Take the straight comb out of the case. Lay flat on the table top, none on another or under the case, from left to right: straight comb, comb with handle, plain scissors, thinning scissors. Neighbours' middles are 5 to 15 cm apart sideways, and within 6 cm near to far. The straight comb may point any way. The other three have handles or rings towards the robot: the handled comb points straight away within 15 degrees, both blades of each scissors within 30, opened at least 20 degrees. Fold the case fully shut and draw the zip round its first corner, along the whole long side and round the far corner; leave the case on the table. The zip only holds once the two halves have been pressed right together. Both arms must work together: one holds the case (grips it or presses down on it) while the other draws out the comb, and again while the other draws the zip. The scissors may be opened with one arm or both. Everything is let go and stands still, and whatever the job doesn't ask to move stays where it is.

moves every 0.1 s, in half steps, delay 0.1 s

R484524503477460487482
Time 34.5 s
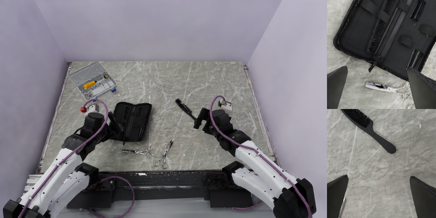C558 R553709357491563577594531486089 L446709346511571570586458529088

R467550509456420475482
R471562547438398458462
R473558582430386450475
R458540607446380448474
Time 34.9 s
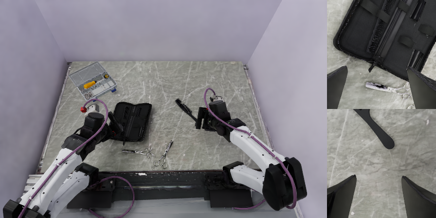C558 R552720362483586548599515509048 L446709346511571570586458529088

R447524616460378449490
R442514599477398460489
R441514578485418468495
R464508532489448480500
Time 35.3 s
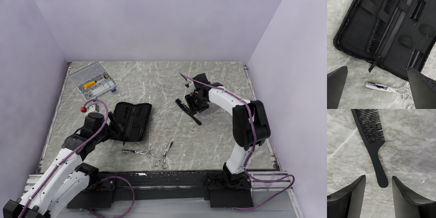C558 R543725383484595526585500553035 L446709346511571570586458529088

R488498509493468487500
R501492494496484493500
R501488496497490497500
R496488501500492498500
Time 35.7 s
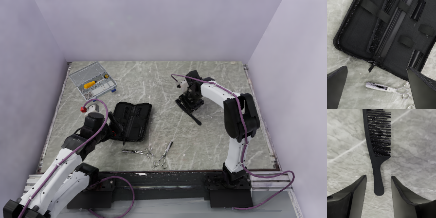C558 R542727383485597520578499562035 L446709346511571570586458529088

R497486503500494498500
R495488505
R497494503
hold
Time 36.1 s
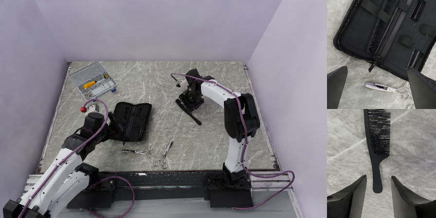C558 R541724384485597521577498564035 L446709346511571570586458529088

R497504497
R498504498
hold
hold
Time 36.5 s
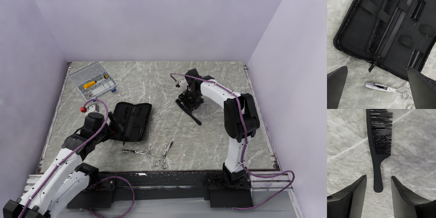C558 R541725383485597520577498564035 L446709346511571570586458529088

hold
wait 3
R502516498498500498500
R501534494495498497500
R502546489491498496500
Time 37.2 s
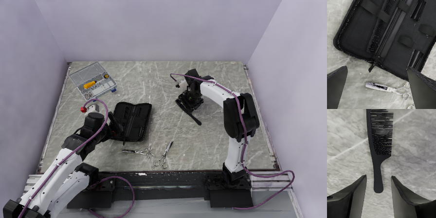C558 R541726383486597519577499564035 L446709346511571570586458529088

R504550489491498496500
R504546489491498496500
R506538489493500497500
R506534489493500497500
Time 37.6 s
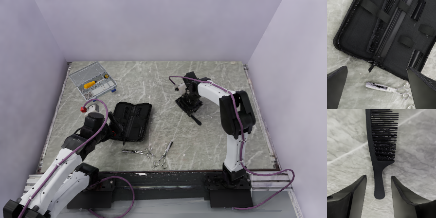C558 R541732382488598514576500565035 L446709346511571570586458529088

R505532487493500497500
R506526489495500497500
R506520489
R504514491
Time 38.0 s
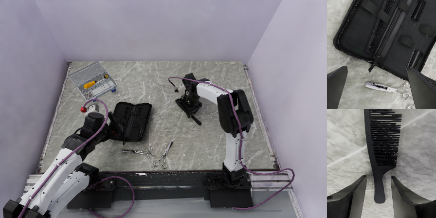C558 R542734382489599511576501565035 L446709346511571570586458529088

R504512491
R504512491
R504512491
R504510491
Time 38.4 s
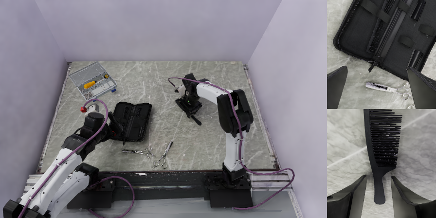C558 R542735382489599512576501565035 L446709346511571570586458529088

R503508493
R503508493
R505508493
R505508493
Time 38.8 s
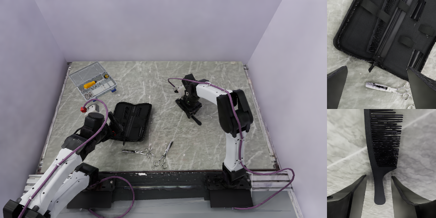C558 R542735382489599512576500565035 L446709346511571570586458529088

R505508493
R505508493
R505508493
R503508493
R505508493
R505508493
R505506493496500501465
R504504491496500501465
R504504491496500501477
R502502491496500501487
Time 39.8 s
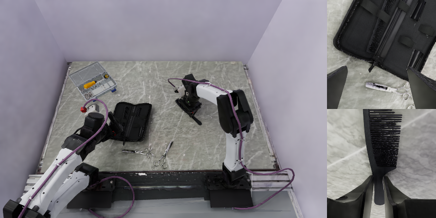C558 R542735382490599513576499565014 L446709346511571570586458529088

R502502491496500501487
R502502491496500501487
R502502491
R504502491
R502502491
R504502491
R502502491
R502502491
R502502491
R502502491
R502502491
R502502491
R502502491
R501492496498500502490
R500482498503500503490
R503468493
R505456487
R497436497505514505490
R488414511510530508490
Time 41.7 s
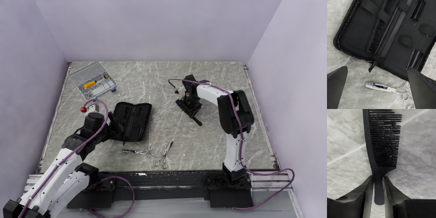C558 R543734380490599511576500565014 L446709346511571570586458529088

R464414504514554509490
R443418494517572511490
R421430476515588513490
R411444460513596514490
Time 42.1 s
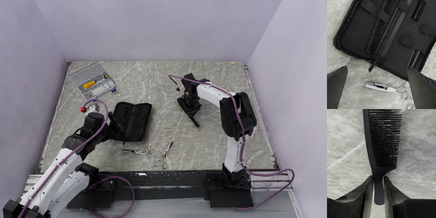C558 R536728377490598515590502544014 L446709346511571570586458529088

R419462458511586512490
R427474467513574512490
R453490484511550506490
R474502495511534504490
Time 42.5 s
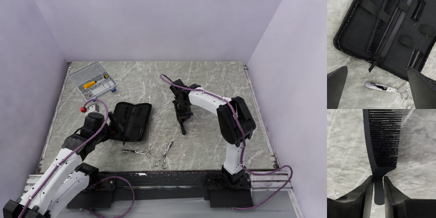C558 R525728366493598516599504514014 L446709346511571570586458529088

R490494512513522501490
R494486522515514501490
R491478526515510503490
R491476526515506503490
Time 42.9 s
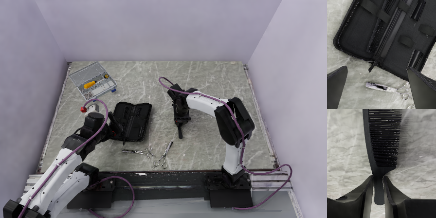C558 R525731365495599516600504507014 L446709346511571570586458529088

R493476524515506501490
R494476522515504501490
R494476520513504501490
R494476518511502502490
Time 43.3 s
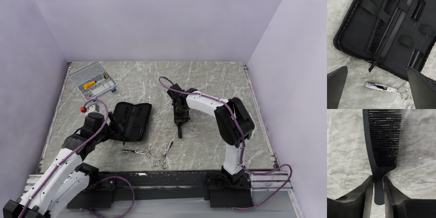C558 R525730366496598519600503505014 L446709346511571570586458529088

R495478513509502502490
R494484511
R493490508
R493494508
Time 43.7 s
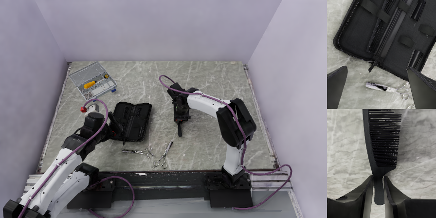C558 R524728367496597522600504504014 L446709346511571570586458529088

R495498505
R497500503
hold
hold
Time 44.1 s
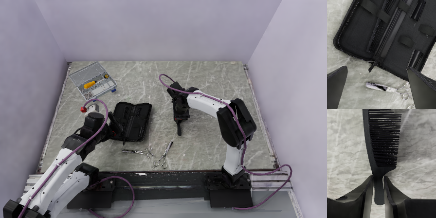C558 R524727368495597523600504504014 L446709346511571570586458529088

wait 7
R501512496496498499490
R505524493493498495490
R506534490490498494490
R508544488488500492490
R508544488486500493490
R508538488489500494490
R506530490491500496490
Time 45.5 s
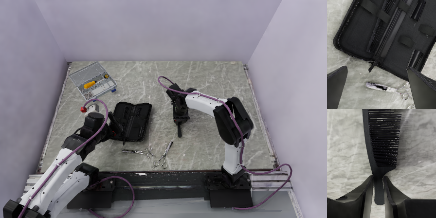C558 R525732367498598519600501504014 L446709346511571570586458529088

R505524493493500495490
R505520493493500497516
R505518493493498497516
R505514493493498497515
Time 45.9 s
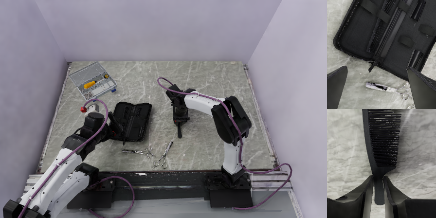C558 R525733367499598518600501504027 L446709346511571570586458529088

R503514493
R503514493
R504514491
R504510491
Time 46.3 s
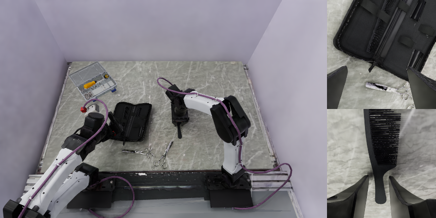C558 R525735367500599517600500504029 L446709346511571570586458529088

R503504493
R503502493
R503502495
R503502495
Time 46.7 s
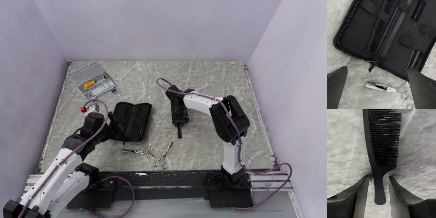C558 R525735367499599517600500505029 L446709346511571570586458529088

R503502495
R503502495
R503502495
R503502495
R503502497
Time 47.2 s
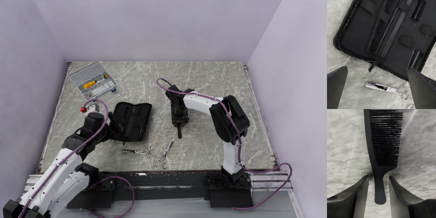C558 R525735366499599516600500505029 L446709346511571570586458529088

R503502497
R503502497
R503502497
R504502499
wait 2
R500492502502502502500 L475510499479516509493
R499482504507500503500 L452520498461530519493
R502468500507498503500 L410514518440528523483
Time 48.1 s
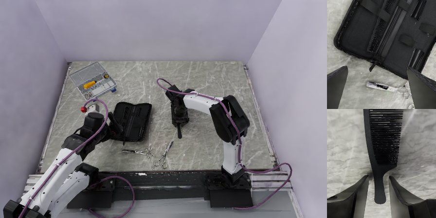C558 R525735366499599516600500505029 L443710346510575565588462530082

R503456495507496503500 L391504534427524524488
R494440493507476505500 L385490544424524519480
R480424494510458506500 L382486542424524517487
R444430467507420505500 L386480551431524513479
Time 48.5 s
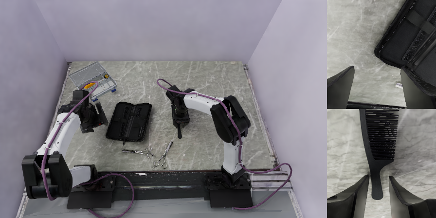C558 R526733364500599513599499510029 L423712356501595530592487538060

R410442442503388503500 L387480562435522512487
R384458419500366502500 L403486562449516511486
R380470409498356498500 L416490555461512510493
R386482410497356495500 L450490517473508508495
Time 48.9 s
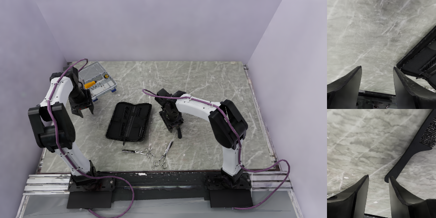C558 R512727352493599510578499562029 L408712372499600508594499534043

R395494410498356490500 L474484491481506506500
R393498405500360490500 L489484476486504503500
R390496401500366492500 L493484477490502502500
R398492418502392498500 L493486485495502503500
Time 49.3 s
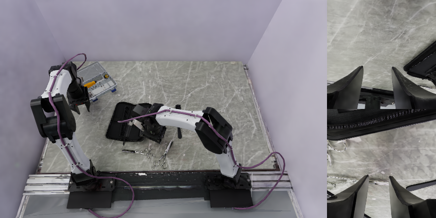C558 R495728337496600503521498598029 L406712372498600501595502532042

R412490433502416502500 L492486490
R450488466503450503500 L492488493
R473486488503472503500 L493488495
R486486503501486504500 L495492497
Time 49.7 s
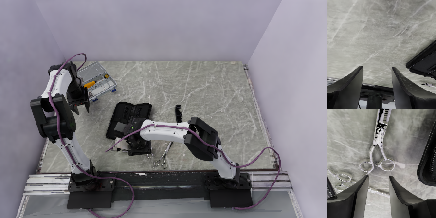C558 R486729328496600501487498599029 L405711371496600500595504531042

R487486505501492506500 L498496498
R485488505501496506500
R487488505501496506500
R486488503501498506500
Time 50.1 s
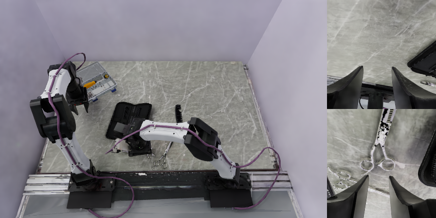C558 R485728328496600501484498599029 L405711371496600499595504531042

R490492502
R494496501
R496496501
R496496501
R496498501
R496496501
R496498501
R498498500
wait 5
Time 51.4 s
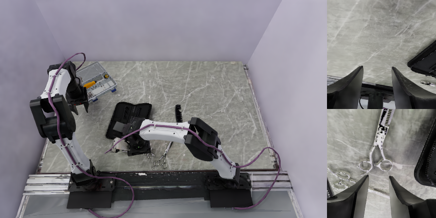C558 R484727328495600502483498599029 L405710371496600499595504531042

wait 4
R503508497500498498500
R505518495499494494500
R505524495498494492500
R509530494498496490500
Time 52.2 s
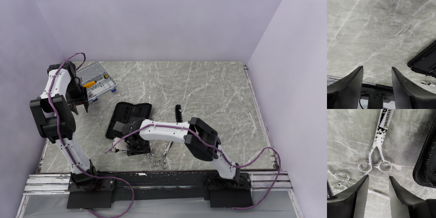C558 R484727329494600502483497598029 L405710371496600499595504531042

R511536495497496488500
R513542495495498487500
R515546495495498487500
R515546495495498487500
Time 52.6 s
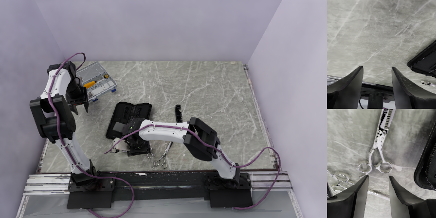C558 R484729328496600501483498598029 L405710371496600499595504531042

R515544495497498486500
R515542495497498486500
R517544494497498486500
R517544494497498486500
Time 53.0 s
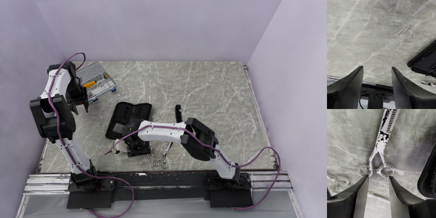C558 R485732328498600500483499598029 L405710371496600499595504531042

R516538497497498488500
R516534497497498488500
R516530497497498488500
R515528495497498488500
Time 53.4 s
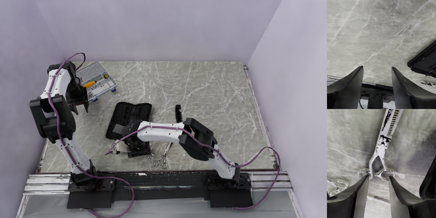C558 R485733328499600500483500598029 L405710371496600499595504531042

R515528495497498488500
R513526495498498490500
R514524497498498490500
R510514498499498494500
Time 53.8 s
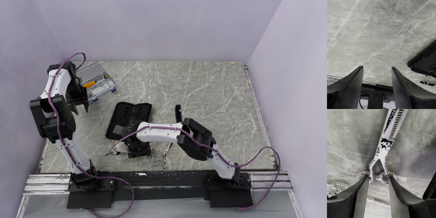C558 R485735328501600499483501598029 L405710371496600499595504531042

R508508498
R508508498
R508508498
R508508498
R508508498
R508508498
R508508498
R508508498
R508508498
R508508498
R508506498499498496480
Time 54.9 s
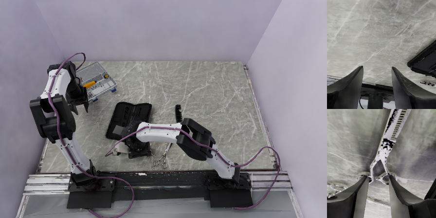C558 R485735328501600499482501598029 L405710371496600499595504531042

R510504498499498496480
R508504498499500496485
R508502498499500496489
R508502498499500496489
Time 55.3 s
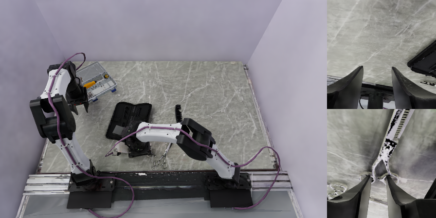C558 R486735328501600499482501598022 L405710371496600499595504531042

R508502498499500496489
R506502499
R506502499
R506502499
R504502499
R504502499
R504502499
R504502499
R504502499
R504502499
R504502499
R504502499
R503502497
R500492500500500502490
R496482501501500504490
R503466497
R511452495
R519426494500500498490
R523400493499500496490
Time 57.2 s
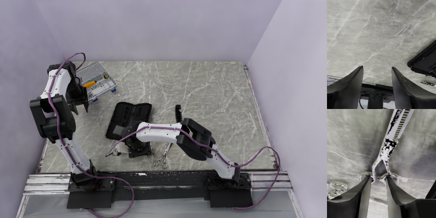C558 R488735327505600498482502598021 L405710371496600499595504531042

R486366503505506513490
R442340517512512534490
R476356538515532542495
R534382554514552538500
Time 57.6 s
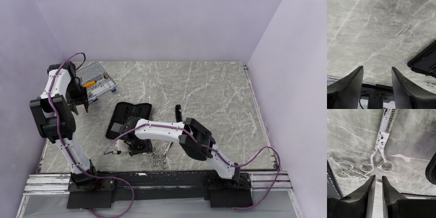C558 R486723328504600498484502599010 L405710371496600499595504531042

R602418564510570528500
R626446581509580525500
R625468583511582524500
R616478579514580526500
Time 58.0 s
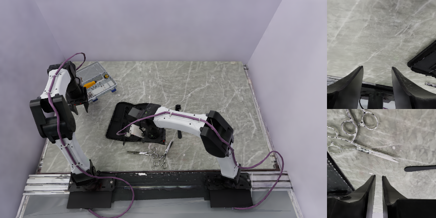C558 R509718336504600497518502598009 L405710371496600499595504531042

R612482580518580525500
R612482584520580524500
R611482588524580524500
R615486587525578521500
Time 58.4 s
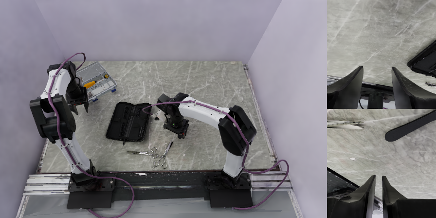C558 R533719346503600496556501583009 L405710371496600499595504531042

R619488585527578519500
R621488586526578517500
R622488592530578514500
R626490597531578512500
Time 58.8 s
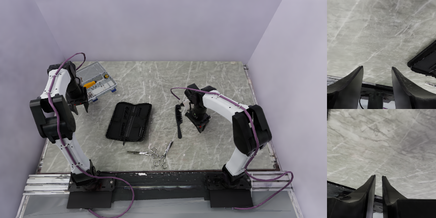C558 R555722355501600498584501554009 L405710371496600499595504531042

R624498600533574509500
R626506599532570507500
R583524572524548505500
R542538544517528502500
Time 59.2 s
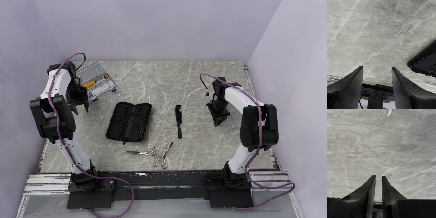C558 R576725363500600502598500519009 L405710371496600499595504531042

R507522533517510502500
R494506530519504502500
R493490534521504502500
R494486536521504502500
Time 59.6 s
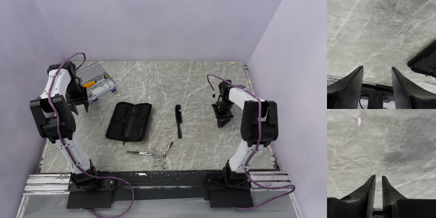C558 R578730364500600501599500516009 L405710371496600499595504531042

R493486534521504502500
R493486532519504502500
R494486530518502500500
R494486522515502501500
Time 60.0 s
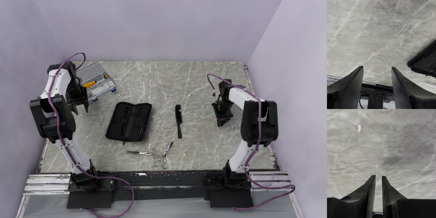C558 R578730366500600505599500515009 L405710371496600499595504531042

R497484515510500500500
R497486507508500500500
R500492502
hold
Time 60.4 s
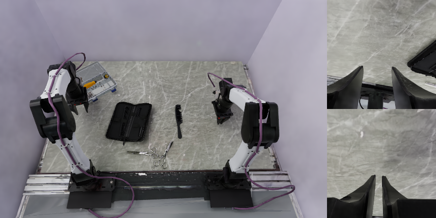C558 R577728368499599511599499514009 L405710371496600499595504531042

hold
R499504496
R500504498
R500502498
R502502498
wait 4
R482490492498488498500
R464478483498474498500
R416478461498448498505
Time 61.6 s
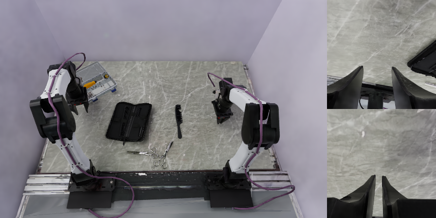C558 R575728367499599510598499517009 L405710371496600499595504531042

R377480443498428498505
R351484428500414498509
R346492421499410496506
R352496424499410494509
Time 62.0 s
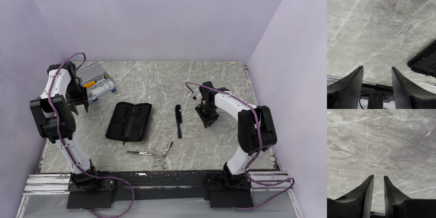C558 R553726358496600509583498556018 L405710371496600499595504531042

R355498427499410494506
R358498429499408494506
R356498433499406494500
R353500438499406494500
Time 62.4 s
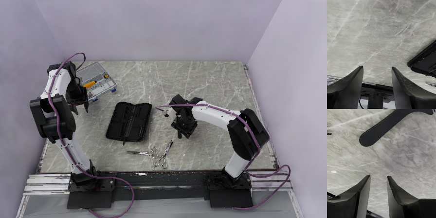C558 R529726345494600505546498589025 L405710371496600499595504531042

R353500438499404494500
R349500437501408494500
R347500437501410496500
R368500449502428498500
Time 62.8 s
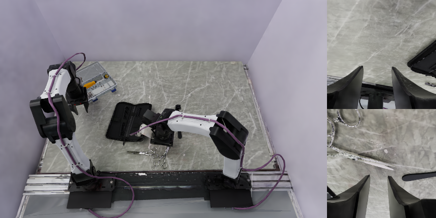C558 R504727334493600503500497600025 L405710371496600499595504531042

R391500460502444498500
R443500482502468498500
R474498495499482496500
R498498502499492496500
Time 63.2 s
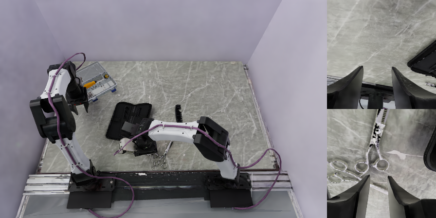C558 R490727328492600503477496597025 L405710371496600499595504531042

R501498504
R497498505
R497498505
R497498505
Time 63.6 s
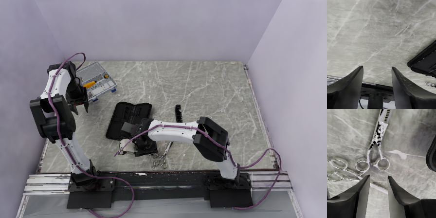C558 R491727328493600502476496597025 L405710371496600499595504531042

R497500505
hold
hold
hold
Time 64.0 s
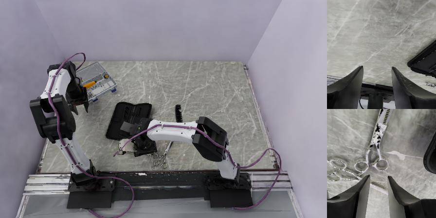C558 R490727329494600502475496597025 L405710371496600499595504531042

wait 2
R499502494500504500508
R497504488500508500508
R500510490500508498506
R502518491499508496500
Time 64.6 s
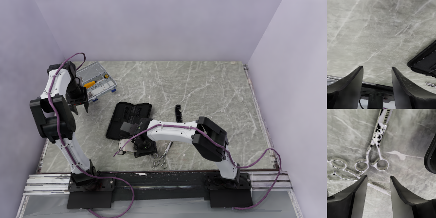C558 R490727328494600502476497597033 L405710371496600499595504531042

R505524493496506493500
R505528493496504493500
R505526493498504492500
R505522493499504494500
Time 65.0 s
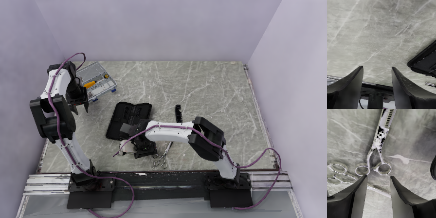C558 R491731328498600500477499597033 L405710371496600499595504531042

R505518493499504494500
R505518493
R505518493499502494500
R505518493
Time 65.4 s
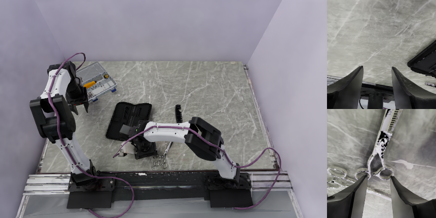C558 R492733328500600500477500597033 L405710371496600499595504531042

R505520493499502494500
R507524492499502494500
R507522492499502494500
R507522492
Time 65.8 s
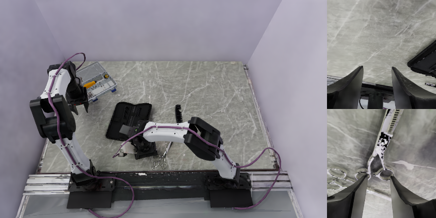C558 R492733328501600499477501597033 L405710371496600499595504531042

R507522492
R507522492
R507522492
R507522492
R507522492
R507520492
R507520492
R507520492
R507520492
R507520492
R507520492
R507520492
R507520492
R499496494501502504500
R491470496502504510500
R489470494505504511495
R486470491503502512495
R486472493503502512495
R487474495502502510500
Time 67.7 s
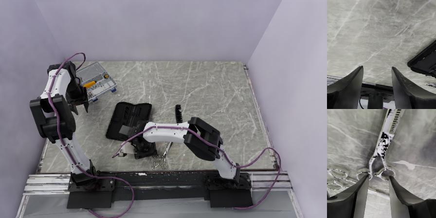C558 R492733327501600500478501598028 L405710371496600499595504531042

R489478494502502510500
R489482496502500508500
R491488496501500506500
R492494493501500504500
R494500493
R496504493500500500500
R498510492
R500514492500500498500
R500518492
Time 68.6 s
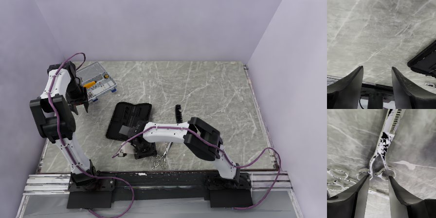C558 R492733327501600500478501598027 L405710371496600499595504531042

R502522491499500496500
R503516493
R501506494
R501506494
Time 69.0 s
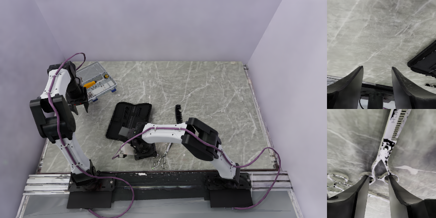C558 R492735327503600499478501598027 L405710371496600499595504531042

R501506494
R501506494
R501506494
R501506494
R501506496
R501506496
R501506496
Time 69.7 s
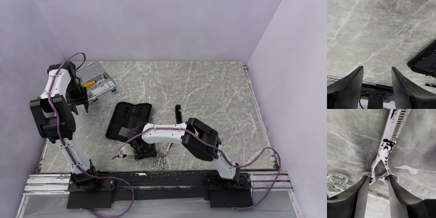C558 R492735327503600500479500598027 L405710371496600499595504531042

R501506496
R501506496
R501506496
R501506496
R501506496
R501504496496500501482
R501504496496500501482
R503504493496500499486
R503502493496500499488
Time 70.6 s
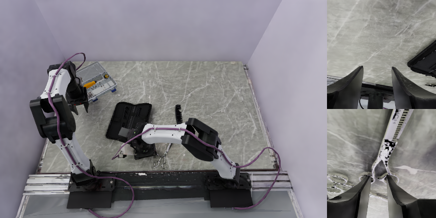C558 R492735327503600501478500598022 L405710371496600499595504531042

R503502493496500499488
R503502493496500499488
R503502495
R503502495
R503502495
R503502495
R501502496
R501502496
R501502496
R501502496
R501502496
R501502496
R501502496
R499494496497500503490
R497488497497500505490
R493478497500500508490
R491466498500500510490
R487454499501500514490
R484442501502500518490
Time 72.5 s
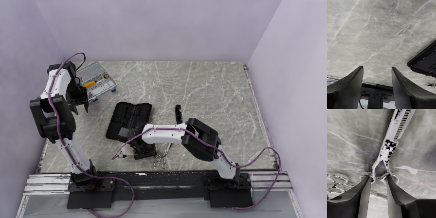C558 R492735327503600500478500598022 L405710371496600499595504531042

R482432504505500521490
R479424509507500523490
R480424512509500521490
R479428517511500520490
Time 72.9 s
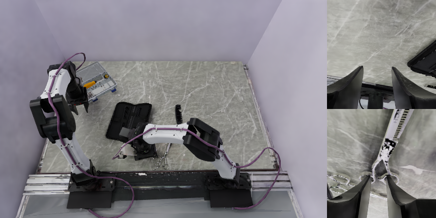C558 R492734325500600497479503598021 L405710371496600499595504531042

R483436518512500516490
R483440518512500516490
R483440518512500516490
R484440520512502516490
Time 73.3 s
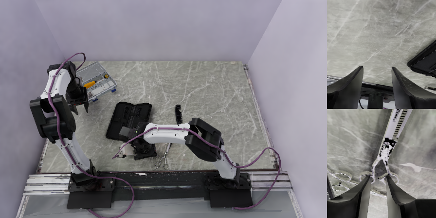C558 R491733325499600497478503598021 L405710371496600499595504531042

R485444518511502514490
R489454517510502510490
R493472514508500507490
R496488511
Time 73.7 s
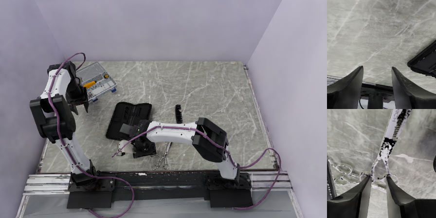C558 R489726326492600500479498598021 L405710371496600499595504531042

R500498508
R501500506
R501500504
hold
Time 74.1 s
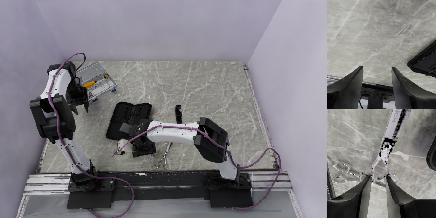C558 R489725327492600502479496598021 L405710371496600499595504531042

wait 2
R521498504
R544492505500496498490
R579486507500498498490
R607482512497500497490
R617482520498514498490
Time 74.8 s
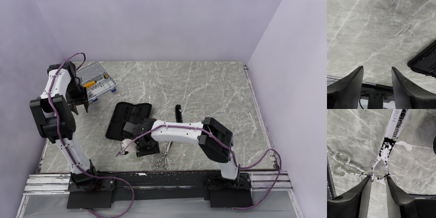C558 R498723327493600502479497598021 L405710371496600499595504531042

R614488526498526500490
R618500536496546501490
R620508545496564501490
R621514556496578501490
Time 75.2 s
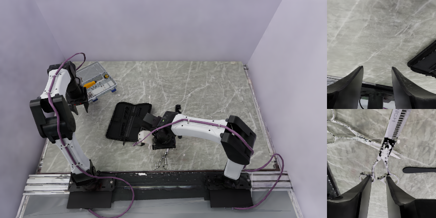C558 R516719333493600503497497600021 L405710371496600499595504531042

R618516560497584503490
R616518561497586503490
R616518563497586503490
R616518561499588504490
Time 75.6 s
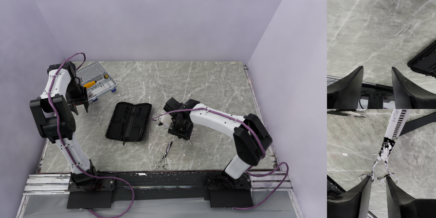C558 R535719345494600505540498591021 L405710371496600499595504531042

R615518559499588504490
R617518556499588504490
R615516557499588504490
R614518561501588504490
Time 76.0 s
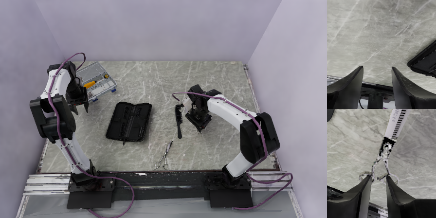C558 R555719355496600508577498563021 L405710371496600499595504531042

R611518566503588503490
R603526576505578505490
R596534583507568505490
R562552552502544502490
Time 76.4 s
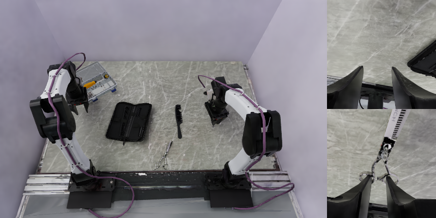C558 R573720365498599512597499526021 L405710371496600499595504531042

R531564520496524501490
R506554501494510501490
R494546493494504501490
R496538491494502501490
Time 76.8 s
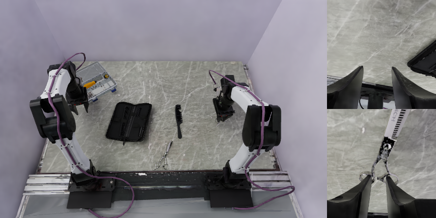C558 R577723369499599513599499516021 L405710371496600499595504531042

R496534491494502501490
R495534489492502502490
R495534489492502502490
R495530489492502502490
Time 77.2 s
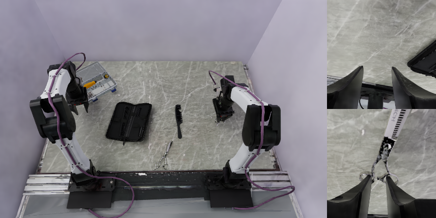C558 R577725369499599512599499515021 L405710371496600499595504531042

R496518493
R496506499
R497498503
R497498503
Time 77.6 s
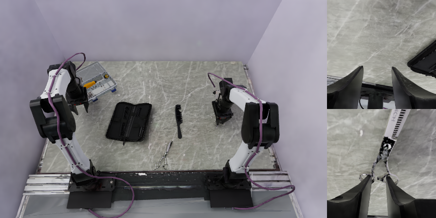C558 R577728368500600510599499514021 L405710371496600499595504531042

hold
R499508494496498499490
R500520492492498500490
R499530488487498499490
R501538484484498499490
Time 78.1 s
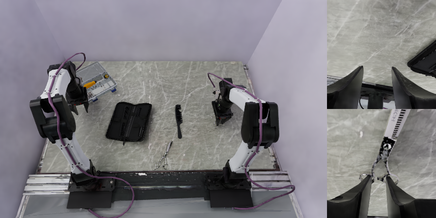C558 R577730367500600507599499514021 L405710371496600499595504531042

R501532484485498499490
R499526486487498499490
R500518490492498500490
R500514490492498500490
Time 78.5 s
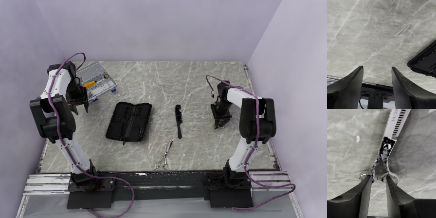C558 R577734365500600501599500514021 L405710371496600499595504531042

R500508492
R501504494
R501504494496498499514
R501504494496498499512
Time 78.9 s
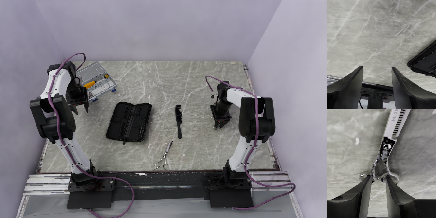C558 R577735365500600500599500514021 L405710371496600499595504531042

R501504494496498499510
R499502494
R499500496
R499500496
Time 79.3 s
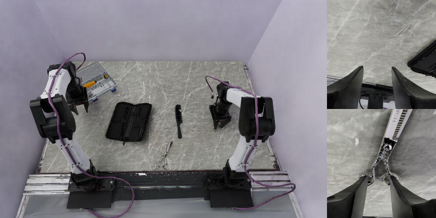C558 R577735365500600500599500514032 L405710371496600499595504531042

R499500496498500500532
R499500496498500500533
R500500498498500500525
hold
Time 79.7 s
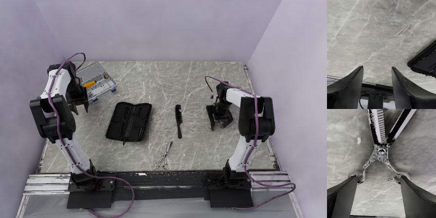C558 R577735365499600499599501515064 L405710371496600499595504531042

hold
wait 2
R502500500500500500494
R502500500500500500494
R502500500500500500495
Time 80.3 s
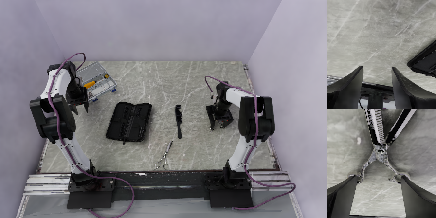C558 R577735365500600499599500515059 L405710371496600499595504531042

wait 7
R499490504504500501500
R500480508508500500500
R499466504511502502500
R498452500513506501500
R482434504517516502500
R469422509519528504500
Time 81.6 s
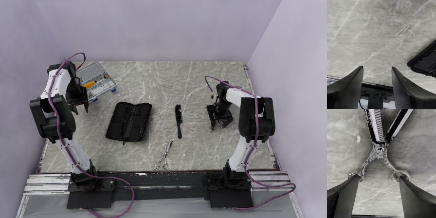C558 R577733365500600501599500514059 L405710371496600499595504531042

R424438478515534505495
R382458448510536506495
R350474420506536507493
R343486401502540508500
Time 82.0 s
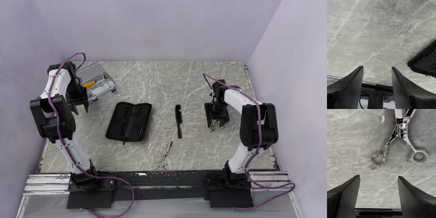C558 R563727359499600504600501504053 L405710371496600499595504531042

R348490404502546508494
R351490408502548510500
R350490412502548510493
R350490412503546512495
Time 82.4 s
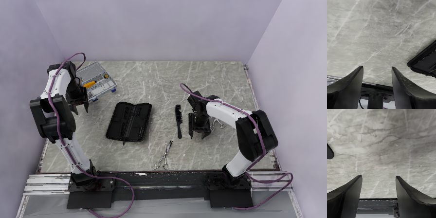C558 R540727342498600501600502493047 L405710371496600499595504531042

R348490412503546512493
R348492412503546512500
R346494415503540512493
R342494422503534512495
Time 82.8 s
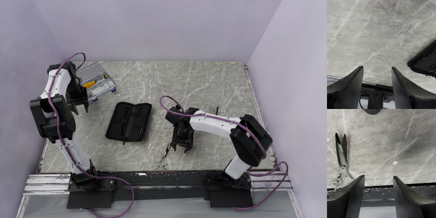C558 R520727325497600500598503482040 L405710371496600499595504531042

R360492438505526513495
R381490452505520513500
R424488478505516511500
R454488496504514509500
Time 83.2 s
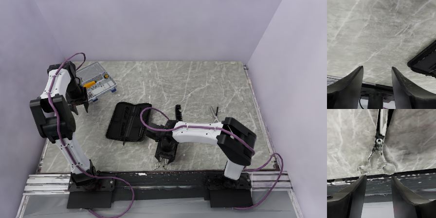C558 R503728315496600500597504477035 L405710371496600499595504531042

R473488506506512509500
R479488509506508509500
R479488509506506509500
R481488508506504509500
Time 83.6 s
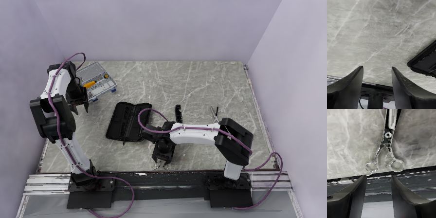C558 R502728315495600500596505473035 L405710371496600499595504531042

R483488508506504507500
R487488505505502505500
R489488505505500505500
R493490506
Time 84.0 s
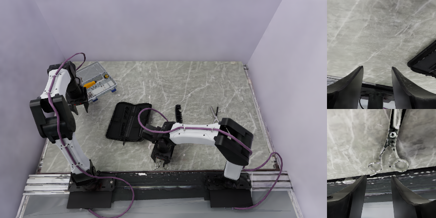C558 R500728315493600501596507472035 L405710371496600499595504531042

R497492505
R499492504
R501494504
R500496502
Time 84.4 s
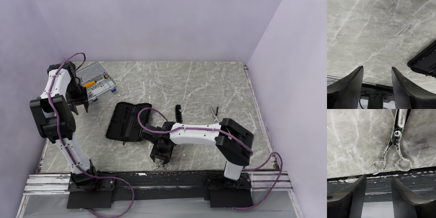C558 R499727316492600503596509472035 L405710371496600499595504531042

hold
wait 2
R505502495500486498500
R510504488501470496500
R510508488501472496500
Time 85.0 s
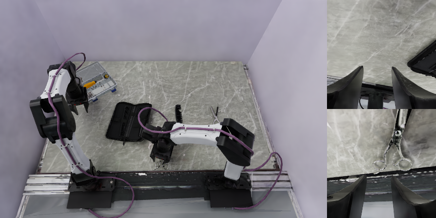C558 R500727316491600503596509475035 L405710371496600499595504531042

R510510490499478494500
R511516494499488494500
R511518495496492493500
R513526495496494491500
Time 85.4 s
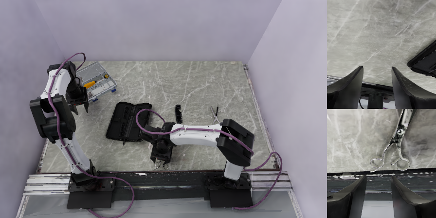C558 R500727315491600503598509483035 L405710371496600499595504531042

R515532493495496487500
R517538492493496485500
R517544492492498483500
R519542492492498483500
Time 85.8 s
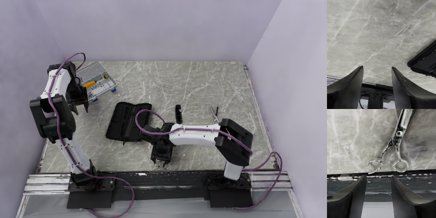C558 R500729314494600502598506483035 L405710371496600499595504531042

R517540492493498485500
R517536492493498487500
R517534492493498487500
R517534492493498487500
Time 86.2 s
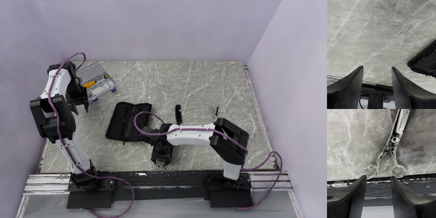C558 R501732314497600501599503483035 L405710371496600499595504531042

R517536492493498485500
R517532492495498487500
R513526493495498489500
R511520495496498491500
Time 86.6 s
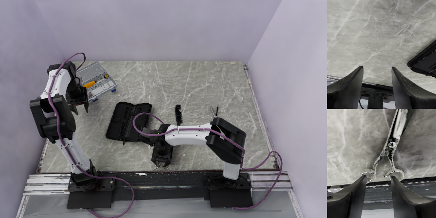C558 R502734314500600500599500483035 L405710371496600499595504531042

R511520495496498493500
R511520495496498493500
R513520493496498491500
R513518495496498493500
R509514496497498495500
R507508496
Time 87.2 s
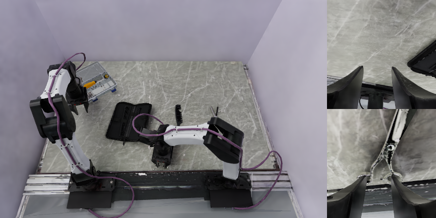C558 R503735314502600499599498484035 L405710371496600499595504531042

R507506496
R507506496
R507506496
R507506496
R507506496
R505506497
R505506497
R505506497
R505506497
R505506497
R505506497497500497474
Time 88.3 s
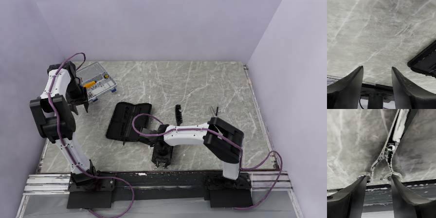C558 R503735314501600499599498484035 L405710371496600499595504531042

R505504497497500497474
R507504496499500496482
R510504498499500496488
R510504498499500496488
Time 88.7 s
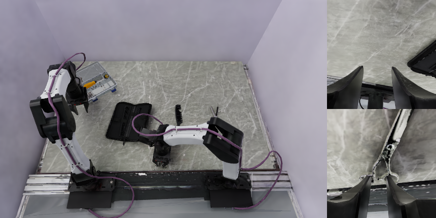C558 R502735314501600499599499485022 L405710371496600499595504531042

R510504498499500496488
R510504498
R510504498
R510502498
R510502498
R510504498
R510504498
R510502498
R510502498
R510504498
R510504498
R510504498
R506494499500500500490
R502486500500500502490
R498474502504500507490
R495464503505500511490
R491450504505500515490
R487436507509500521490
R481424508509502525490
R479418509510502527490
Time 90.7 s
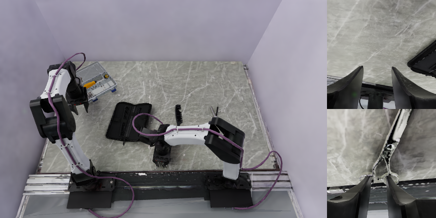C558 R501732314497600500599503485022 L405710371496600499595504531042

R483432508509502523490
R489450505506502517490
R493460504505502513490
R495466503505502511490
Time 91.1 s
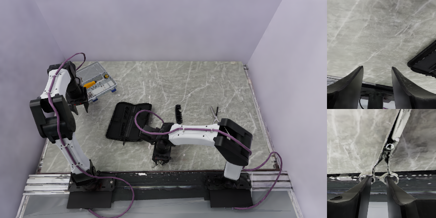C558 R500728314493600502599507485021 L405710371496600499595504531042

R495466503504502509490
R495466503505502511490
R493466504504502509490
R493474504504502509490
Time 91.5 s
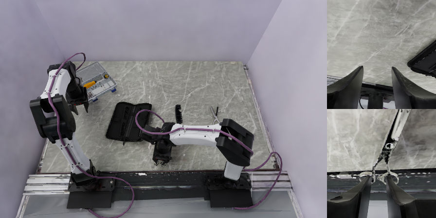C558 R500725314490599503598510485021 L405710371496600499595504531042

R497488503
hold
R498504502
R498504502
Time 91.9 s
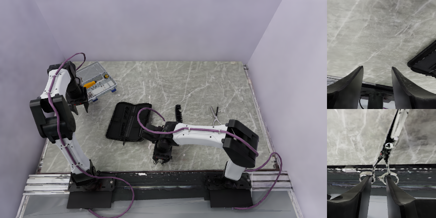C558 R500723315488599504598513485021 L405710371496600499595504531042

R498504502
R500504500
R498504502
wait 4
R526502523501484496490
R555502545503468493490
R586500577504462491490
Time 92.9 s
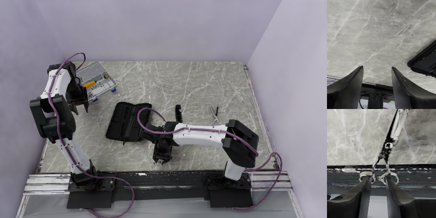C558 R501724316488599504599512488021 L405710371496600499595504531042

R610496599504464491490
R615486606505464493490
R615480606505462495490
R615480604505460493490
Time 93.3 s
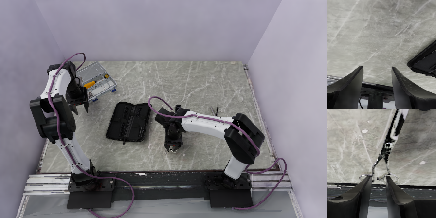C558 R517724334492600505600508497021 L405710371496600499595504531042

R614484602504460491490
R611482605505460493490
R603480615507462494490
R593488627509470496490
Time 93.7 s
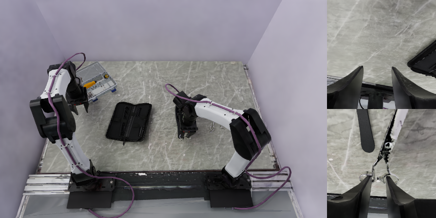C558 R535723351494600507600505507021 L405710371496600499595504531042

R586500631512480497490
R561522585505484497490
R538538541499486496490
R511530514498486498490
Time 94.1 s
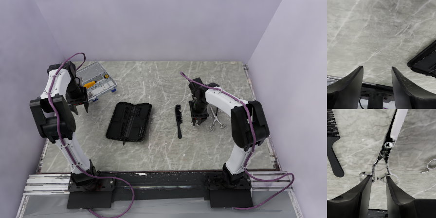C558 R548725365497600509600502509021 L405710371496600499595504531042

R497520505498488500490
R497510503500492502490
R496506501500494502490
R496506501500494502490
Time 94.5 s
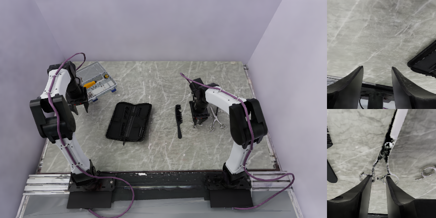C558 R548727366497600509599502512021 L405710371496600499595504531042

R496504501498494502490
R496504501
R496504499
R496504499
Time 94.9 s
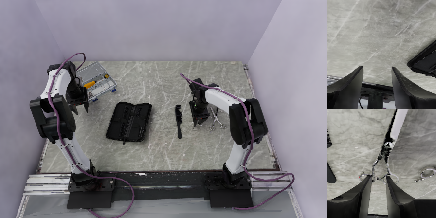C558 R548728366497600509599502514021 L405710371496600499595504531042

R496502499
hold
hold
R499510496496500499490
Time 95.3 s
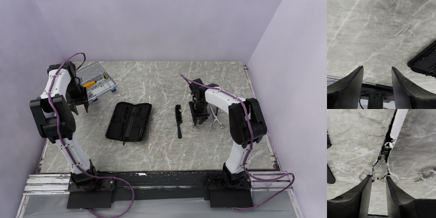C558 R548728366497600508599502515020 L405710371496600499595504531042

R501520494493500497490
R504530491489500494490
R504532489489500494490
R504528489489500496490
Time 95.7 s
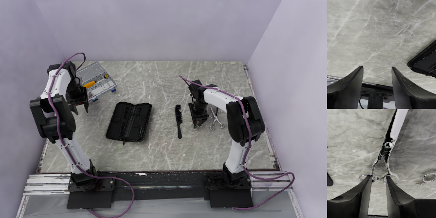C558 R548732365498600503599501515020 L405710371496600499595504531042

R502520491493500495490
R503514493495500497490
R503510495
R501506496
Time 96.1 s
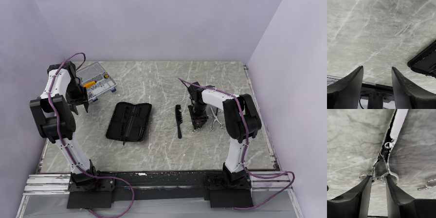C558 R548735364499600500599501515020 L405710371496600499595504531042

R501506496
R501506496496500499514
R501506494496500499512
R501506496498500498510
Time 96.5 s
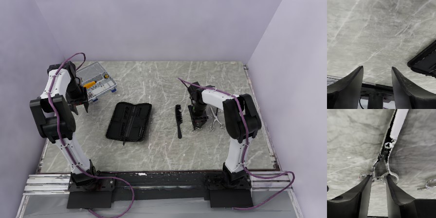C558 R548735364500600499599500515031 L405710371496600499595504531042

hold
hold
hold
R501500496498500498533
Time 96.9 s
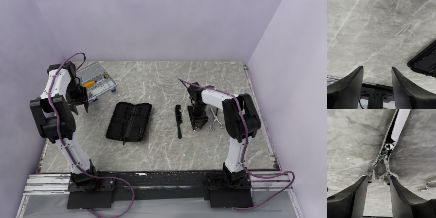C558 R548735364500600499599500515032 L405710371496600499595504531042

R501500496498500498533
R501502496498500498525
R503502497
R503502497
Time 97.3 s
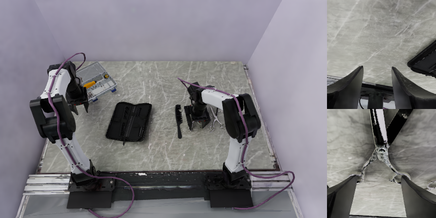C558 R548735364499600499599501515064 L405710371496600499595504531042

R503502497
R503502497
R503502497500500498495
R503502497500500498495
R503502497500500498495
hold
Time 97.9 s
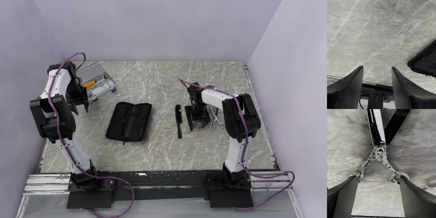C558 R548735364500600499599500515059 L405710371496600499595504531042

hold
R499500496
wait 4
R499500496
hold
hold
hold
R498490500502500502500
R497480505507500503500
R500466498507500503500
R502452491
R504426489504502501500
R503402493502502502500
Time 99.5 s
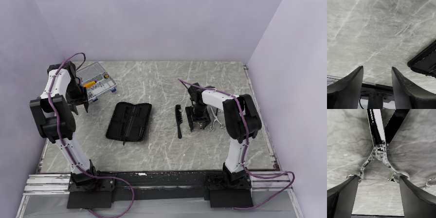C558 R549734361500600498599500515059 L405710371496600499595504531042

R482376529518500506500
R460356570536498513500
R401376562549480520494
R355402532552462523494
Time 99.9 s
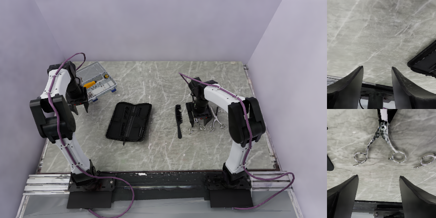C558 R546720365498600505598501517057 L405710371496600499595504531042

R321434496550446524490
R306450493553440525494
R307456499553442529490
R307456505556444531494
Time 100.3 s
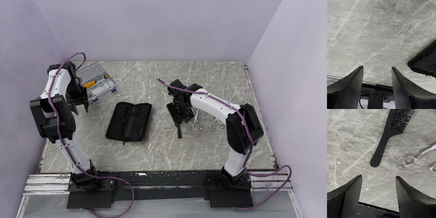C558 R518717358485597517587505549047 L405710371496600499595504531042

R298452505553442538491
R286452506552440542495
R283454508545438547494
R275448510543438554500
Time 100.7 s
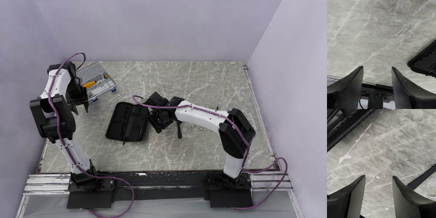C558 R492717351467591524566504575038 L405710371496600499595504531042

R274442506539436559500
R272436498536434562500
R266428498535436566500
R262422499535438568500
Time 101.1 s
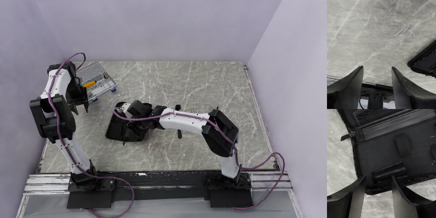C558 R466719347444581519539505592036 L405710371496600499595504531042

R298454503529452559495
R337488505525462548495
R399510506515476533500
R437516510511486524500
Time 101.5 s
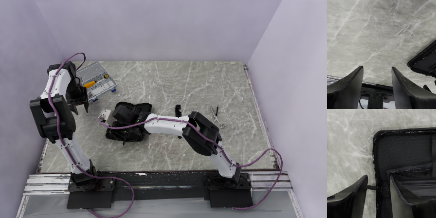C558 R445727345431571511519503598032 L405710371496600499595504531042

R452482515511492524500
R456456516512496526500
R460450515509496523500
R464452514509496521500
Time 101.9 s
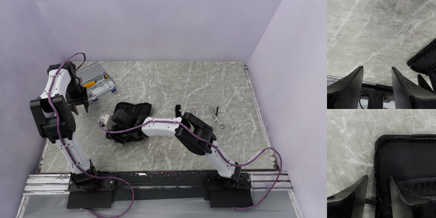C558 R444731345429570510517503599032 L405710371496600499595504531042

R464452514509496521500
R464452514508498519500
R468454513506498519500
R474460512505500515500
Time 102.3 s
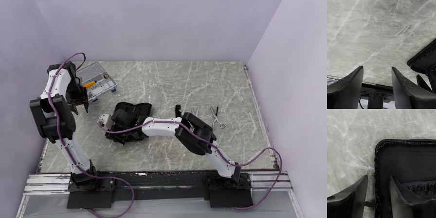C558 R442729345427567510516502599032 L405710371496600499595504531042

R480464511505500511500
R486470509504500507500
R489476506503500505500
R497486503
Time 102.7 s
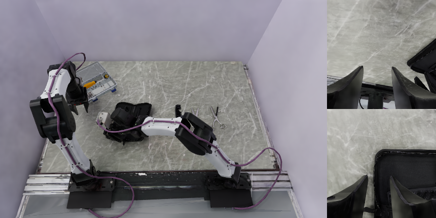C558 R439726346424563511515501599032 L405710371496600499595504531042

R502494502
R504496501
R504496501
R504496501
R504496501
R504498501
R504498499
R504498499
R504498499
R504498499
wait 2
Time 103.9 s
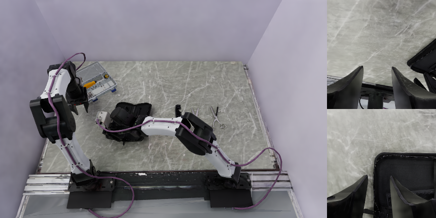C558 R439725346423563511515500599032 L405710371496600499595504531042

R504502499
R504506499
R504508499
R504508499
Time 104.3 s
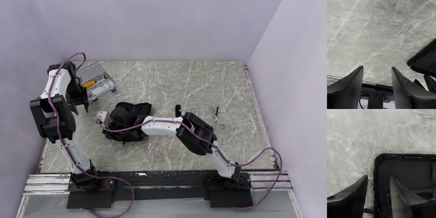C558 R439724346423563511515500599032 L405710371496600499595504531042

R497506497
R488504492500502500500
R487510495
R487514497
R487522495
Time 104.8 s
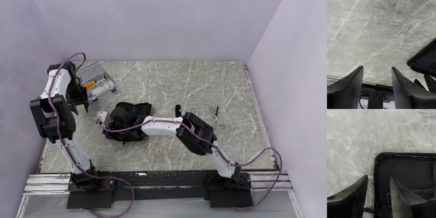C558 R439724346423563511515501599032 L405710371496600499595504531042

R487532495
R487540495
R489548494
R492556493
R496564491
R496564491
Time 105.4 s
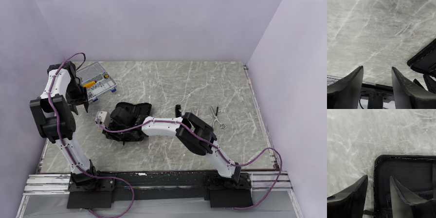C558 R438724346422561512515500599032 L405710371496600499595504531042

R494562491497502495500
R494560491497502495500
R496556493497502495500
R494552493
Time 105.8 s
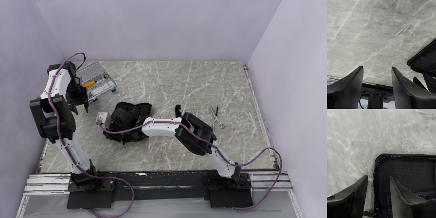C558 R439726346422562512515500599032 L405710371496600499595504531042

R494550493
R494550493
R497546495
R499530496
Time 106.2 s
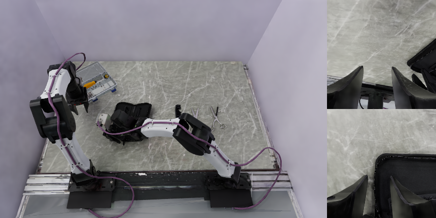C558 R438731345423563511515501599032 L405710371496600499595504531042

R498508500
R500504502
R502504500
R504506499
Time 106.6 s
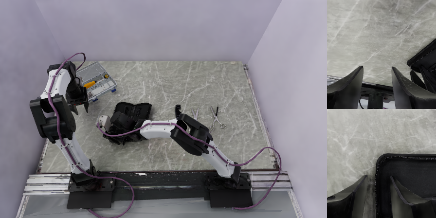C558 R437732345423562512516501599032 L405710371496600499595504531042

R504506499
R504506499
R502504500
R504504499
R504504499
R502504500
R502504500
R502504500500500498469
R502504500500500498469
R502504498500498498480
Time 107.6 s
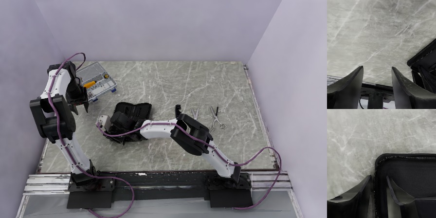C558 R438732346423562513517500599007 L405710371496600499595504531042

R503504495498498498495
R503504495498498498495
R503504497498498498495
R503504497
R503504497
R503504497
R503504497
R503504497
R503504497
R503504497
R503504497
R502504498
R502504498
R502504498
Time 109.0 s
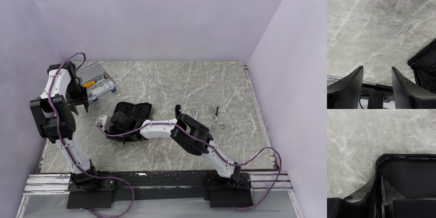C558 R438732346423562513516500599007 L405710371496600499595504531042

R502504498
R502504498
R501500496500498498495
R499498494500496500495
R504496489500490500495
R509496486500486500495
R519498482502480500495
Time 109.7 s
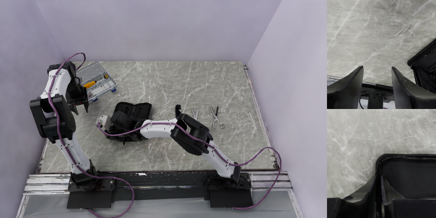C558 R438732345422562510514501599006 L405710371496600499595504531042

R528498480502478500495
R538498475502476498495
R546500476502476498495
R548500477501476496495
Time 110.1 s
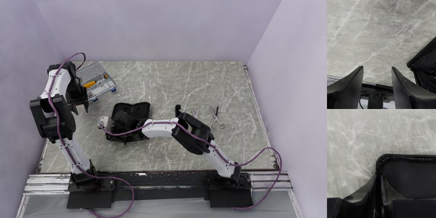C558 R440732343421561502503501600006 L405710371496600499595504531042

R550500477503478495495
R548500477503478493495 L535510511502492500500
R551502479503478493495 L568518520504484499500
R553502480503478493495 L616530524504484499500
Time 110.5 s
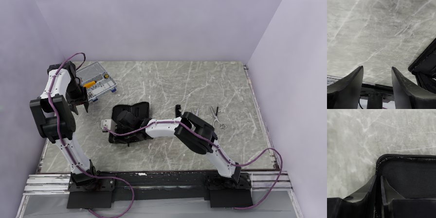C558 R444731339420560492492501600006 L407711372496600500594504533042

R555502482503478493495 L652542522502488500500
R556502484503482493495 L666548519500490500500
R555500488502484491495 L666550519500490500500
R549500491502490491495 L658556523500494498500
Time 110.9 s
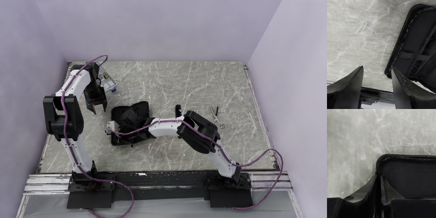C558 R448731337421559484481502598006 L432715375496600501595503532042

R544500496502494491495 L655562526500498498500
R539500500503498493495 L615560520498498500500
R533500501505500493495 L578550518500496500500
R529500504505502493495 L534530515502494500500
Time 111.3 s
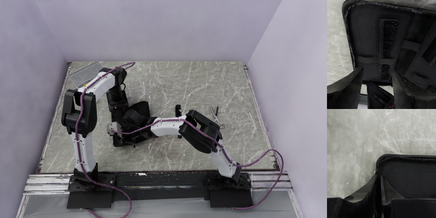C558 R450731336422559480476502597006 L452724375495600498596505527042

R526500505504504491495 L509514514504492499500
R526500505504504491495 L505508511502494500500
R526500505504504491495 L502506510
R522500506505504493496 L502506508
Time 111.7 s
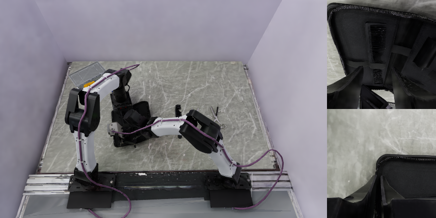C558 R452731335423560479475502597006 L453725376496600498595505529042

R514500509503506495496 L502506508
R506500511503506497496 L502506508
R503500512502506498496 L502504508
R501500512 L501500506
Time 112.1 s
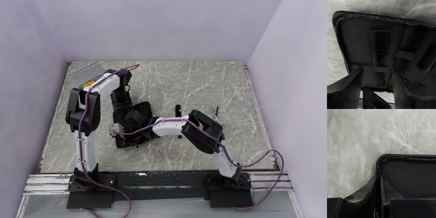C558 R454731335424562479475503597006 L453726376495600498595505530042

R499498513 L501498504
R498498511
R498498511
R498498511
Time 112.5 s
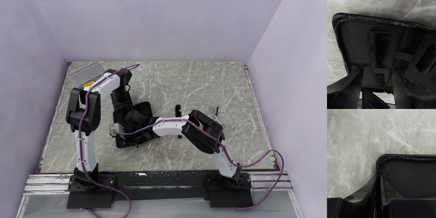C558 R454731335425562479476503597005 L454726377496600498595505531042

R498500509
R498500509
R498500509
R498500509
R497500507
R497500507
R497500507
R497500507
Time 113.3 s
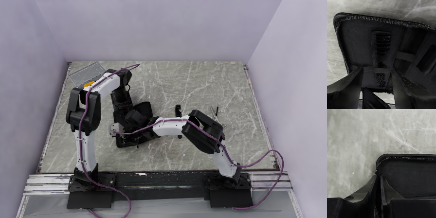C558 R454731335425563480477503597005 L454726377496600498595505531042

R497500507
R497500505
R497500505
hold
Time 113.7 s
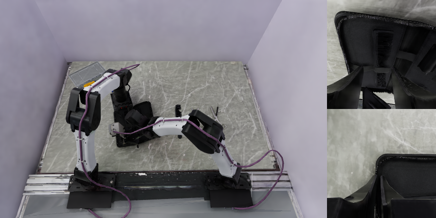C558 R454731336425563481478503597005 L454726377496600498595505531042

hold
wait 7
R500500500 L511510494504502499500
R502500500500502498496 L522522489506502499500
L522532481
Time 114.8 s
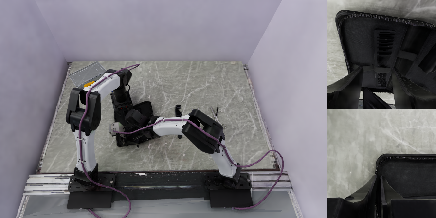C558 R454731336425563481478503598005 L454727377496600500595504531042

L518538469500502500500
L513530475
L509524484
L506520489
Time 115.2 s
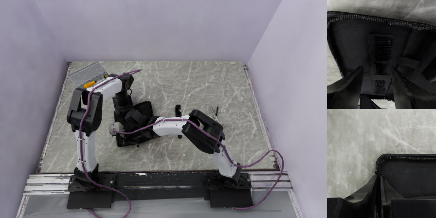C558 R454731336425563482478503598005 L455732375496600499595504530042

L505520487
L504518483498500500500
L504516481
L504514481
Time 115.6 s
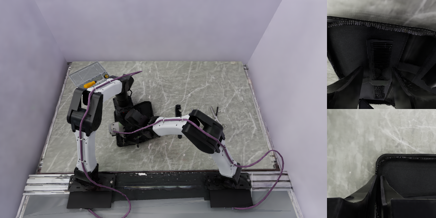C558 R454731336425563482479503598005 L455734375496600501595503530042

L504512481
L504510481
L504510481
L504510481
L504510481
L502510481
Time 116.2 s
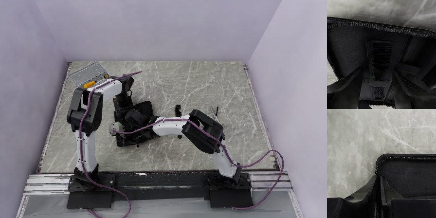C558 R454731336425563482479503598005 L455734375496600501595503531042

L502510481494502501500
L502510483494502501500
L501510485494502501500
L501510485494502501500
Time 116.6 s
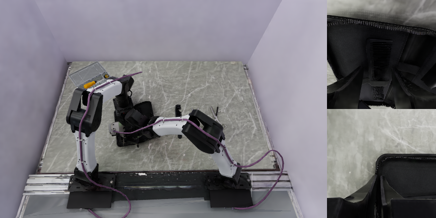C558 R454731336425563482479503598005 L456734375497600502595502531042

L501510487494502501500
L501510487494502501500
L499510488494502501500
L499510488494502501500
L499510488494502501500
L499510488494502501500
L499510488494502501500
L499510488494502501500
R500500500 L499508488494502501500
L499506488494502501500
L499506488494502501472
L499506488494502501472
L497506486493502504479
L492506490493500504487
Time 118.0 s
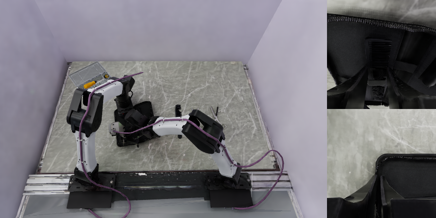C558 R454731336425563482479503598005 L457734374498600502595502530027

L492506490493500504487
L492506490495500503487
L495490489494500501490
L497474488496500499490
L498474490
L500476498
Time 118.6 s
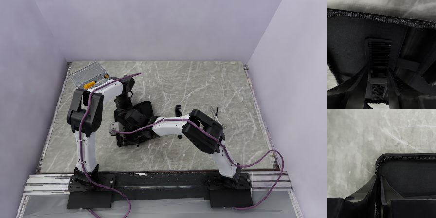C558 R454731336425564482479503598005 L457734373497600499595503530027

L499478504
L499482506
L499484506
L499486506
L499486506
L499486506
L499486506
L499486506
L499486506
L499486506
L499486506
L499486506
L499486506
L501486506
L502488508
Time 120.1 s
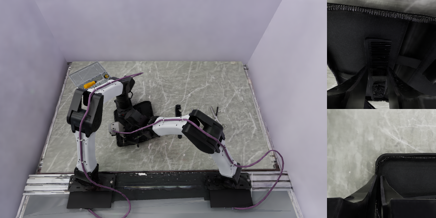C558 R454731336425564482479503598005 L457734372498600498595503530027

L502488508
L500488508
L500482510
L502478510506502499490
L502482510
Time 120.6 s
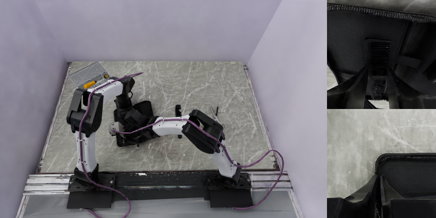C558 R454731336425564483479503598005 L457733372497600498595503530027

L502492510
L502500508
L503504505
L503504505
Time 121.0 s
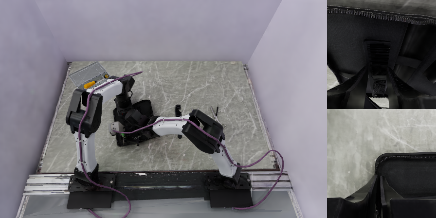C558 R454731337425564483480503598005 L457732372498600499596503529027

L503504505
L502504508
L502504508
L501504506
L503504505
L503504505
L501504506
L501504504
L501504504
L503504503
L500504502
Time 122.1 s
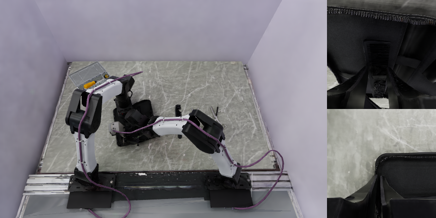C558 R454731337425564483480503598005 L457732373498600500596502529027

L500506498
L499506496
L499506494
L498504500506498499490
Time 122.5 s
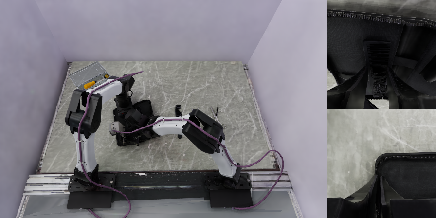C558 R454731337425564483480503598005 L457732373498600501596501529027

R500500500 L497504507518498498490
L497502507520498498490
L499496513522500499490
L496496519517500502490
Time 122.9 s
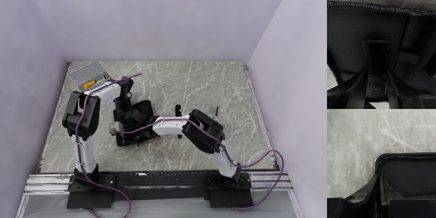C558 R454731337425564483480503598005 L457732372500600507596498529027

L493500524515498505490
L490500529513498505490
L489500533514500507490
L486500540514500507490
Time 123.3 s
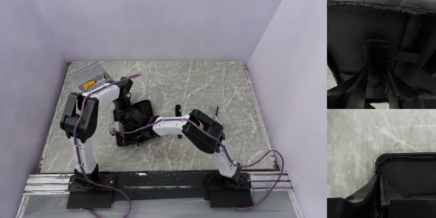C558 R454731337425564483480503598004 L457732372501600509596497529027

L483500545512500510490
L478500558513500512490
L472498570513500512490
L468498587513500514490
L466502587509500514490
L467506585505502515490
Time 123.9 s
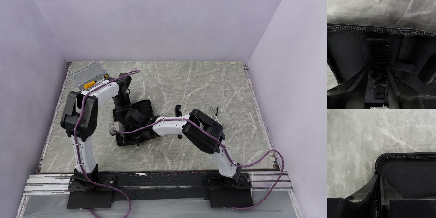C558 R454731337425564483479502598004 L454729381498599515596497529027

L468508581501502516490
L467510583501502512490
L465512585500500510490
L467514575500498508490
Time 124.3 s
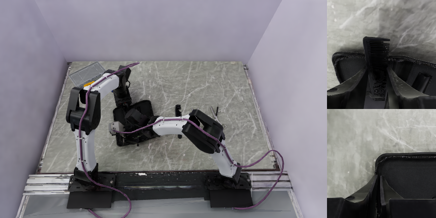C558 R454731337425564483479502598004 L451728393495598518596500529027

L472518559495498507490
L478512529491500506490
L482504510487500507490
L488480472479498505490
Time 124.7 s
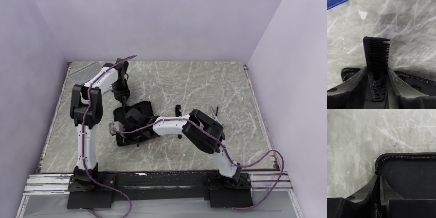C558 R454731337425564483479502598004 L449727400494598519595500530027

L492456446472498504490
R500498500500500498525 L506438443476498501490
R500496498500500498525 L520418449481500496490
R500496498500500498522 L522430469489498494490
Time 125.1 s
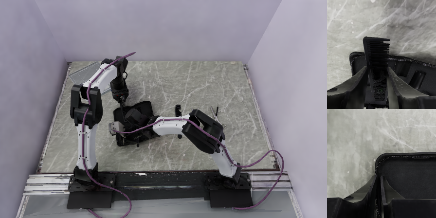C558 R455732336426564481479504598025 L448721395492599509595505530027

R495492505 L520446481495498495490
R495492505 L515468486
R495492505 L512484489
R495492505 L511488494
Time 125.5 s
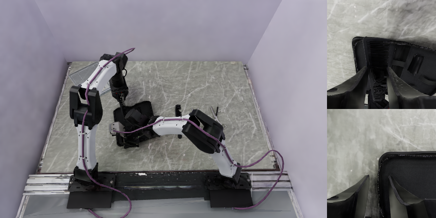C558 R455731336426564481479504598027 L449715393492599508595505530027

R495492505 L512488499
R495494505 L513490501
R495494505 L509492502
R495492505 L504498501
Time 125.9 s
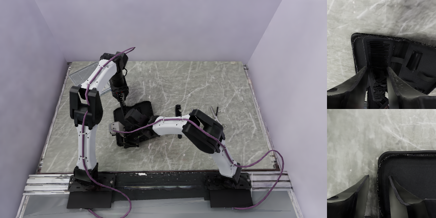C558 R455731336426565482479504598027 L450713393494599508595504530027

R495494505
R495494503
R495494503
R494492501
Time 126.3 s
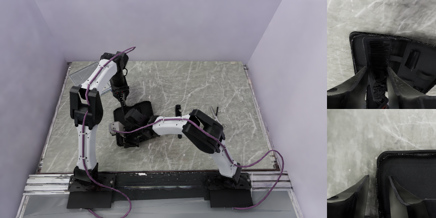C558 R455732337426565482480504598027 L451713393494600507595504530027

R494494501
R494494501
R496494501
R496494501
R496494499
R495494497
R494484499501498506500
R492476502502498508500
R498470500501500506500
R503464495501500504500
R500436498
R496406499502500508500
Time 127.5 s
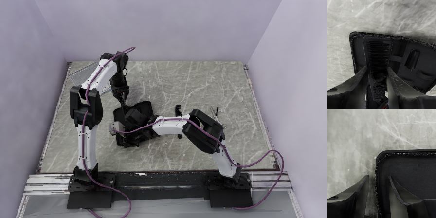C558 R456732337427566483481503598028 L451713393494600508595503530027

R505374513506504517500
R514346526510506527500
R563374535507514525512 L529502494500498500490
R613420541502520518512 L559504487502498498490
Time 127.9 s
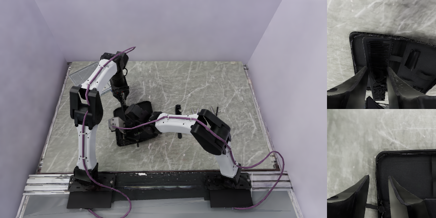C558 R457715340422562488483498599031 L451713393494600508595503531027

R651474537496524509516 L597504477502500498490
R654494532495522507508 L628504468502506498490
R643488528497520513513 L639504463502508498490
R635474526499516516508 L638506466500506500490
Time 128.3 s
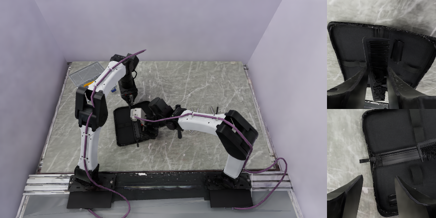C558 R484716346423564500501501600048 L468712389496599510597501525027

R629470527502514520514 L629514464498504500490
R628472525502512520509 L624524459493502504490
R629480521502512518514 L627528464497504503490
R632486516499510516508 L634522475502506500490
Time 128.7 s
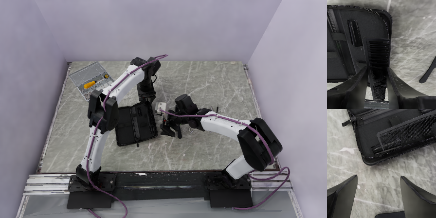C558 R507714354421560513516500599063 L489712384498599512598499519027

R633490518499514515513 L628536486505506497490
R633492520499516513508 L615548491507506496490
R610494515499514513510 L569564495
R586494510498510511505 L531570501
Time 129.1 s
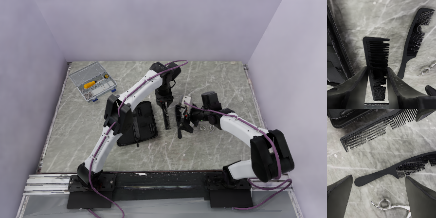C558 R530712363423557528533499594077 L509715382503599516599495513027

R541496491496500511500 L500574500497496507490
R510498479496492511500 L484582491494496510490
R490496473496490511500 L481582488492496512490
R487494476498490511500 L484566493494496510490
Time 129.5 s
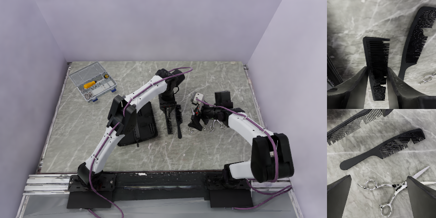C558 R537712365424557531537499593080 L508725379499599511599499512027

R487496476498490511500 L493546504499496506490
R487496478498490511500 L493548504497496507490
R488496480498492509500 L487554499496496509490
R491494488499494506500 L485558495494496511490
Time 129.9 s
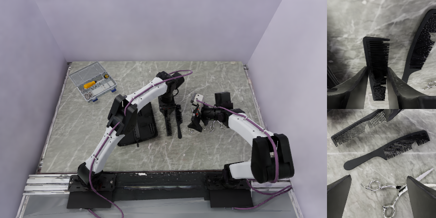C558 R536712363421555528534501594080 L509727379500599512599499513027

R494496493 L485554495494498511490
L485550495494498510490
L487544495494498510490
L487540497496498509490
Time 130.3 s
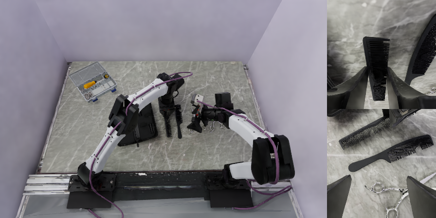C558 R536711362420553527533502595080 L509730379499599510599500513027

L487536497496498509490
L487532497497498507490
L487530499497498507490
L487528499497498507490
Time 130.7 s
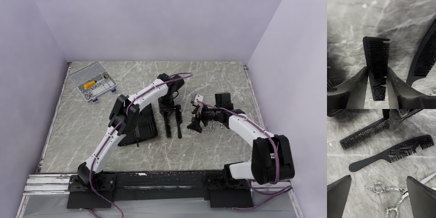C558 R535711362420553527533502595080 L509731379498600509599501513027

L487526497497498507490
L489524496497498507490
L491516498
L497506503
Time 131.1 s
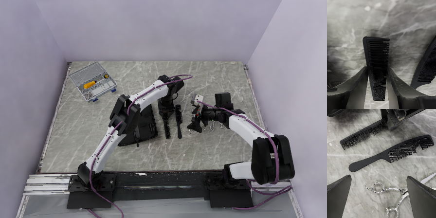C558 R535711362420553527533502595080 L508734378496600508599503513027

L497504503
L497502503
L497502503
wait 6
L500498502502500500514
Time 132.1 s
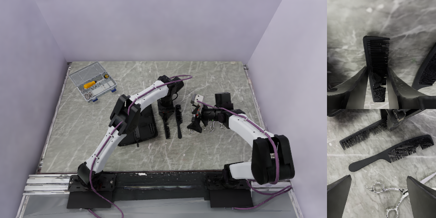C558 R536711362420553527533501594080 L507734378495600508599504514027

L500498502502500500512
L500498502502500500511
L508498500
L508498500
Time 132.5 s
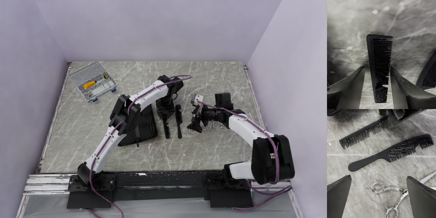C558 R536712362420554527533501594080 L506734379493599508599506514038

L508498500
L511488502503500495500
L511480504505500493500
L516466509508500490500
L519452514512500487500
L537424529523504474500
L552396540533506464500
L528364527539512453500
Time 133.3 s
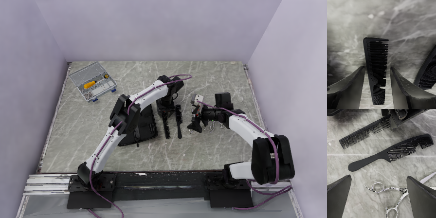C558 R536712362420554527533501594080 L508734381497599513599501514038

L504338509541518444500
L441356474538522441489
L401380460535524437489
L373420442531528436483
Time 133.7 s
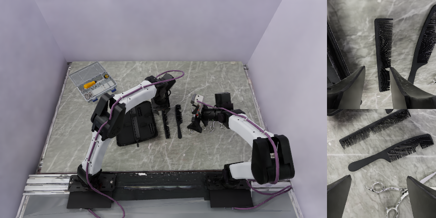C558 R536712362420554527533501594080 L497720375515596525598482510028

L369444436529532436490
L379452442535536437485
L384450445541538436491
L384466466543524446490
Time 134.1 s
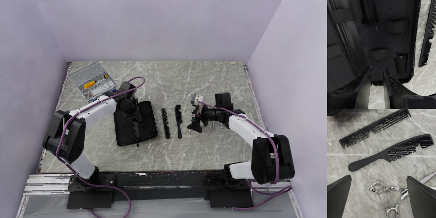C558 R536712362420554527533501594080 L467719363536588532592461506012

L381484481541510454500
R480496511506494507500 L435510492532512468500
R460492523511486512500 L486524493522518477500
R437500530510478518500 L528520498519526484500
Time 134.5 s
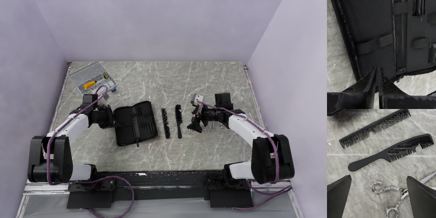C558 R535713363420554527533501595080 L448724359543579544586449508004

R417500530511470522500 L536516504517526484500
R407494533511468524500 L528516504514522487500
R402482540514466528500 L523516503512518487500
R403476542515468530500 L519512502512516487500
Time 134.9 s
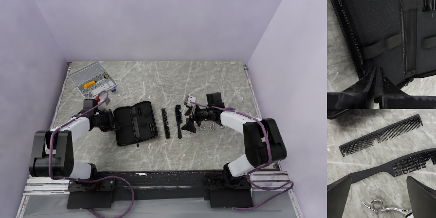C558 R525720365415550515520505598080 L449730359546578542585448503004

R402478540515466530500 L516508501511514485500
R405482535512466528500 L519502502511514485500
R403484533510464528500 L517500504512512487500
R404486539512468528500 L516504501506512490500
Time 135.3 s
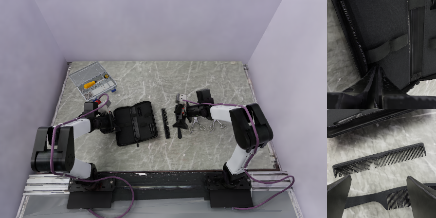C558 R514723370409542504507506600080 L449733359548576543584446501004

R405488543514470528500 L517510492502512491500
R415498531513476522500 L514510489500512492500
R424504517510482518500 L511510485499510494500
R441506501505486515500 L510510481497510497500
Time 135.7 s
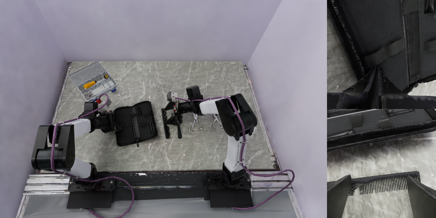C558 R503728375407536495496503600080 L450732360551574545583444498004

R454504494503488512500 L508510482497508497500
R467492499503492512500 L508510482495508497500
R476480503504494509500 L508510482495508497500
R480478504504494509500 L508510482495508497500
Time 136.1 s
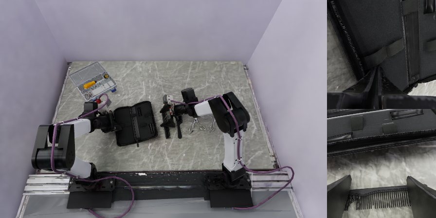C558 R499731374407535493494503600080 L450732360551573545583444498004

R482478502504494507500 L508510482495508497500
R482478502504494507500 L508510482495508497500
R482478502504494507500 L508510482495508497500
R484480501504494507500 L508510482495508497500
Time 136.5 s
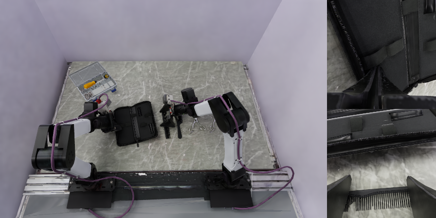C558 R499730374406534493493503600080 L450733360551573545583444498004

R488484501501496506500 L508510482495508497500
R494490499 L508510482495508497500
R498496500 L508510482495508497500
L508510482495508497500
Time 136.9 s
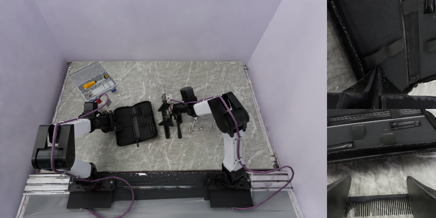C558 R497728374406532491491502600080 L450733360551573545583444498004

L508510482495508497500
L508510482495508497500
L508510482495508497500
L508510482495508497500
L508510482495508497500
L508510482495508497500
L508510482495508497500
L508510482495508497500
R471504488498492498500 L508510482495508497500
R442506478495484497500 L508510482495508497500
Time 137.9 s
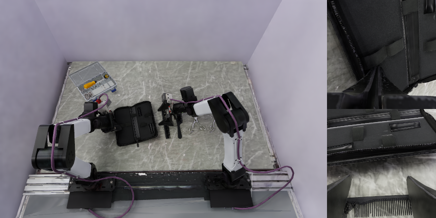C558 R497728374406531491491502600080 L450733360551573545583444498004

R446496479493486495500 L508510482495508497500
R467484481490492494500 L508510482495508497500
R487462486493500495500 L508510482495508497500
R485442495495502497500 L508510482495508497500
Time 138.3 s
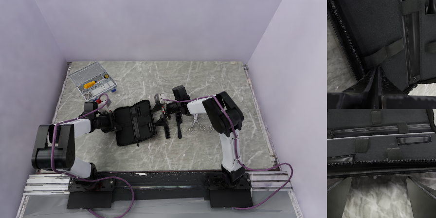C558 R489728371407532483484505599080 L450733360551573545583444498004

R467422497 L508510482495508497500
R451404498506500501500 L508510482495508497500
R438402499509500502500 L508510482495508497500
R438412499509500502500 L508510482495508497500
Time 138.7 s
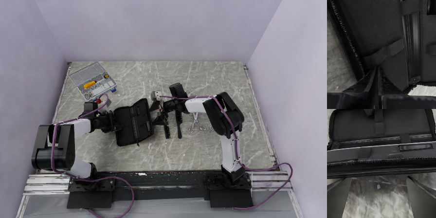C558 R483720370407532481482506598080 L450733360551573545583444498004

R438428499506502501500 L508510482495508497500
R438440499506504499500 L508510482495508497500
R434452498506504499500 L508510482495508497500
R430464497506502499500 L508510482495508497500
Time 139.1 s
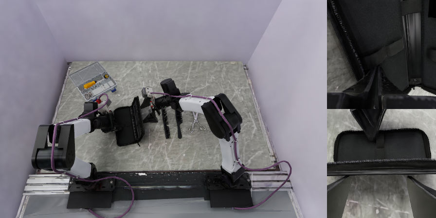C558 R473712369407531479479504598080 L450733360551573545583444498004

R430482499 L509508477493508497500
R431502501502504498500 L509504474491508498500
R436524498499504494500 L510502461487510497500
R440532497501504496500 L511500448481512496500
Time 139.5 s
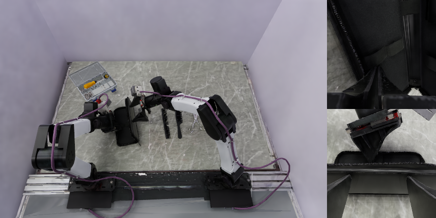C558 R462709367408531476476502597080 L450733360551573545583444498004

R451530502503504497500 L507474449483518498500
R462526506504506499500 L504448452489524496500
R470522513506508499500 L477436458495518497500
R473520516506508501500 L452424476505510495500
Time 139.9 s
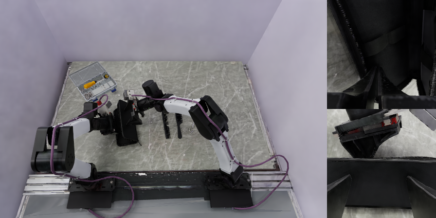C558 R456714364409532475475504597080 L448731354551578537584446500004

R472524514506508501500 L448442458501494496500
R470530513506508501500 L459462433493486497500
R474536512506506501500 L494478397496480509506
R476540513506506499500 L514492368499472523506
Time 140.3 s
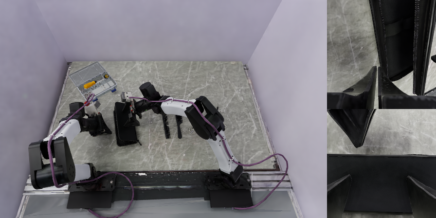C558 R452718364409532475475504597080 L438726349543580542586449509004

R483538514506506499500 L553478384526466535513
R485536516506508499500 L581456421551464544509
R489530515506508501500 L610466451549464545514
R488524513506508501500 L610488470536452541508
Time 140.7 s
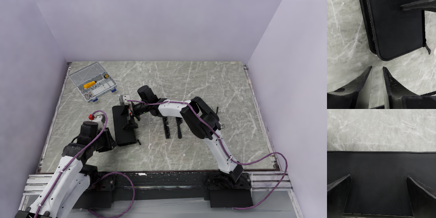C558 R451723364409533474474504597080 L454720331532574560593464495018

R491520514506508501500 L584520500524436552512
R493518514506508499500 L589510534533438558507
R497518513504506499500 L597486559541450536508
R498520511503506497500 L587478563538460514500
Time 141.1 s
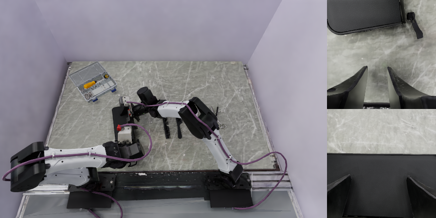C558 R450725364409532475474503597080 L467730328489577563599505511030

R498520511503506497500 L556464543530476496500
R500520510503506495500 L529468522518486496500
R500520508501506496500 L506478507510494500500
R500520508501506496500 L498480502
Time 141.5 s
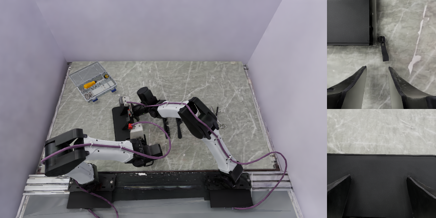C558 R449725365408532475474502597080 L473728333484570569597500523032

R500520508501506496500 L502480502
R500520508501506496500 L504482499
R502520508501506496500 L506484499
R503518505501506496500 L504488499
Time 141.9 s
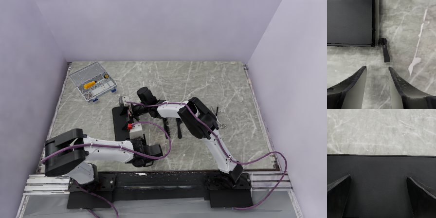C558 R449725365408531475474501597080 L474727333483569570597500523032

R505518503499506496500 L500494500
R505516503499504494500
R506516501497504495500
R508516500497502495500
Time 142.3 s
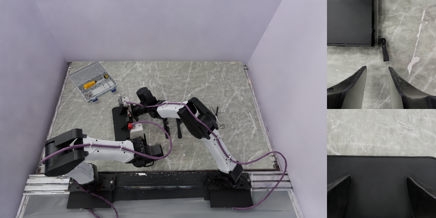C558 R448725365408531477476500597080 L473726333482569571597501523032

R508514500497502495500
R508514500
R508514500
R508514500
R506514501
R506512501
R506512499
R506512499
R506512499
R506510499
R505510497
R503508497
R503508497
R503508497
R503508497
R503506497
R503506495
R503506495
R503506495
R503506497
R503506497
R503506497
R503506497
R502506498
R502504498
R502508498 L507502503500500498500
R502510498500500500500 L516502507499500496500
R502514498 L518510506499502496500
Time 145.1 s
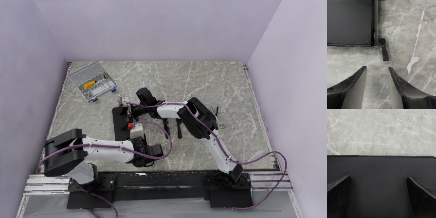C558 R449726365408532477476500597080 L474726333483569571597500523032

R502516498 L518520506499504496500
R502518498 L510528508
R502520498 L498538511498502502500
R502522498 L484542512495500507500
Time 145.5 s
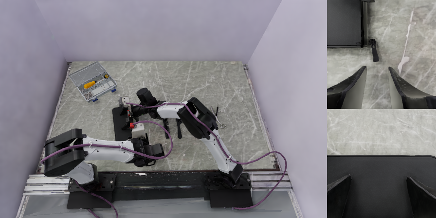C558 R449726365408532478477500597080 L477726335488568572598495521032

R502522498 L478542513494498510500
R502522498 L480534511496498509500
R502522500 L481530508495500507500
R502522498 L482528502493500508500
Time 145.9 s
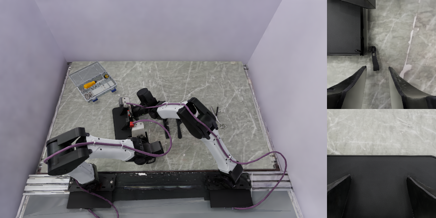C558 R449726365408532478477500597080 L476729337486568572598497522032

R502522500 L482526500493500508500
R502520498 L485524497493500508500
R502522498 L487524495495500507500
R502522498 L484524493493500508500
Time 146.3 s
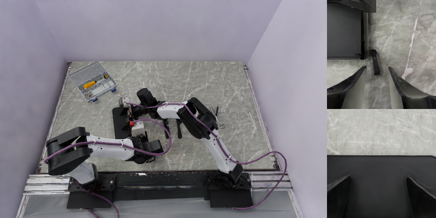C558 R449726365408532478477500597080 L476729338486568572598497522032

R502520498 L484524493493498508500
R502522498 L486520493495498505500
R502522498 L491514496
R502522498 L497506497
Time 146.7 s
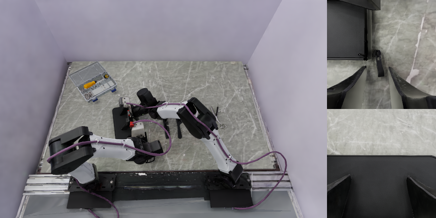C558 R449726365408532478477500597080 L474732338483568571598501522032

R502520500 L502502498
R502522500
R502520500
R502520498
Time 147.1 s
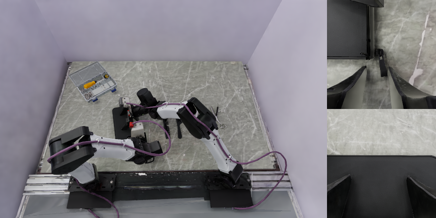C558 R449726365408532478477500597080 L473732337483569570598501522032

R502522498
R502520498
R502520498
R502522498 L502498502500500500468
R502522498 L502498502500500500468
R502522500 L502498502500500500478
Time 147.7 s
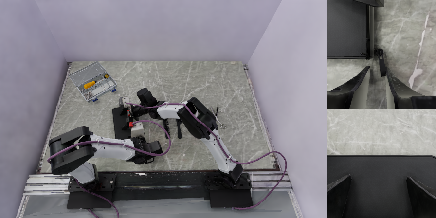C558 R449726365408532478477500597080 L473732337483569570597501522009

R502520500 L502498502500500500492
R502522500 L502498502500500500492
R502522498 L502498502500500500492
R502520498
R502522498
R502522498
R502522498
R502520498
R502522500
R502522500
R502522500
R502520498
R502522498
R502522498
R502520498
R502522498
R502522498 L487500499
R502522498 L474500495498502500492
R502522498 L453500492
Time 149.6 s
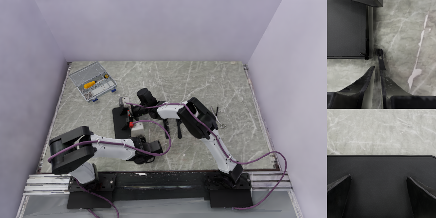C558 R449726365408532478477500597080 L474732338483569570597501523009

R502520500 L432500488497504503492
R502522500 L417500485497504505492
R502522498 L417502487497504505492
R502522498 L426502488497508505492
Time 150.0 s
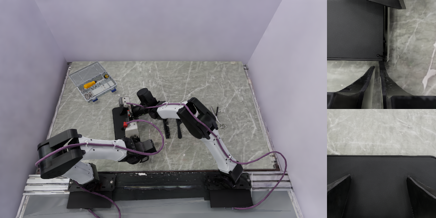C558 R449726365408531478477500597080 L465732336485571569597500522009

R502524498 L430504489497510507492
R504524499 L438504487498514509492
R504524499 L442506488498518509492
R504524499 L448510485494528510492
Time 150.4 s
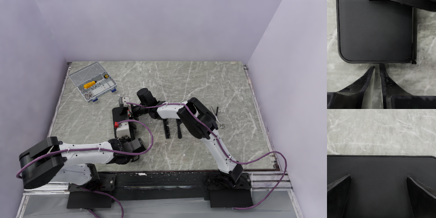C558 R448726365408531478477501597080 L457732335487572568598500519009

R503526497 L453514480488538513492
R503526497 L458514478488552511492
R504526499 L465514479490564508492
R504526499 L472514484493574506492
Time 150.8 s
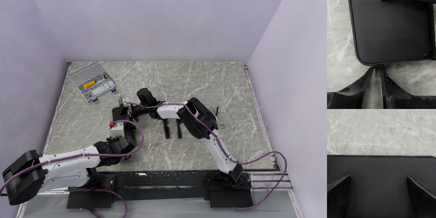C558 R448726365408531478477501597080 L451731334497574567600500504009

R504526499 L483512487497580503492
R504526499 L496506501502582502492
R504526499 L504502509508582500492
R504526499 L507498521514580499492
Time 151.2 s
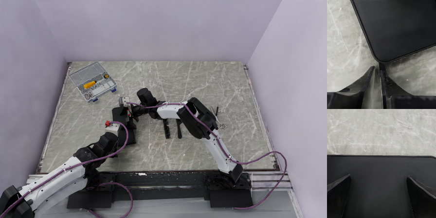C558 R448726365408531478477501597080 L445731334516575564597499477009

R504526499 L509494531518578498492
R504526499 L512492536520576498492
R504528499 L515490542520574498492
R504526499 L519490541520576498492
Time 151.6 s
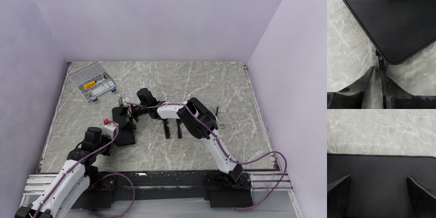C558 R448726365408531478476500597080 L441732337531575559589500454009

R504522499 L517488541518574496492
R503522497 L519490539517576494492
R503522497 L518492535517574492492
R503522497 L517492533516572490492
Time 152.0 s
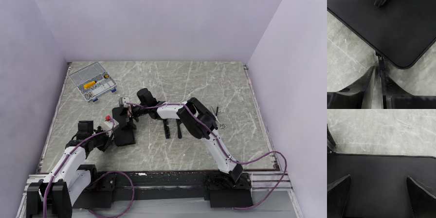C558 R448726365408531478476500597080 L440732343546575548572500431009

R504522499 L518496525512570489492
R504522499 L518496525510568488492
R504522499 L516496525509566486492
R504522499 L513496532507560484492
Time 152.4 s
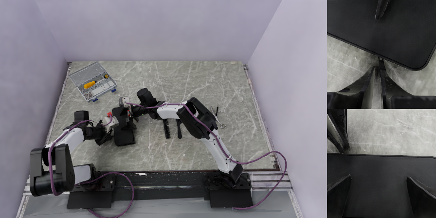C558 R448726365408531478476500597080 L439732349559574533550499413009

R504522499 L510494537506554482492
R503522497 L508494545504542483492
R504522499 L507494550504532483492
R504522499 L505496552502520483492
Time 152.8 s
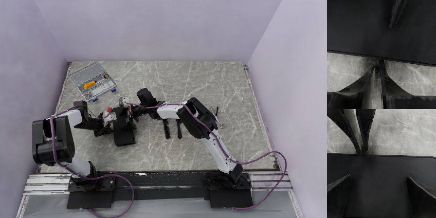C558 R448726365408531478476500597080 L438732358568571519529498404009

R504522499 L504496556503512485492
R503522497 L503496559501506487492
R503522497 L503496561502502489492
R504522499 L500496566502500491492
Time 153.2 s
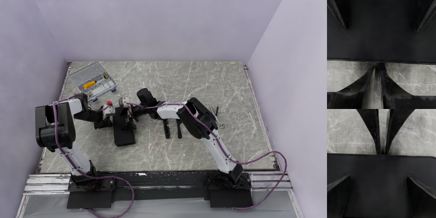C558 R448726365408531478476500597080 L438732367572568515523497403009

R504522499 L499496570505500493492
R504522499 L500498564505500495492
R504522499 L500498555505498495492
R504522499 L499498535505498497492
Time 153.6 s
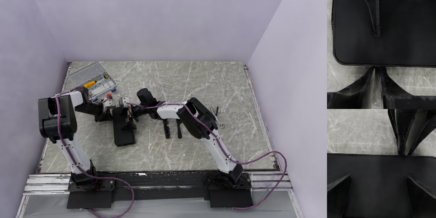C558 R448726365408531478476500597080 L437732376572567514522497403009

R504522499 L500498520505498497492
R503522497 L503498512
R503522497 L502498510
R503522497 L502498510
R504522499 L502498510
R504522499 L502498510
R504522499 L502498508
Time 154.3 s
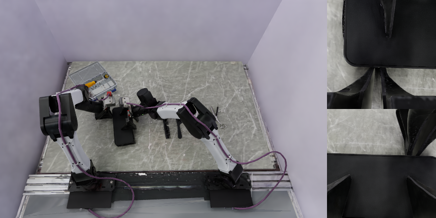C558 R448726365408531478476500597080 L437732378572567515523497403009

R504522499 L503498505
R504522499 L503498503
R504522499
R504522499 L504498499
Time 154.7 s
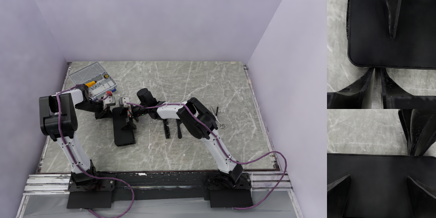C558 R448726365408531478476500597080 L437732379572567517523499403009

R503522497 L503498497
R504522499 L503498497
R503522497 L503500495
R504522499 L503500495
R503522497 L503500495
R504522499 L503500495
R504522499 L503500495495504497507
R504522499 L503500495493510497500
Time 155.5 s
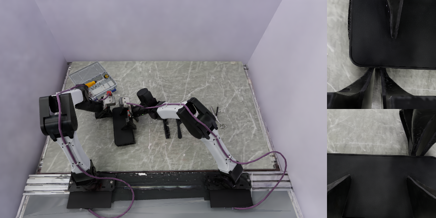C558 R448726365408531478476500597080 L437732379572567517523500403009

R504522499 L501500506493514497500
R504522499 L499500515492520502500
R504522499 L497500515491526504500
R503522497 L496500509491534506500
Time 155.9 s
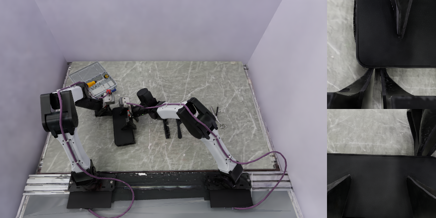C558 R448726365408531478476500597080 L436732383575565512517499401009

R503522497 L497500513492540512500
R503522497 L497502515494546518500
R504522499 L506502519495546524500
R504522499 L513502522498544527500
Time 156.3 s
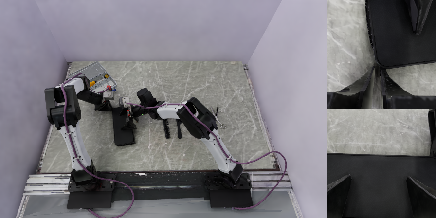C558 R448726365408531478476500597080 L436732390575566500501499400009

R504522499 L520502518500536527500
R504522499 L526502517501530524500
R504522499 L529502512500520520500
R504522499 L533502511501516516500
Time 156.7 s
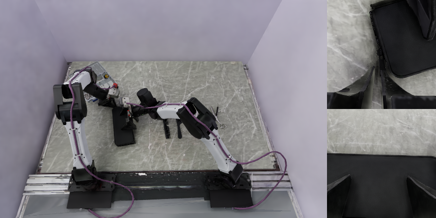C558 R448726365408531478477500597080 L441732393571570491488499401009

R503522497 L537502508501512514500
R503522497 L539502508501510512500
R503522497 L536502506501508512500
R504522499 L532502505501506512500
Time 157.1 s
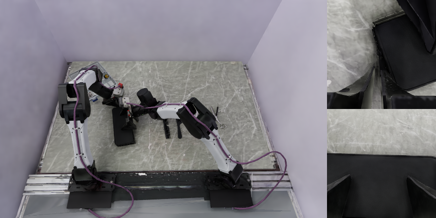C558 R448726365408531478477500597080 L446732394569571488484500401009

R504522499 L521502504500506510500
R504522499 L511502504500504510500
R504522499 L507502503500504510500
R504522499 L504502501500504510500
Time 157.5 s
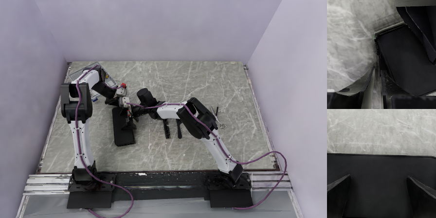C558 R448726365408531478477500597080 L448732394569572488483500401009

R503522497 L504502501500504510500
R503522497 L504502501500504510500
R503522497 L504502501500504510500
R504522499 L500502502500502508500
R504522499
R504522499 L494502501
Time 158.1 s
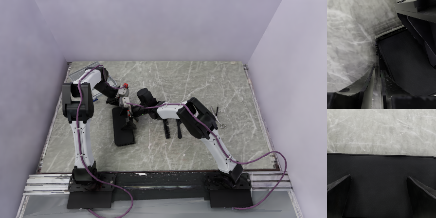C558 R448726365408531478477500597080 L450732394566574486481499402009

R504522499 L494502501
R504522499 L494500501
R504522499 L494500501
R503522497 L497500503500500502514
R503522497 L501500504500500502508
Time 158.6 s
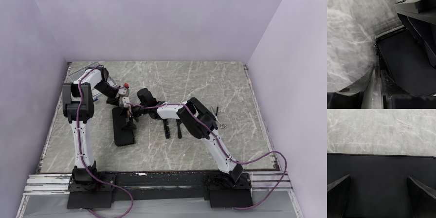C558 R448726365408531478477500597080 L449732394565574486481499402011

R503522497 L503500503500500500505
R504522499 L505502493
R509500494496500493500 L500486482491502496505
R512478491494500489500 L496470470485502495505
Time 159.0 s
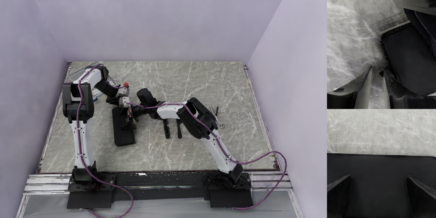C558 R448726365408531478477500597080 L448732396564576488481500402018

R518462498492506483500 L489444494489492496500
R522446507491514477500 L487424515495480497500
R545420509493530469500 L473408500496456499518
R567396508496544462500 L463396473494436499518
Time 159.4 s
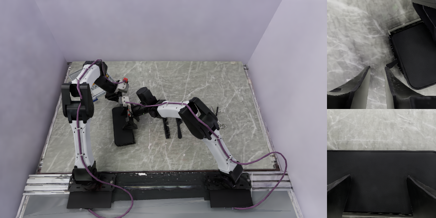C558 R451725365410540480481505598080 L447724400564577493487502401026

R584364500502550463500 L459384433492422500534
R589336495510552469500 L460368419498416498522
R553316499521538491500 L472386428502430498526
R514296507531524512500 L481418439502444498512
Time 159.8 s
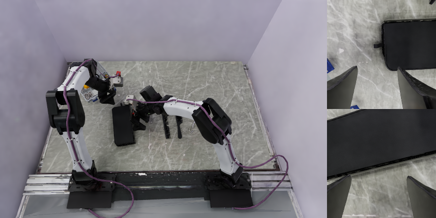C558 R471721362427569498510514598080 L441707389561578514523500403062

R477316515533510528500 L490464463499466496508
R461348519530502534500 L494498475493480495500
R449366521527498537500 L496510482493490495500
R444368523527496541500 L499508486495494497500
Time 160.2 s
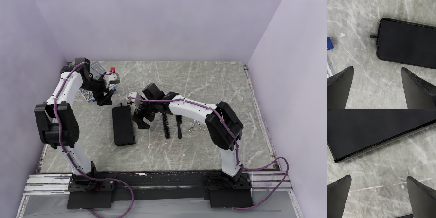C558 R476715361433574505518510598080 L439701387559578523536501407070

R439366521528494543500 L501508484495498497500
R435364522528492545500 L501508484
R437364522528492545500 L501506485
R440372523526492543500 L502500489
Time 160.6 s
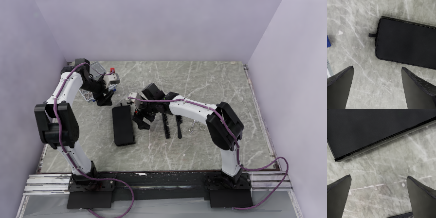C558 R475712361431572506517509598080 L439703386558578522537499407070

R446390526523494538500 L503496493
R454422524519496531500 L503492495
R469462519512498520500 L503490497
R483492514506500509500 L504490499
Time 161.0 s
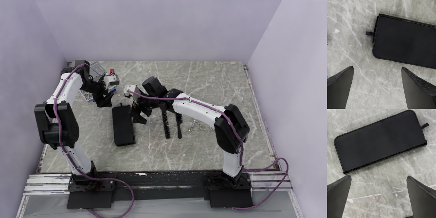C558 R469698363421560510514503599080 L439703385558578522538498407070

R490504510 L504494499
R495510507 L504496499
R499512504 L504498499
R500514502 L504498499
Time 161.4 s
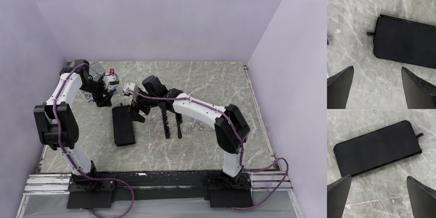C558 R468696364419558511514501599080 L439703385559578523538499407070

R502516502
R502516502
R502516502
R502516502
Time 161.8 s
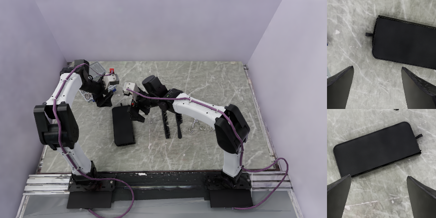C558 R468697364419558511514501599080 L439702385559577522537498407070

R502512502
R502508500
hold
hold
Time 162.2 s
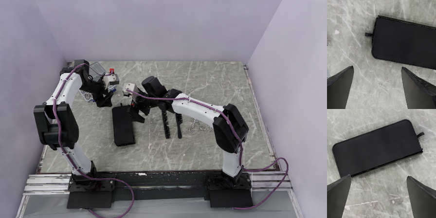C558 R468698364420559511514501599080 L439702385559577522537498407070

hold
hold
hold
hold
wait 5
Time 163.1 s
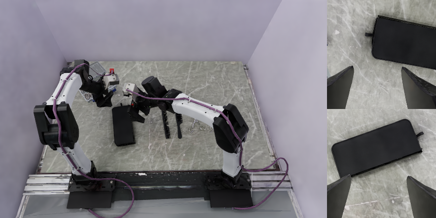C558 R468698364420559511514501599080 L439702385559577522537498407070

hold
hold
hold
hold
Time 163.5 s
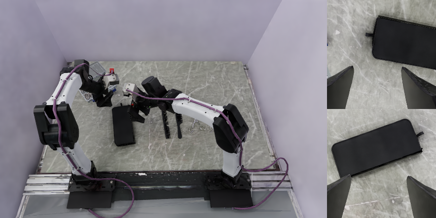C558 R468698364420559511514501599080 L439702385559577522537498407070

done
